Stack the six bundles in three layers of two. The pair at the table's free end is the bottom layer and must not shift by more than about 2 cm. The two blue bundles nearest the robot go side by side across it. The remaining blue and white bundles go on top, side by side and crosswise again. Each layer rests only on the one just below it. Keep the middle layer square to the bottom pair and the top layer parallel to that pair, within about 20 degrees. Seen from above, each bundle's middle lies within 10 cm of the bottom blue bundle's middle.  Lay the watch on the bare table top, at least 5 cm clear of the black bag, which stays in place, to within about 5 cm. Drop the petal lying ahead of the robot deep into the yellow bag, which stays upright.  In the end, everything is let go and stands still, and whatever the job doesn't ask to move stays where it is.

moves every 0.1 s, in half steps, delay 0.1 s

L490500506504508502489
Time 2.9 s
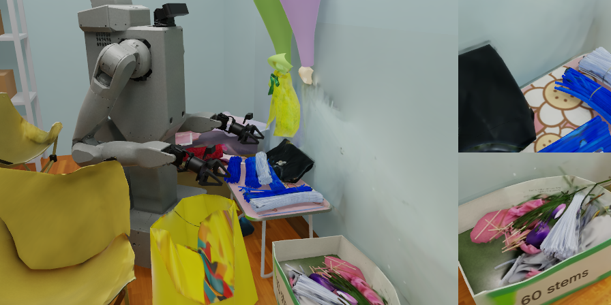C520 R493661604588534467465498406089e346654666 L537660720588533465463501407089e386653773

L478500514505518503489
L461500525511532507493
L454502539515536508500
L465502527511526507500
L461506525512530508500
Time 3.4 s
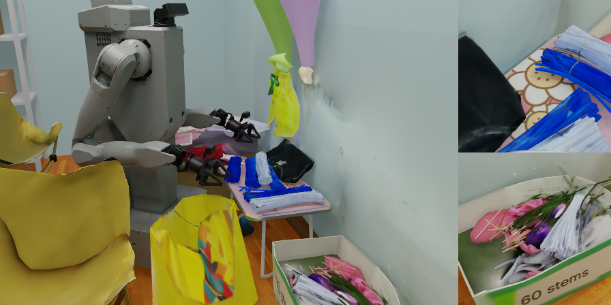C520 R493661604588534467465498406089e346654666 L530660724578539451445505417078e386649789

L448510526513540510500
L439514534518550511500e525436637
L444520548523550509500e534426642
L439530536522556513500e544426631
L441536535522556513500e553426620
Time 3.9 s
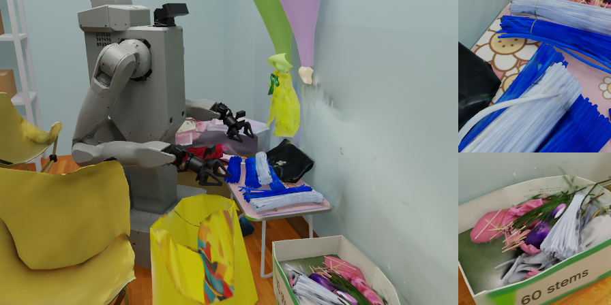C520 R493661604588534467465498406089e346654666 L519663730557550435422509438078e391638812

L447544540522556513500e564428608
L452550539523558512500e572432599
L453556535522558513500e580440584
L461558534522556510500e587446571
L468558530519550510500e584456555
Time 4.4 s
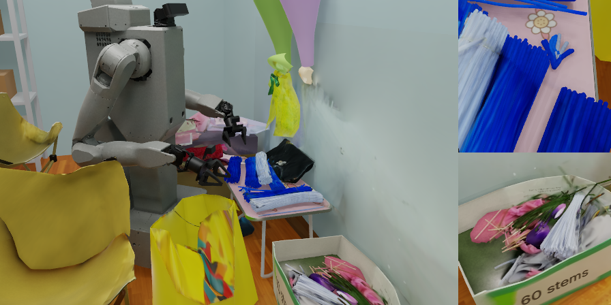C520 R493661604588534467465498406089e346654666 L508673737522564427403507477078e404626833

L470554523516544510500
L483540517514532507500
L496526514510526502500
L495516507505518503500
L498510504504512502500
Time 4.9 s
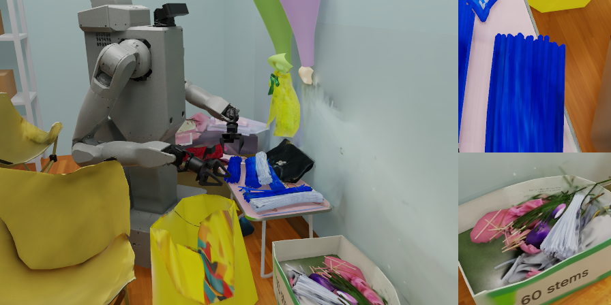C520 R493661604588534467465498406089e346654666 L500685742494573432400500509078e418618841

L500504503
hold
hold
hold
L507518508510500499500
L513538515520500499500
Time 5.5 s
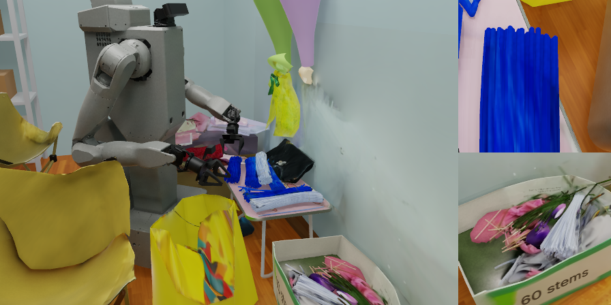C520 R493661604588534467465498406089e346654666 L500686742491575434401500513078e422617842

L520562523529498497500
L526574525533498495500
L520574517526500496500
L516566507513500497500
L514548501506498498500
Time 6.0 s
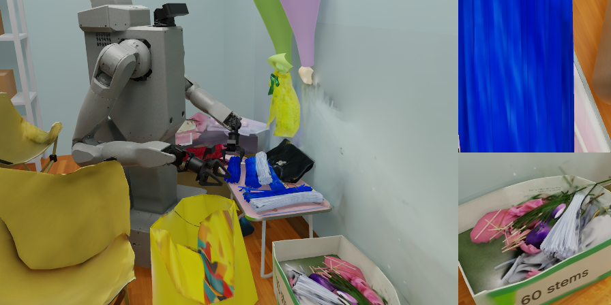C520 R493661604588534467465498406089e346654666 L502703747492588453401499514078e429619841

L508536501504498499500
L500518494502498499495
L500506494500498500495
L500500497498500501491
L499500496498500501491
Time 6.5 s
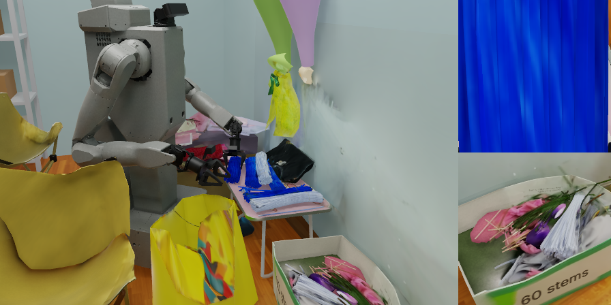C520 R493661604588534467465498406089e346654666 L504709748494589455401500513072e430622839

L497500497500500500491
L497500497500500500491
L497500497498500501491
L499500498500500500495
L499500498500500500495
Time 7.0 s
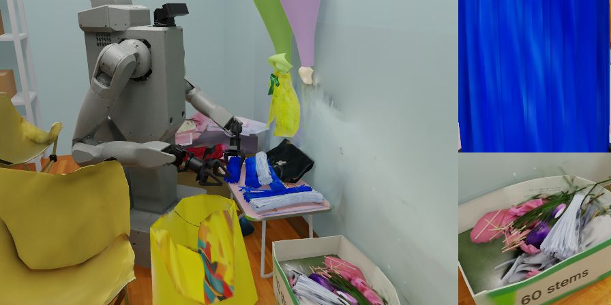C520 R493661604588534467465498406089e346654666 L504709748494589455401500513068e430622839

L499500498500500500495
L499502498500500500505
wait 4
L497474500496500501500
L497448500494500502500
L503406500489500502500
L504384505487500500500
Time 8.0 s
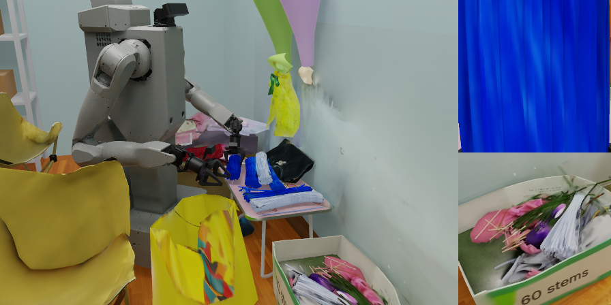C520 R493661604588534467465498406089e346654666 L504703746494587451401500513068e429621839

L513374491484500500500
L516378473483502502500
L529418454489498502500
L545450454497494497500
L555464448499492496500
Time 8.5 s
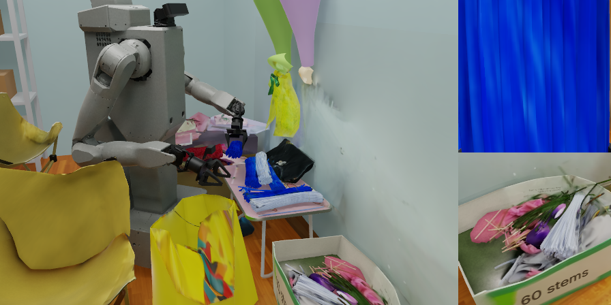C520 R493661604588534467465498406089e346654666 L506679741492581442401498512068e431616843

L552466453499492496500
L554476449499492496500
L552486447499492496500
L571492423497490497500
L591492403497486497500
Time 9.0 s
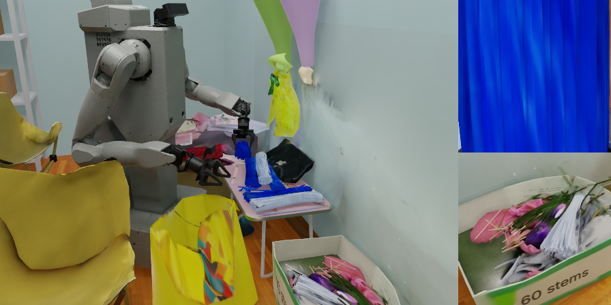C520 R493661604588534467465498406089e346654666 L515676728495581442400498506068e441625835

L607490382499484496500e589578395
L620492363499482496500e601584372
L630492344498480494500e608584349
L641490326496478495500e617584329
L651490313496476495500e622578311
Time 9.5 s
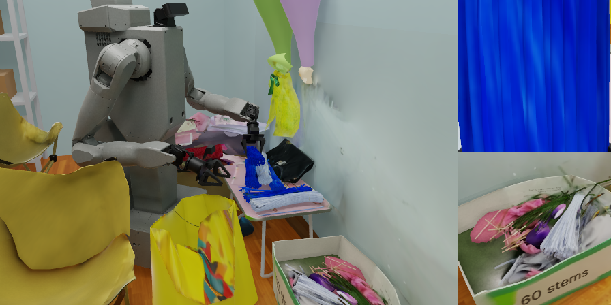C520 R493661604588534467465498406089e346654666 L528678712500581441400498497068e452636820

L657488299497476497500e626570294
L662488290497476497500e628560280
L664490283497476497500e624548267
L665492277497474497500e619536258
L649516293503476497500e607522269
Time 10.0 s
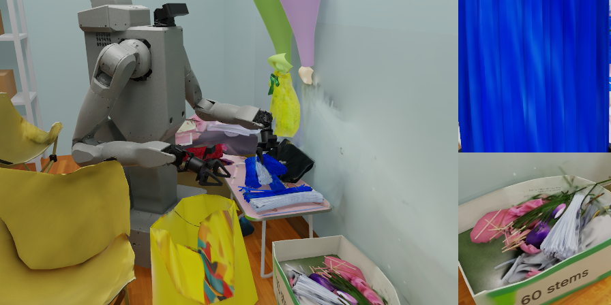C520 R493661604588534467465498406089e346654666 L547681690507581442401499486068e465646796

L632540313510480499500e596510283
L599560354517486501500e579498322
L567574397522492505500e562490360
L540560442518496503500e538490409
L520536480511498501500
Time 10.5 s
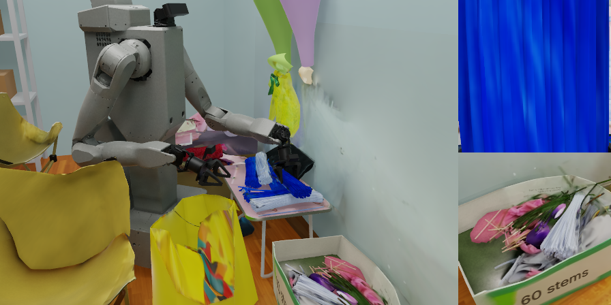C520 R493661604588534467465498406089e346654666 L564694664511587452403500477068e478648766

L513504502
L514508517
L512500514
L509498511
L506498510
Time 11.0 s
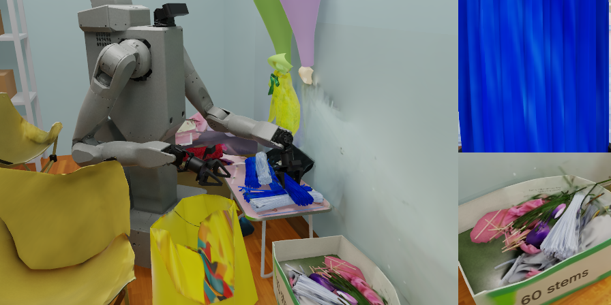C520 R493661604588534467465498406089e346654666 L565697662511588454403500477068e481648761

L508498512
L505498509
L505498506
hold
hold
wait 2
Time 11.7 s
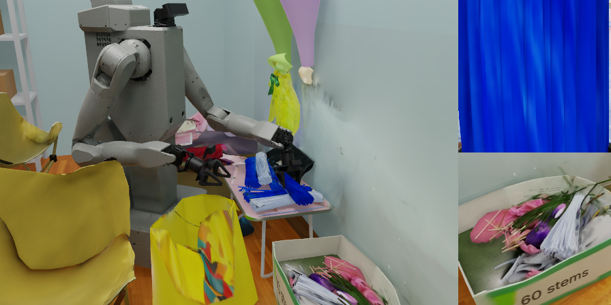C520 R493661604588534467465498406089e346654666 L566696662511589455403500476068e481648761

hold
hold
hold
R505506515500492503482 L500500500500500500516
R509510532498482504482 L500500500500500500516
R517518554499468508490 L499500498500500500512
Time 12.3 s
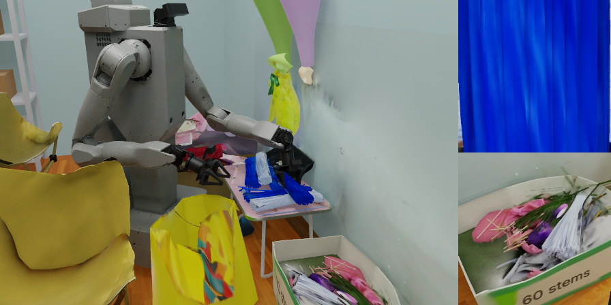C520 R494661606589534469468498405075e346654664 L566696663511588455403500476076e481648761

R521524571499460511500
R522532578496454514500 L498476504493500498500
R525528579495452512500 L497450508487500498500
R528528579495450512500 L492412525476500494500e466516537
R528528576495450512500 L486398539471500493500e454520548
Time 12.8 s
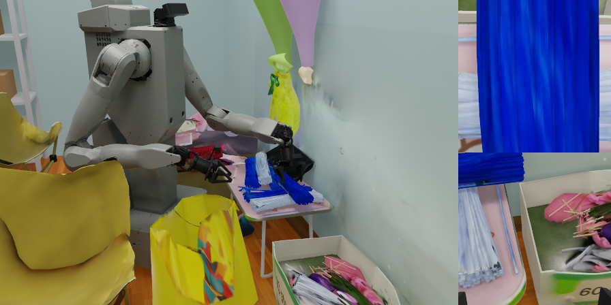C520 R499668626590543504505497400070e344653647 L567688663513585449403501476083e479648765

R528528579495450512500 L454420563476504494500
R528526576495452512500 L426450582486510499500
R530528575495452512500 L411486605496512501500
R530528572493452511500 L412500615500510500500
R532528565495454510500 L413506617501508502500
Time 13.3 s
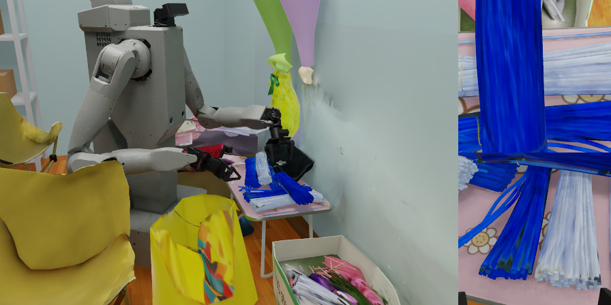C520 R505675649575552541548499412070e355654626 L555670680513575435402501481083e467650783

R525514532497472505500 L438510572500506503500
R525514532497474505500 L434506570500508503500
R514512525495480504500 L454506545501506502500
R513520534484472509500 L443494562499508498500
R519514528472468511500 L431500591500508500500e425476578
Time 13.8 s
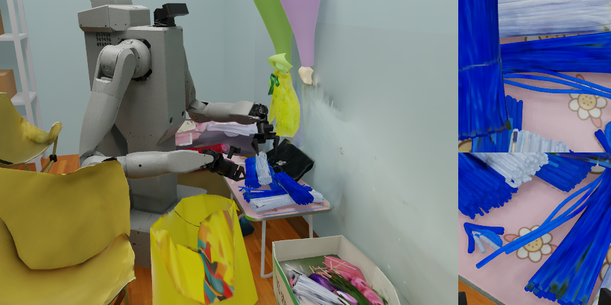C520 R508681662558558558570501429070e370654615 L541670698509575434401500486083e453648802

R521518534466462513500 L410498614498510501500e400464596
R527514532464460513500e618480441 L387514623500512503500e383452606
R527518535461458515500e629476448 L370520625498516504495e368440610
R527522538458456515500e640470454 L373518619498514504495e372436602
R522514526468468512500e605478468 L388514609498514501500e382436590
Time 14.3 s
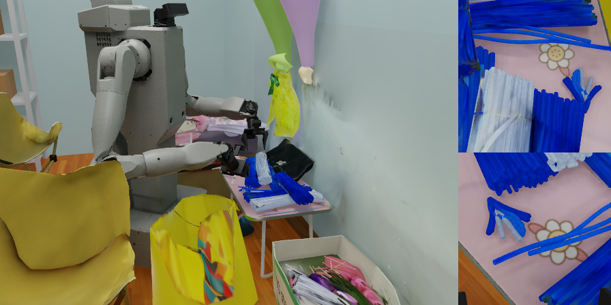C520 R510685672535575556587496451070e388651606 L528670716507574433400501491080e438642816

R525516526465464511500e615474475 L387518605498514501500e382434583
R526506515477476507500e583482487 L392520592500512503500e391438572
R528506523475474508500e594478493 L392524592500512503500e390436565
R518502518484484506500 L402524582500510503500e398440556
R517504523484480506500 L393530587500512503500e388434551
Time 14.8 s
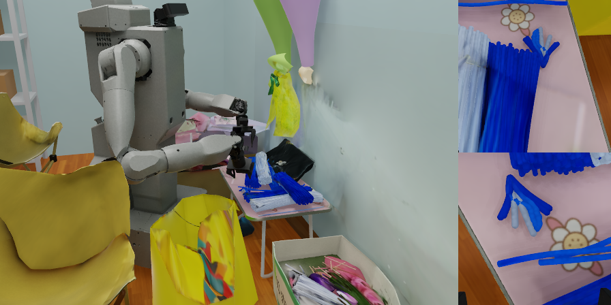C520 R512690677516588545596496473070e408647602 L514672731503573432400501497078e422634828

R518506524480476507500 L382536590498512504500e376432543
R518512524478476508500 L386536585498512504500e379438530
R526498525484482503500 L390536581497510503500e380446516
R520494517490488501500e538496520 L408532565498506504500e396464502
R514498507493492501500e520502517 L425528548498504504500e413480490
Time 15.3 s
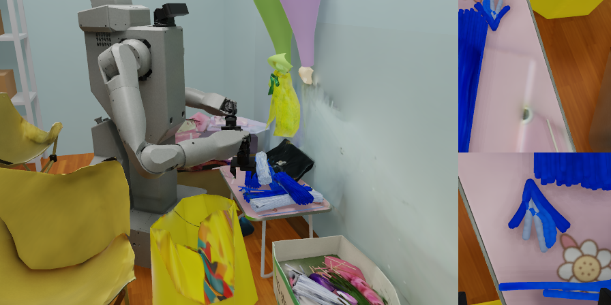C520 R514693683503594533600500490070e423643603 L498676745498572431400502504078e405625834

R504502505 L457518524
R498504504 L483506502
L503498495
L503498497
hold
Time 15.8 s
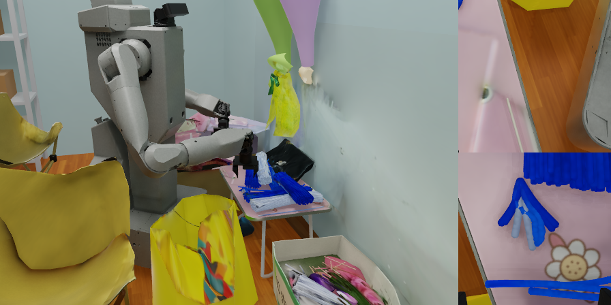C520 R516692683502595531600500492070e426643605 L489679750496572431400499505078e395622833

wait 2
R498522510494502500500
R496542520490504501500
R492566536486504502500
R492578546486506502500
R497574537491504502500e492530562
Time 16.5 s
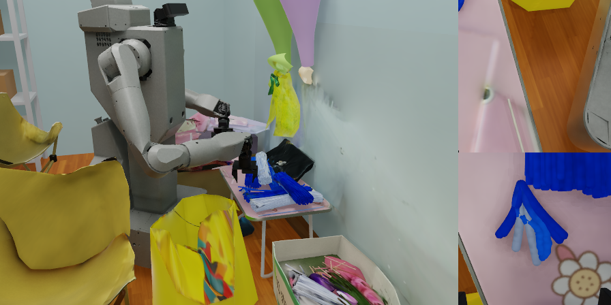C520 R515702686502597523600500490070e426645609 L489679750496572431400499505078e395622833

R499566527e483530557
R496552517
R496540511
R500520503500500500495
R502510499499500498495
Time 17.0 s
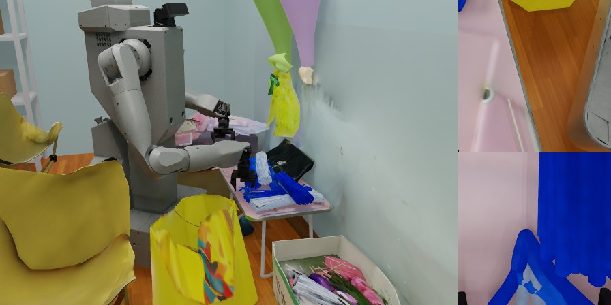C520 R514714692501598521599502489069e425650619 L489679750496572431400499505078e395622833

R505506496499502496491
R505506496499502496491
R505506496497502497491
R506506495497500497491
R506504495497500497491
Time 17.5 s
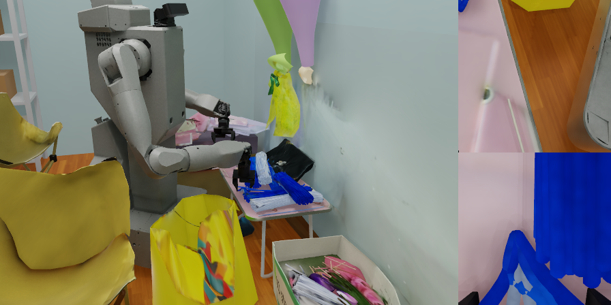C520 R514714692500598522599502489056e425650620 L489679750496572431400499505078e395622833

R506504495497502497491
R506504495499502496491
R506504495499500496495
R506504495499500496495
R505504496499500498495
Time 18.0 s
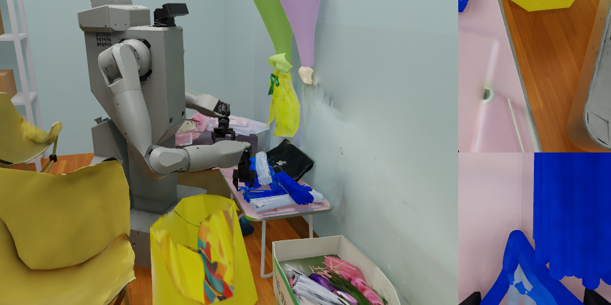C520 R514714692501598522599502489054e425650620 L489679750496572431400499505078e395622833

R505504496499502498506
R505504496
R505504493
R505504493
R505506493
R506504495
R505504493
R505506493
R505506493
R505504493
R505504493
R505506493
R505504493
R505504493
R488484489
R473462484
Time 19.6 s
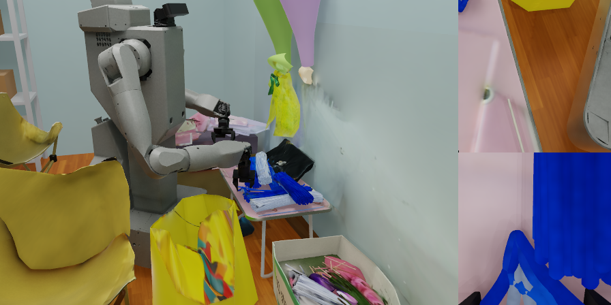C520 R515714692502598521599501489054e424650619 L489679750496572431400499505078e395622833

R463428482504504499500
R468408475508508501500
R475418477523518496500e428516483
R479434479535528491500e393534510
R468452478543536492500e359546529
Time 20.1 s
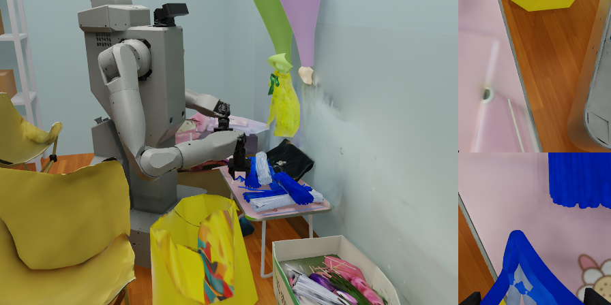C520 R512696688509596527598496481054e417650612 L489679750496572431400499505078e395622833

R443458480550538494500e340544537
R435458458550544491500e317540541
R434454435549552487500e298532550
R413466398541562483500e263518556
R392476368537572482500e232504569
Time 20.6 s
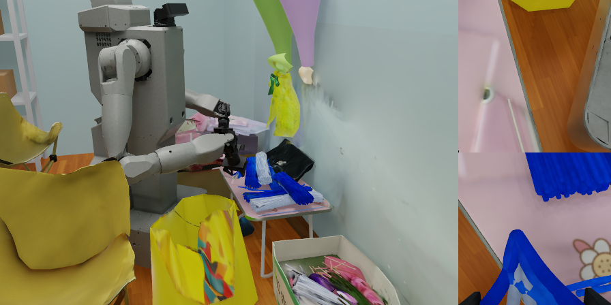C520 R507690684522586545592497461054e396656618 L489679750496572431400499505078e395622833

R368488339536580480500e203488586
R347496310533590480500e181468605
R334502292531594478500e176452620
R325504271530600477500e175438637
R322506271527600479500e190428642
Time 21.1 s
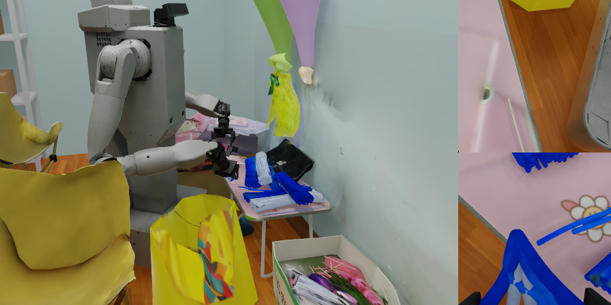C520 R499689673538578549581497441054e373658624 L489679750496572431400499505078e395622833

R319508270526598481500e206422646
R326508285523592483500e236420637
R335510299520584486500e263420626
R352510324514572488500e297426608
R368508352511560491500e331434592
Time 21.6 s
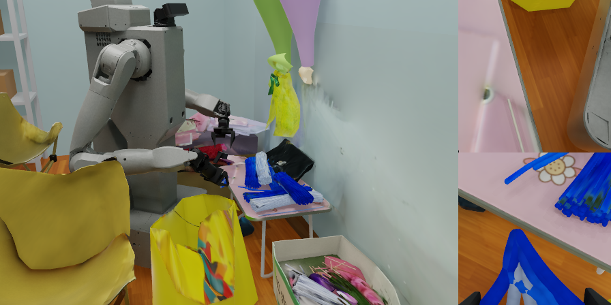C520 R490689657555571544564499423054e351654635 L489679750496572431400499505078e395622833

R388506385509546495500e367442572
R410506416506534498500e399454555
R436504450504522499500e433468536
R464502486504508502500e467482520
R491496511
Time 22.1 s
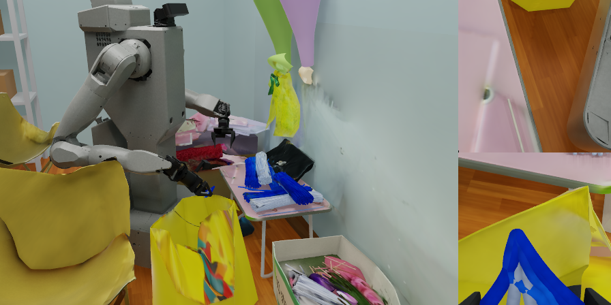C520 R474691638566568531543499410054e332647644 L489679750496572431400499505078e395622833

R505488509
R504490505
R501492504
R501494504
R501496502
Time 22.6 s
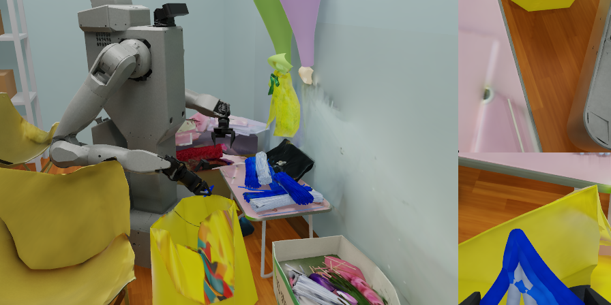C520 R474690640566568532544500410054e332647645 L489679750496572431400499505078e395622833

hold
hold
hold
hold
R500500500500500500522
R501500502500500500522
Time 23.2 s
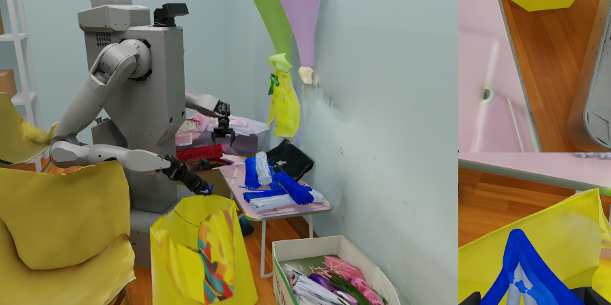C520 R474690640566568533544500410058e332647645 L489679750496572431400499505078e395622833

R500500500500500500515
hold
R516492518500494500500
R531484536500486500500
R561466561497474500500
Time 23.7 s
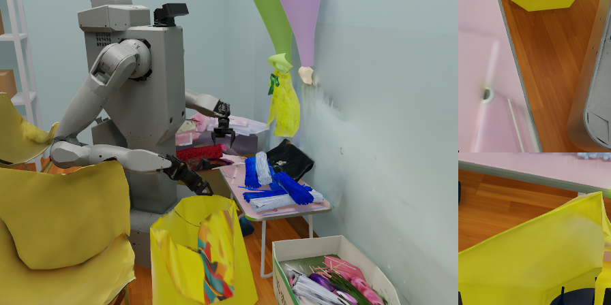C520 R476689643565567535546502411075e334648644 L489679750496572431400499505078e395622833

R579456567494468500500
R593448575493462498500
R604444587493458498500e643540427
R608450602494454500500e667538433
R620450616494448500500e693536440
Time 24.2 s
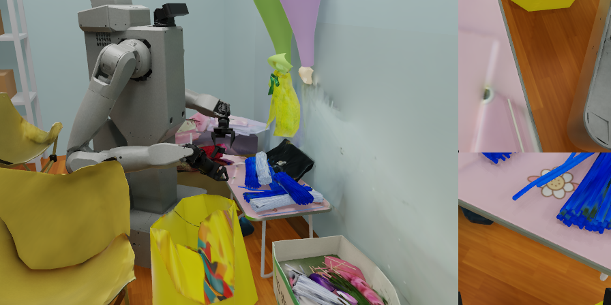C520 R490681660555568549566501425075e352655634 L489679750496572431400499505078e395622833

R629452632493444501500e718530450
R641454646492438499500e744522462
R651460663492432499500e764512479
R660464684492426499500e787502499
R667472702492422499500e802488518
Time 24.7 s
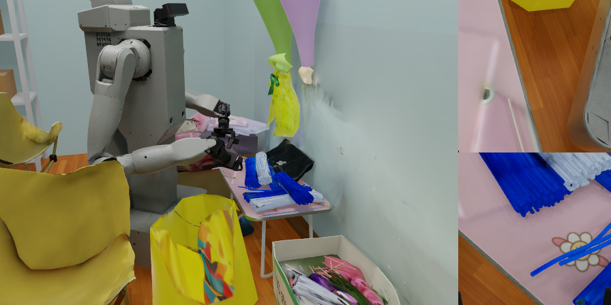C520 R505677677541568560582502442075e377659629 L489679750496572431400499505078e395622833

R675478713490416501500e818472536
R675488719489416499500e818458554
R673496723489414499500e816442571
R661500712489418499500e798434577
R648502700486424499500e777424584
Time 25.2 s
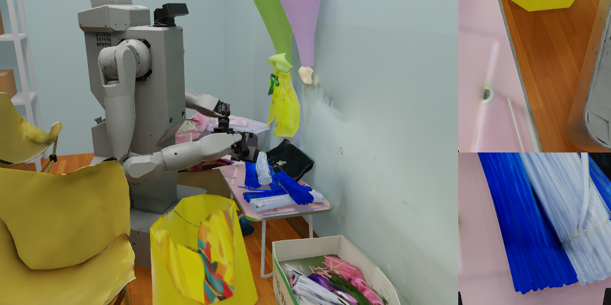C520 R521677697524568569594502465075e405659632 L489679750496572431400499505078e395622833

R629500672487434498500e739426577
R608498644489444499500e703428568
R584496607490458498500e656440553
R558494571493472498500e608454537
R538492538495484497500e562470520
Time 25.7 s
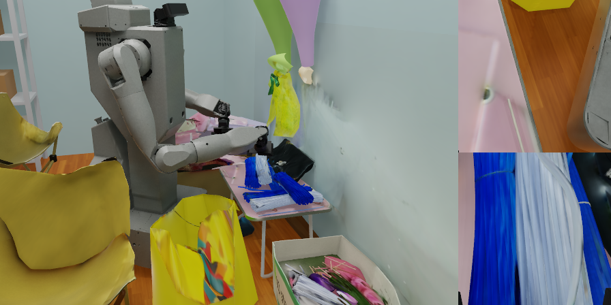C520 R536678719504571570600501493075e432652640 L489679750496572431400499505078e395622833

R516492510
R500504494
R497512490
R498510491
R498510494
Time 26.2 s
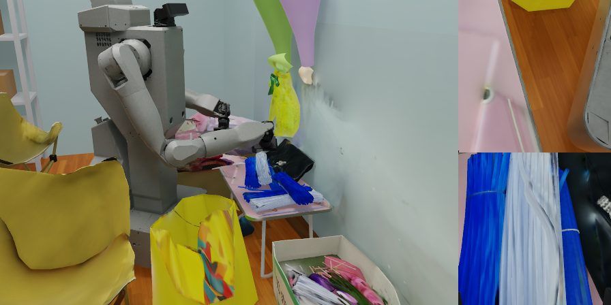C520 R540676724501572570600499499075e440648643 L489679750496572431400499505078e395622833

R498508494
R499504496
hold
hold
hold
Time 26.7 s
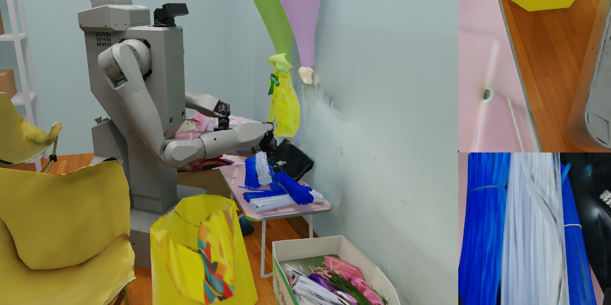C520 R539677723501572570600500499075e440649643 L489679750496572431400499505078e395622833

hold
R501522510
R502544517
R502572527501498502500
R498584538
R497578539
R496566532e508496519
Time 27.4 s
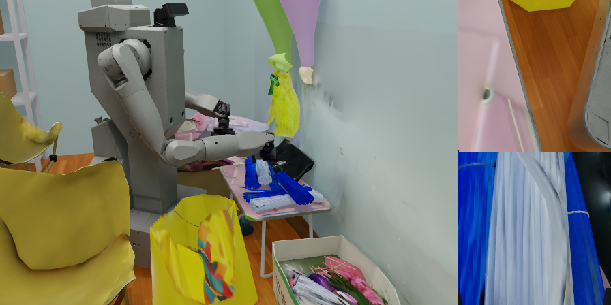C520 R540691726500572570600500499075e440649647 L489679750496572431400499505078e395622833

R500548521e509494508
R500534513
R508510503499500498495
R507502505499500498495
R504500502499502498491
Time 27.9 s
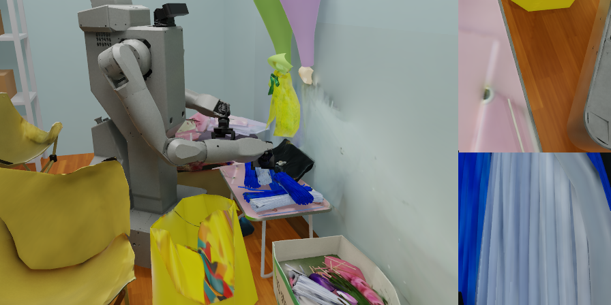C520 R539701730499571570600501500072e440649649 L489679750496572431400499505078e395622833

R503500503499502498491
R503500503499500498491e508494488
R504498502500500500491e509494489
R503496503500500500491
R503498497500502500491
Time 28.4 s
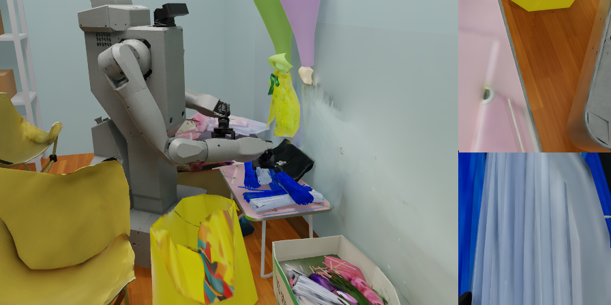C520 R540701730500572569600500500063e441648648 L489679750496572431400499505078e395622833

R498500501500500500495
R498502501500500500495
R501500502500500500495
R500472500500500500506
R500444500
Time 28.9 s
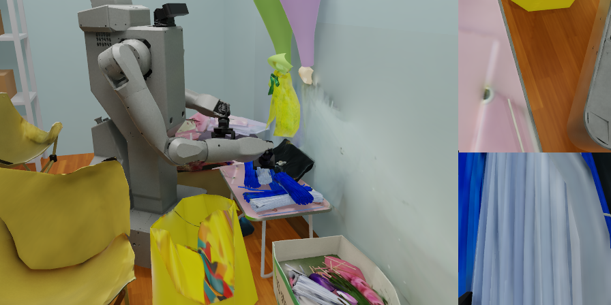C520 R540701730500572569600501499062e441648648 L489679750496572431400499505078e394622832

R500402500 Le489520478
R504374499 Le485526470
R501364473502504496500 L506498498
R493370448502510496500
R472420403503522497500 Le488522474
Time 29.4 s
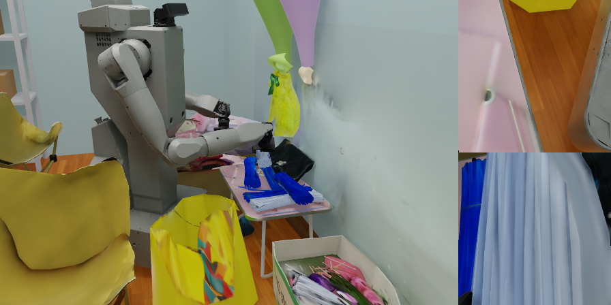C520 R539675729502572570600500498063e440648641 L490679749496572430400499505078e393625829

R463466371503534497500e409528407 Le484528466
R450504356503538500500e382534409 L527502485
R440518354503536503500 L546508471
R438510363504534502500 L584512457504502499500
R446504367503534500500 L598510455506502498500
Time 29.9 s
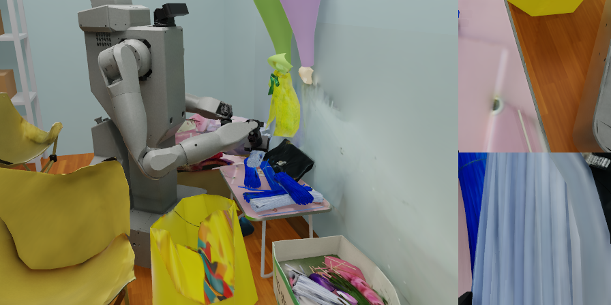C520 R531667698523570568595498469063e421653623 L494680746496571430400499505078e397631825

R463502426503518500500 L585508461e590548473
R463504426503520500500 L585508461e589544469
R478498459503512497500 L565506471
R466496429504518499500 L565506471
R474508446501514502500 L553504479504500499500
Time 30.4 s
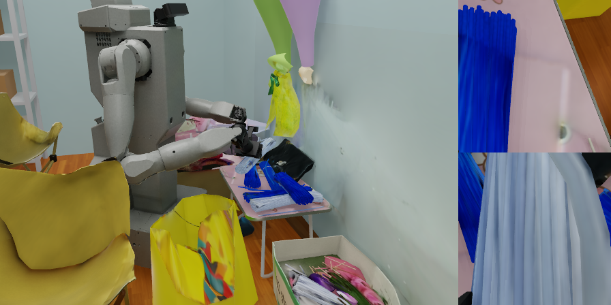C520 R525665677538567564587498451063e401655617 L513683736497572431400501506078e416640820

R468498420503522500500e431506499 L553510473
R458502399503528500500e413504500 L561508469
R451496376504534499500 L557502472
R445506371504534499500 L545500482
R444508374504532499500 L520498493
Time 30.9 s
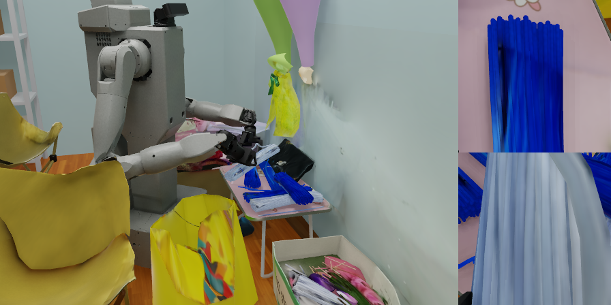C520 R518664651553565554573498431063e384656615 L525685730497573432400501505078e429644815

R447504377504532499500 L505502496
R449502385506532500500 L494506500
R452500386504532499500 L496504498
R459500403504528499500 L496502498
R467502418504524499500 L496502498
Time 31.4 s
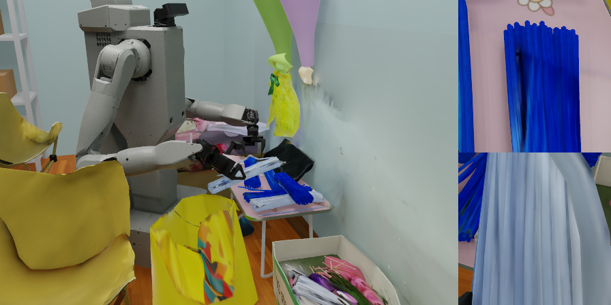C520 R506664618568563537549499413063e366654617 L527684729498573432400502505078e431645814

R477500446504516499500
R483498465504510499500
R489498478504506499500
R493498485503506500500
R498500494
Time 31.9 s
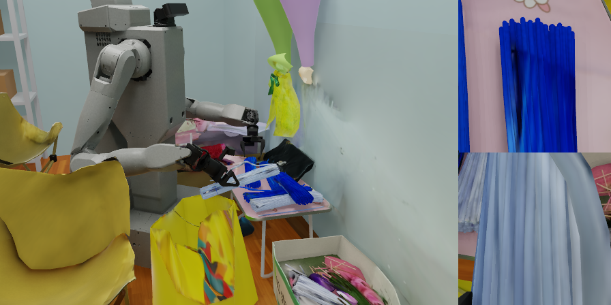C520 R501664605572562530538500408063e361654619 L527685730497574433400501506078e431645814

hold
R501496504
R501498504
R501498504
R501498504
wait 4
L497522505508500501500
L493546511514498501500
L490572513518498500500
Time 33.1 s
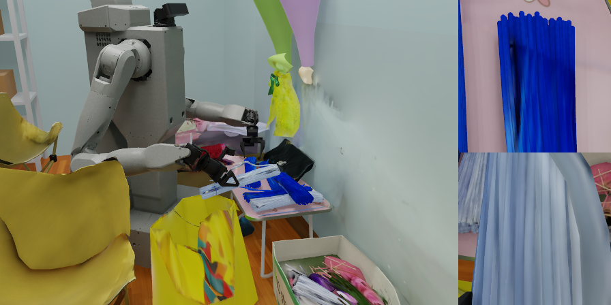C520 R501663605572562529537501407063e361654620 L526687730497576435400500506078e431645813

L493584516517498498500
L495580512511498498500
L497570505
L501548502
L497538497
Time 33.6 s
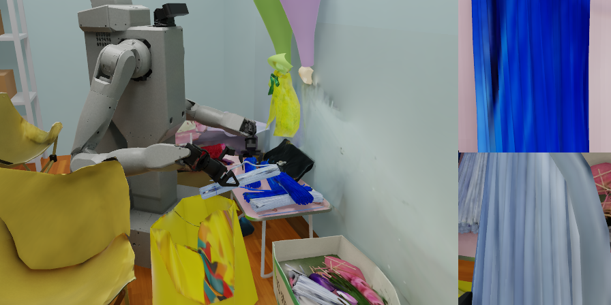C520 R501663605572562529537501407063e361654620 L525706733498582443400500503078e430646812

L500518497498502501495
L502504499500502500495
L505496496499500498491
L502496499499500498491
L500498500499500498491
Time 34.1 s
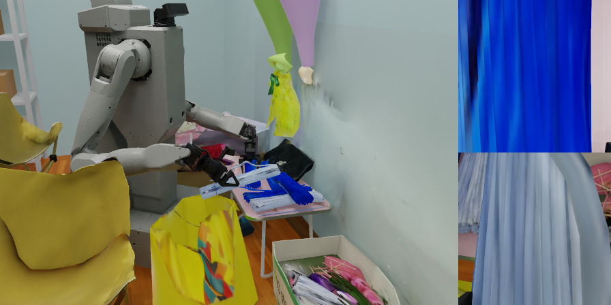C520 R501663605572562529537501407063e361654620 L524710733498582443400499503069e429647811

L499500498500502500491
L499500498500502500491
L502498499500500500491
L500498500500500500491
L500500500500500500495
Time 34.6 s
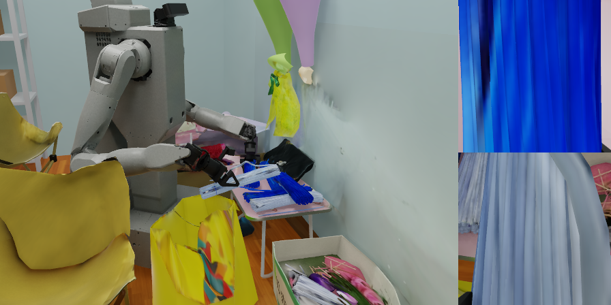C520 R501663605572562529537501407063e361654620 L524710733497582443400499504060e429647811

L501500502500500500495
L500500500500500500495
L500500500500500500506
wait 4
L500476500
L500450500497500500500
L502410490492500499500
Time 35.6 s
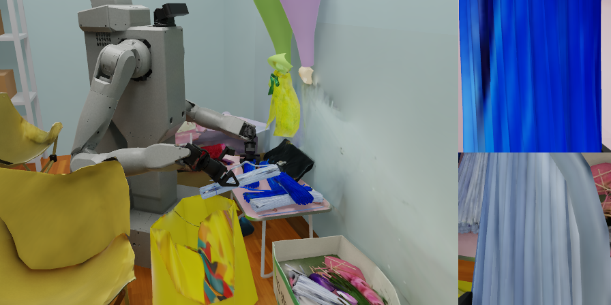C520 R501663605572562529537501407063e361654620 L524708732497582443400499504059e430647811

L511386491490500498500
L516394454490496498500
L522408421493492498500
L533442388493490498500
L533468366493490498500
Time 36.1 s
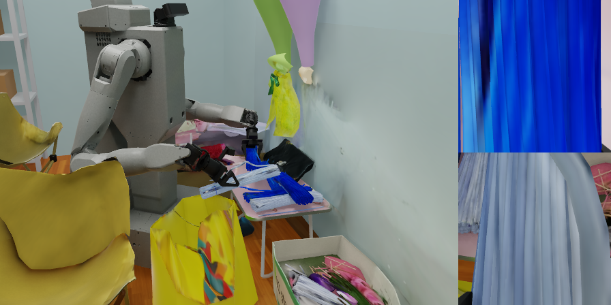C520 R501663605572562529537501407063e361654620 L527687724499579439400499500059e433647810

L539488364495488497500
L540496368496488498500
L540496368496488498500
L541496367494488500500
L541496367494488500500
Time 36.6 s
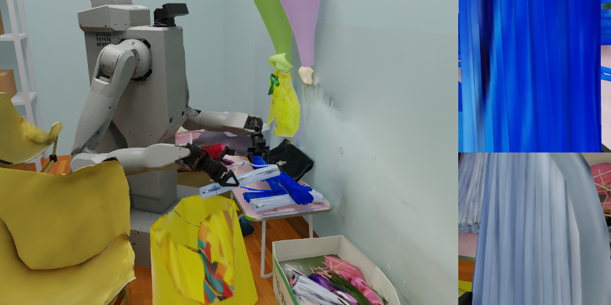C520 R501663605572562529537501407063e361654620 L534687692506578437400500491059e443656788

L539494364494488500500
L535502372496488498500
L532510380494488500500
L521528411504492502500
L515542437514496504500
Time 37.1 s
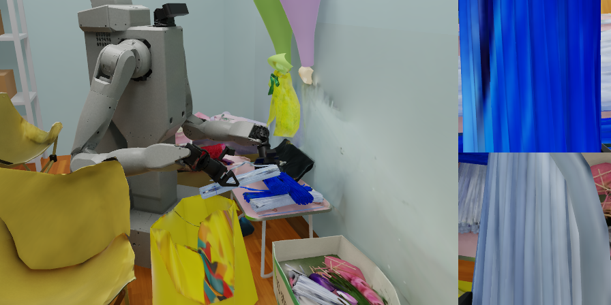C520 R501663605572562529537501407063e361654620 L542690663513576437402501481059e449660764

L508540467514498504500
L514530488510498502500e506498464
L510512499e499500477
L505500496
L499498496
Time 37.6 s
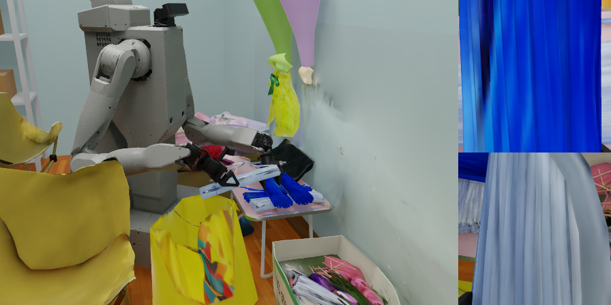C520 R501663605572562529537501407063e361654620 L544698658512582445402500480059e452660755

hold
hold
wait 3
L500500497500500500516
L500500497500500500516
L500498497500500500511
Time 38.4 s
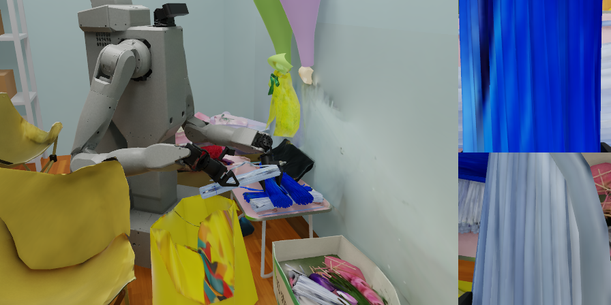C520 R501663605572562529537501407063e361654620 L544698658512582444402500480068e452660755

hold
L498476507497500500500e484504490
L496450514493500498500e478506495
L499418535486498496500
L497410558485500497500
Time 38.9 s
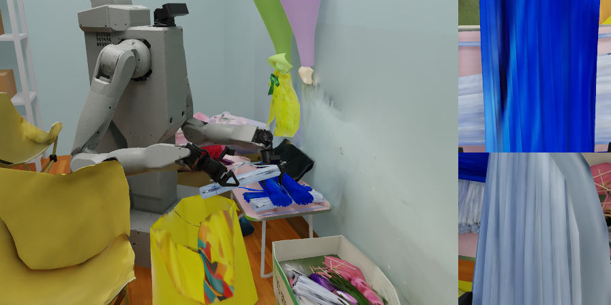C520 R501663605572562529537501407063e361654620 L544690658513580441402501480074e450660754

L502452604500502500500
L516496639516502500500e506492590
L518526650523502502500e507488591
L518532648523502502500
L510534641521504503500
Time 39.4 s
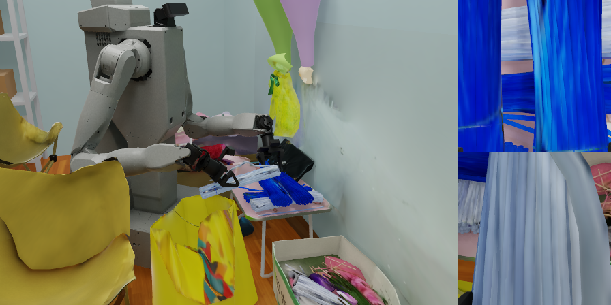C520 R501663605572562529537501407063e361654620 L546682683511582443402500482074e450659770

L513530641521504503500
L517526633518504503500
L515526622517504501500e498482559
L511522596514502501500e494488542
L505522577513500502500
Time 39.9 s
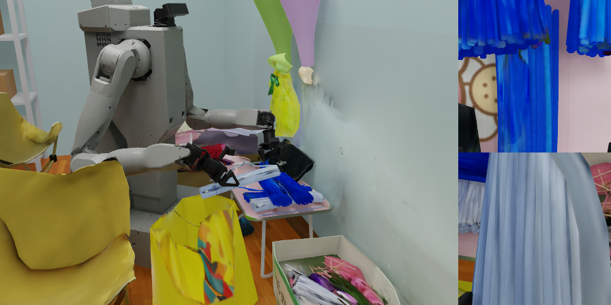C520 R501663605572562529537501407063e361654620 L550687713508589456401502485074e452654789

L495516546507504505500
L500510537
L502506524
L500504513
L500504506
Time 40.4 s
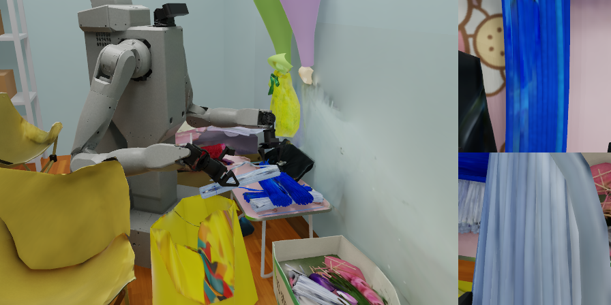C520 R501663605572562529537501407063e361654620 L550690722506591459401500487074e451653793

L500502506
L498502504
hold
hold
hold
hold
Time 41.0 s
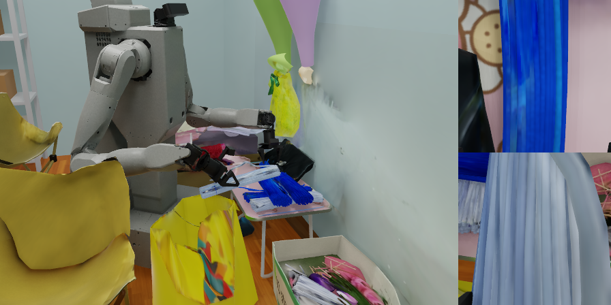C520 R501663605572562529537501407063e361654620 L550690722505591459401500487074e451653793

L503520497506498500500
L502542493510498499500
L501566489511498501500
L498576486508498503500
L500572487
L500560487
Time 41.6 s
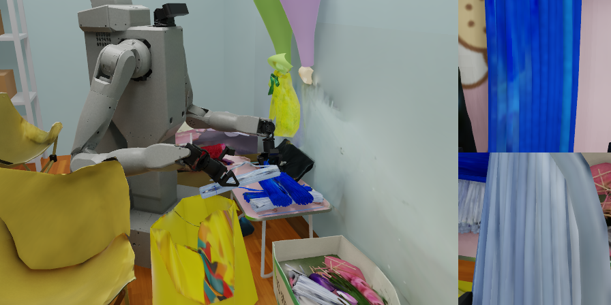C520 R501663605572562529537501407063e361654620 L549704723505594466401500485074e450654791

L499544493
L496534493
L496518493500500500495
L498506491500500500495
L498502491500502500491
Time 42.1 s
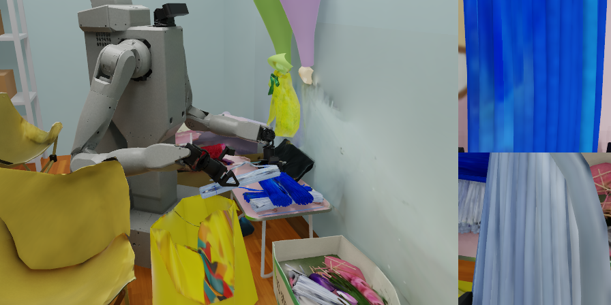C520 R501663605572562529537501407063e361654620 L549712723505594467401500485071e449655788

L499502493500500500491
L498502494500500500491
L500500494500500500491
L499500496500500500491
L499500496500500500491
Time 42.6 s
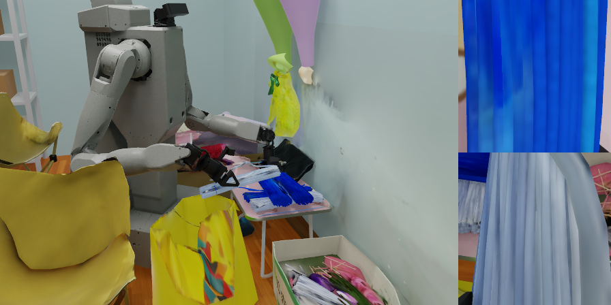C520 R501663605572562529537501407063e361654620 L550712722505594467401500485054e449655788

L497500497500500500491
L497500497500500500495
L497502497500502500495
L499502498500502500495
L499502498500500500506
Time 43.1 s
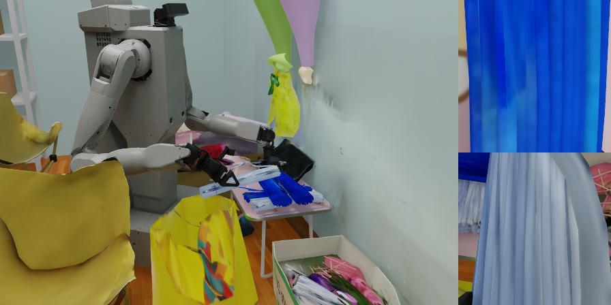C520 R501663605572562529537501407063e361654620 L550712722505594467401500485052e449655787

hold
hold
hold
hold
hold
hold
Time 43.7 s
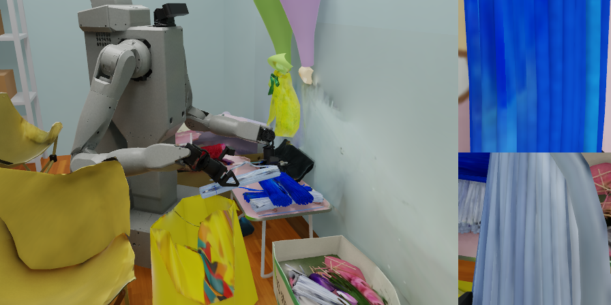C520 R501663605572562529537501407063e361654620 L550712722505594467401500485052e450655788

hold
L495492515506500500500
L488484532513500502500
L481482558513500502500
L491478584511500498500
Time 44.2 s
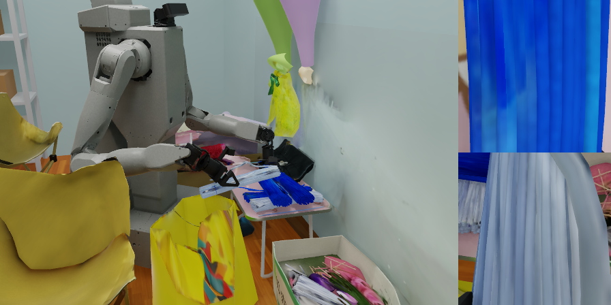C520 R501663605572562529537501407063e361654620 L547711722503595470401499487052e449654790

L489476607511498498500
L479472608510498499500
L489426570502498499500e481476558
L498388538496498498500e498474549
L507362502492500497500
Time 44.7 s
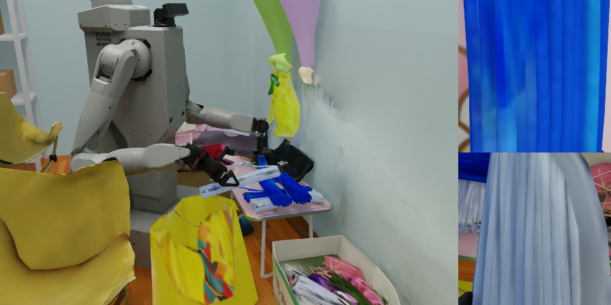C520 R501663605572562529537501407063e361654620 L540703740501597474401497486052e445650803

L523348483491500492500
L526390444499516493500
L525430403505532493500
L522462375506542495500e618474472
L527470372505544496500e621472460
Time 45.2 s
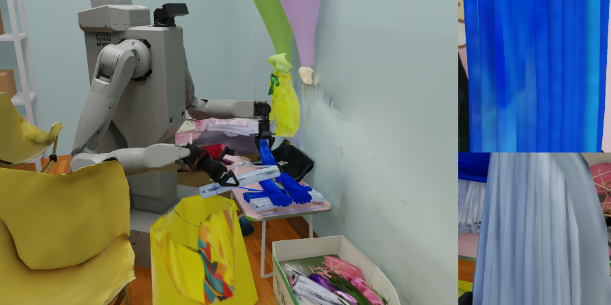C520 R501663605572562529537501407063e361654620 L541680727499596471400498498052e455645805

L531476392503552495500e619466464
L534478410503560495500e616460466
L533478419502566493500e613456466
L531480423502570493500e608454463
L530482427500570494500e603454457
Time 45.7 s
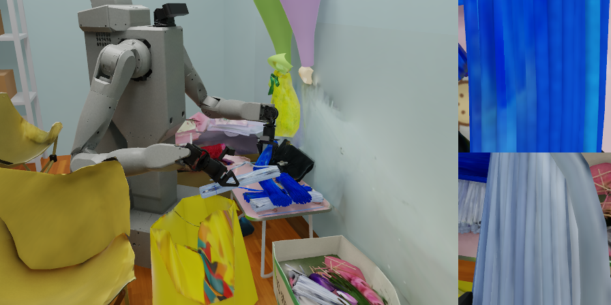C520 R501663605572562529537501407063e361654620 L542679706489596474406498535052e474641798

L531482429500570494500e597454451
L532482430500568494500e595454445
L532482430500568494500e590456439
L530482427499566496500e585456433
L527484424499566496500e578458428
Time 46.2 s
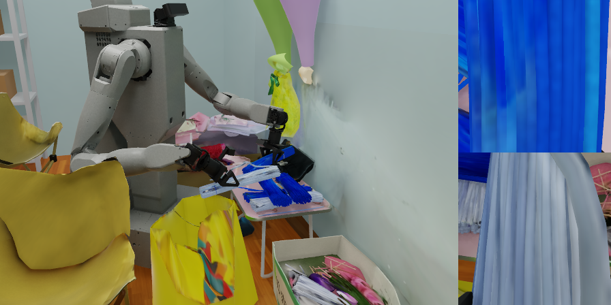C520 R501663605572562529537501407063e361654620 L543680692479596483433498575052e491634789

L526490435499562496500e567460434
L527494445499556496500e558460442
L526514459497532500500
L524532469495512504500
L518538487497502505500e516488481
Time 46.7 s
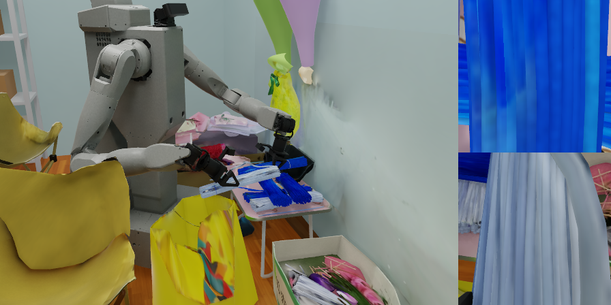C520 R501663605572562529537501407063e361654620 L546683678474596492471500596052e503627775

L506538498498500507500e515484495
L508516506
L522494507
L521490506
L515494508
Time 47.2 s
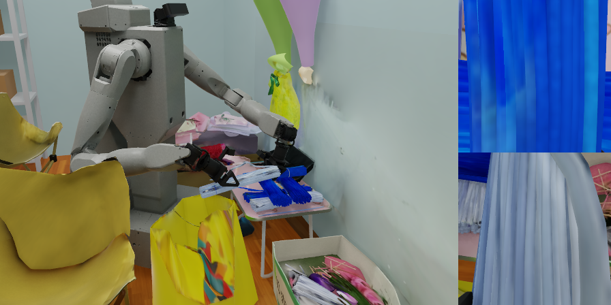C520 R501663605572562529537501407063e361654620 L544691676468594492472499596052e504627772

L514492507
L514492507
L511494507
L508496503
L504498502
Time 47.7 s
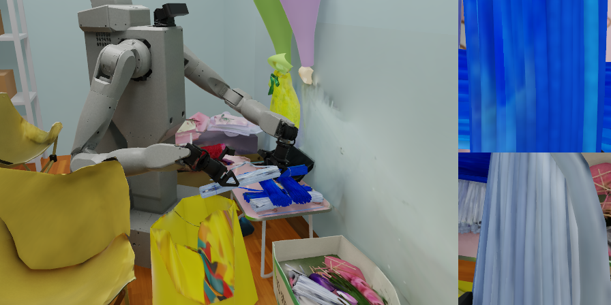C520 R501663605572562529537501407063e361654620 L545690677469595491472499596052e504626772

hold
hold
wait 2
L500500500500500500516
L500500500500500500516
L500500500500500500511
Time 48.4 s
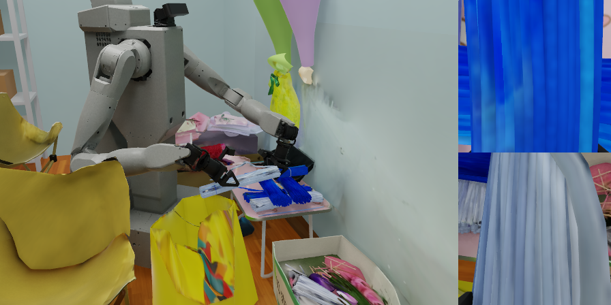C520 R501663605572562529537501407063e361654620 L546690677469595491471500596060e505626773

Le516478507
R516504515 L497486500497490497500e517474523
R531506534 L507466505496480493500
R559510563500502500500 L511446507491468489500
R579508580 L502446511488462489500
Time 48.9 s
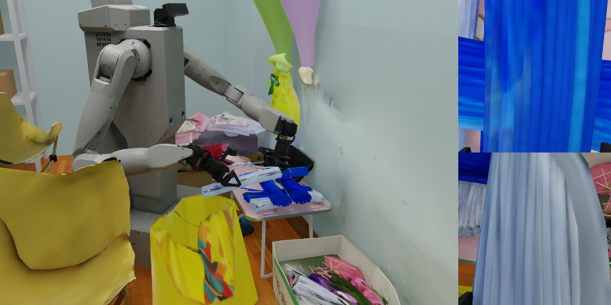C520 R505665609572563529537501407063e364655622 L547685676474595486463504593066e506623777

R592508592500504500500 L497456527487458488495
R596508594 L490476543488456489495
R599506594500506500500 L488500563489456491491
R601506593500506500500 L489512570488456489491
R599506594 L492524580487454490491
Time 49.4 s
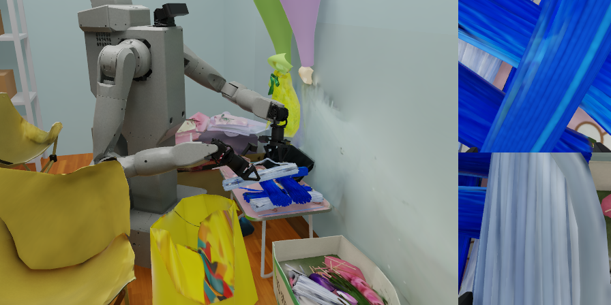C520 R526670633572564527534501406063e382661634 L550673682495594466433522571057e500621795

R599506597500504500500 L491532584488456492491
R562502557e560504564 L485532563496472498494
R557506554e554500567 L483532560496476498500
R536506530 L487520534495482497500
R549524545500504503500 L493512541492476494500
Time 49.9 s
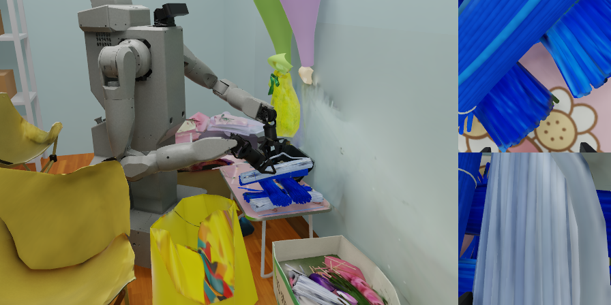C520 R543672651572564525532501405063e399662650 L550677697513590459418533546045e488621813

R536508535 L490520540496478498500
R533524532498502504500 L493524553495474497500
R514518517 L485526541496480498500
R516542510497502508500 L483530554492472497500
R511542501497502508500 L490530572488460492500
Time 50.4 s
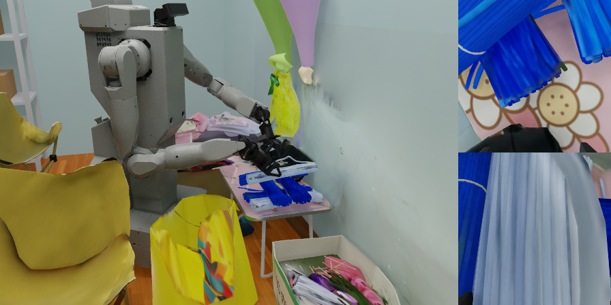C520 R549678659570567524531501405063e405662656 L551678706527586457413541526045e479620821

R508542501497500508500 L495530589485452489500
R504518502 L484544601487448490500e405500558
R504504499 L482546608485442489500e392508553
L484544616483436486500e379516546
L487544630481430484500e365524539
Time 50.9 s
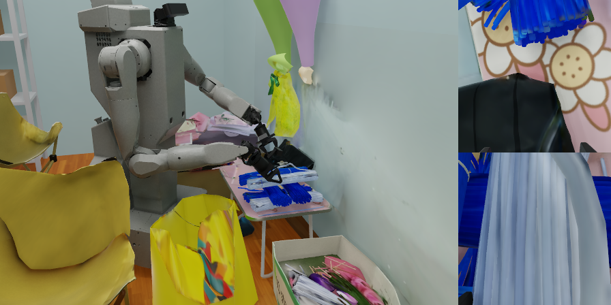C520 R550685658568570522530501405063e406661656 L554680719546578458413550497045e466621829

L487548638479426484500e353534528
L485550645477422483500e341544518
L479552642477422485500e341550505
L478552640478424487500e341552496
L477550630482432489500e357546490
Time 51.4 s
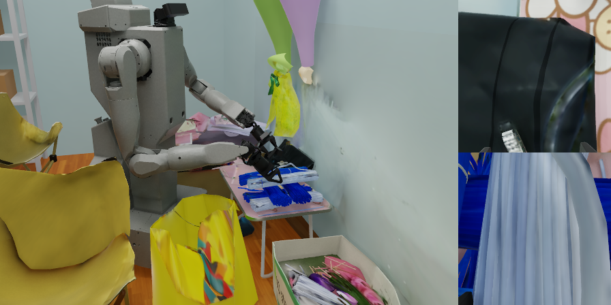C520 R550684658568570522530501405063e407661656 L556682733565569466424556467045e451625832

L476546613485442492500e376540488
L472542584489458496500e406530488
L472538553493474501500e437520491
L475530514498490504500
L485518495
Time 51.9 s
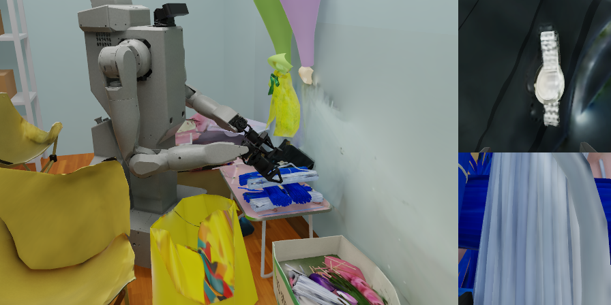C520 R550684658568570522530501405063e407661656 L553688751576563483441556442045e433631831

L498502494
L499500496
L495502497
L495502497
hold
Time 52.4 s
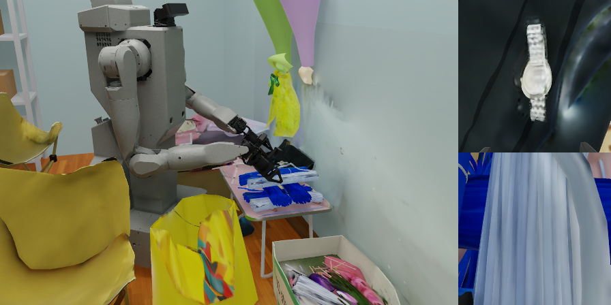C520 R550684658568570522530501405063e407661656 L552689750576563483441556442045e432631830

hold
hold
hold
R500500500500500500516 L516510489
R500500500500500500516 L536518480500498500500
R500500500500500500511 L560528475499496498500
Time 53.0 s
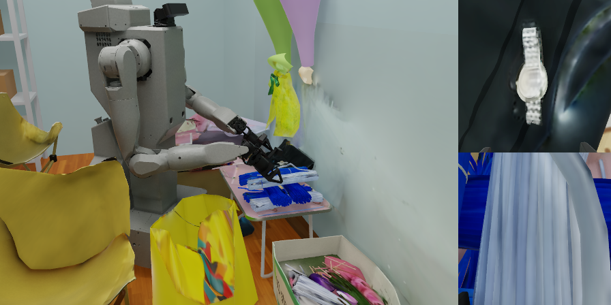C520 R551684658568570522530501405072e406661656 L553690749575564483440555442045e434632829

L573530472497494497500
R483478496500500494500 L567536482
R472456492502500490500 L553536489
R450424482505500485500 L538528502
R431418469507500484500 L527524503
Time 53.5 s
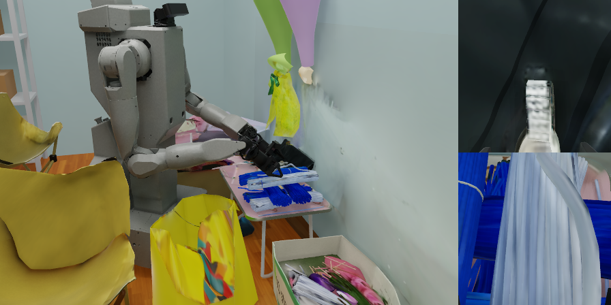C520 R549676659572566524531500405078e403662655 L568698745577562485443555439045e442640819

R413426438505498485500 L513514502500500500495
R405442423504496489500 L503508497500500500495
R409470409500494494500 L499504496500502500491
R415486407499494496500 L499504498500500500491
R429496424499494498500e438494458 L500502500500500500491
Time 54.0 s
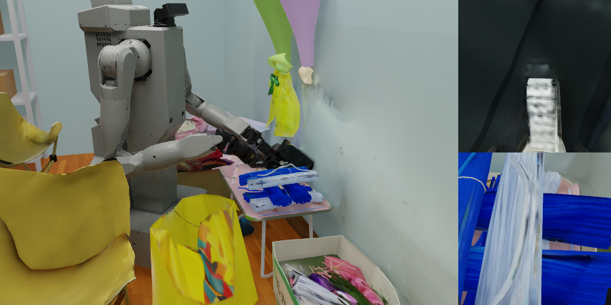C520 R530659643578556529534501406078e386663646 L569701746576563485443556440035e444641818

R439498439499496498500e448494473 L500502500500500500491
R459498461 L500500500500500500491
R470500481502494499500 L501500502500500500491
R482502489 L500500500500500500495
R492502494 L500502500500500500495
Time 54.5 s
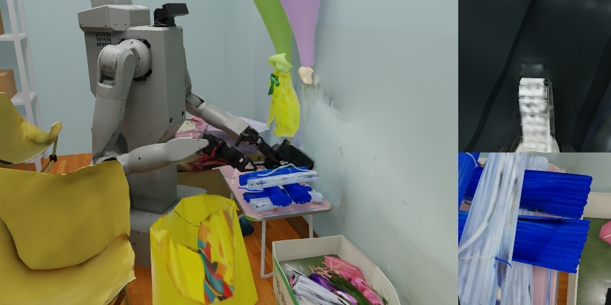C520 R519658631578554532538500407078e377662640 L569701745576563485442555440027e444641818

R497502497 L500500500500500500495
R499504498 L500500500500500500505
R499504498
hold
L485480495
L470460489
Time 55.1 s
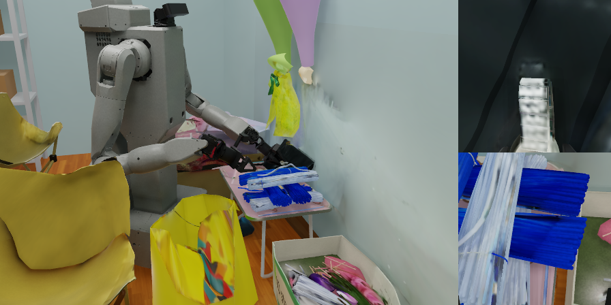C520 R518658630578554532538500407078e376661639 L569701745576563485442555440027e443640818

L441450480495504510500
L415460478490508522500
L398482482486514533500
L391498483486516539500
L389508484485518541500
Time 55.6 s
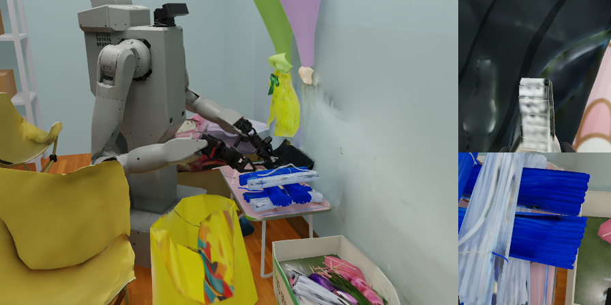C520 R518658630578554532538500407078e376661639 L552693739564573474431539439027e438636825

L389508484485516541500
L402508487486514539500
L413510488489514536500e511458538
L438526492494512526500e522468526
L459538498502510517500
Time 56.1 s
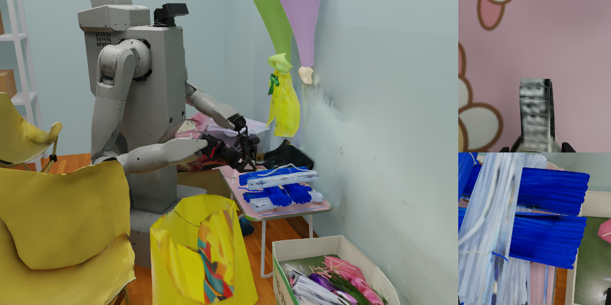C520 R518658630578554532538500407078e376661639 L526697735531585458416504446027e436628833

L486550502505506509500
L499558498507506505500
L506548498505504503500
L509532495e526502493
L509510495e518496500
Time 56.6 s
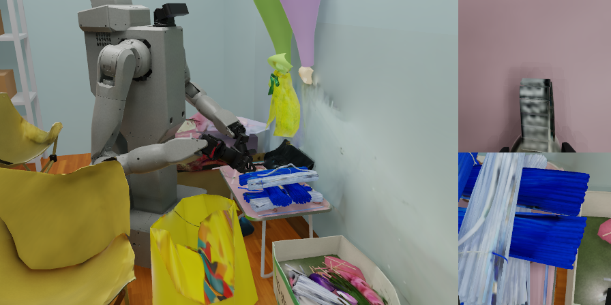C520 R518658630578554532538500407078e376661639 L521711736522590461413500451027e440627833

L506498498
L510492502
L505496503
L503496500
hold
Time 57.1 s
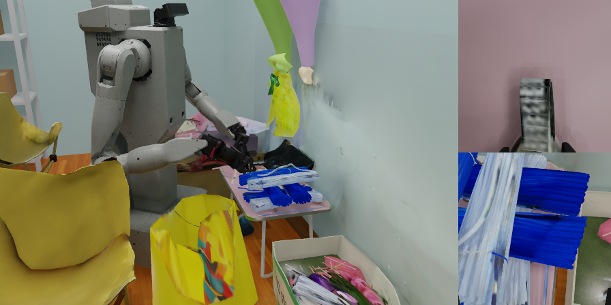C520 R518658630578554532538500407078e376661639 L521712735521589460413499451027e441628833

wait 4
L500500500502500499522
L500500500502500499522
L500500500500500500516
hold
hold
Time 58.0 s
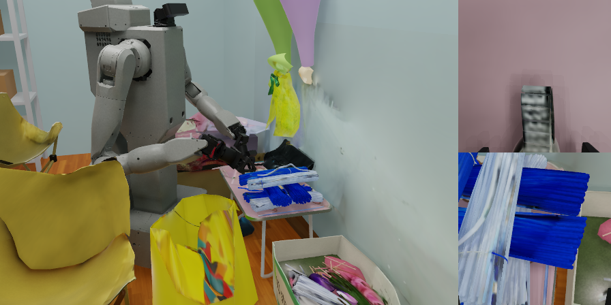C520 R518658630578554532538500407078e376661639 L522711735522589461413500451047e441627833

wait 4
L492476507496500498500
L485452513493500495500
L479422521489502493500
L459420530489502496500
L455426528489502496500e480416562
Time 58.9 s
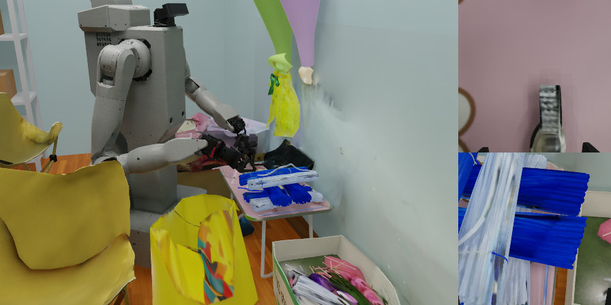C520 R518658630578554532538500407078e376661639 L522699737527585455413501450048e439621838

L460428524490502495500e482416555
L464444520492502497500e485430544
L472460513493502498500e488448532
L478486508
L484502503
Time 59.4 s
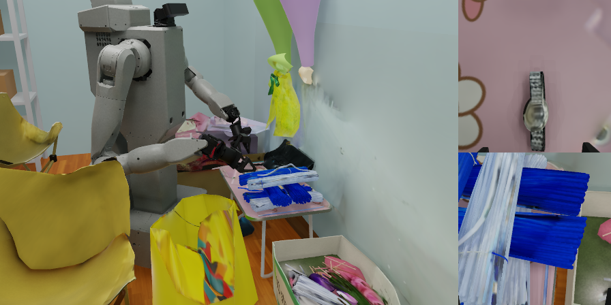C520 R518658630578554532538500407078e376661639 L517685741530581449413501451048e436607848

L493504501
hold
hold
hold
hold
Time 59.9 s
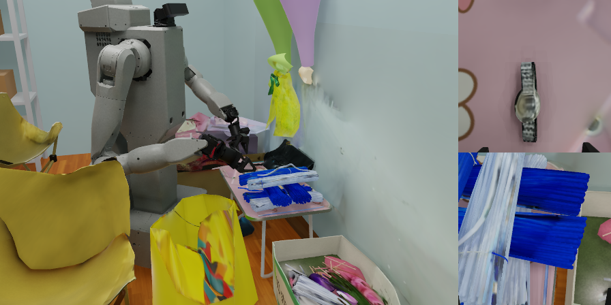C520 R518658630578554532538500407078e376661639 L516686742529581449413500451048e435605849

hold
hold
hold
hold
hold
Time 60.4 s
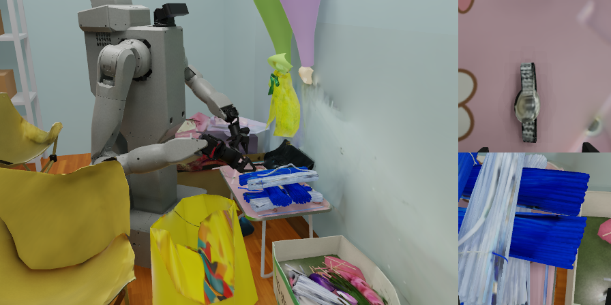C520 R518658630578554532538500407078e376661639 L516686742529581449413500451048e435605849

hold
hold
hold
hold
hold
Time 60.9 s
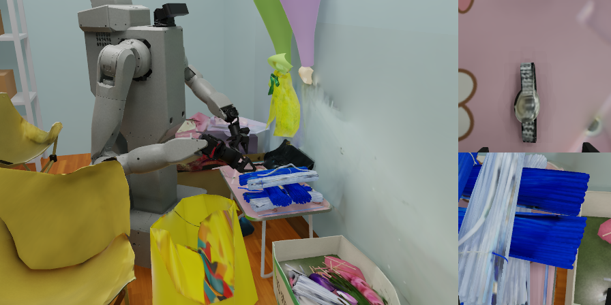C520 R518658630578554532538500407078e376661639 L515686742529581449413500451048e435605849

done
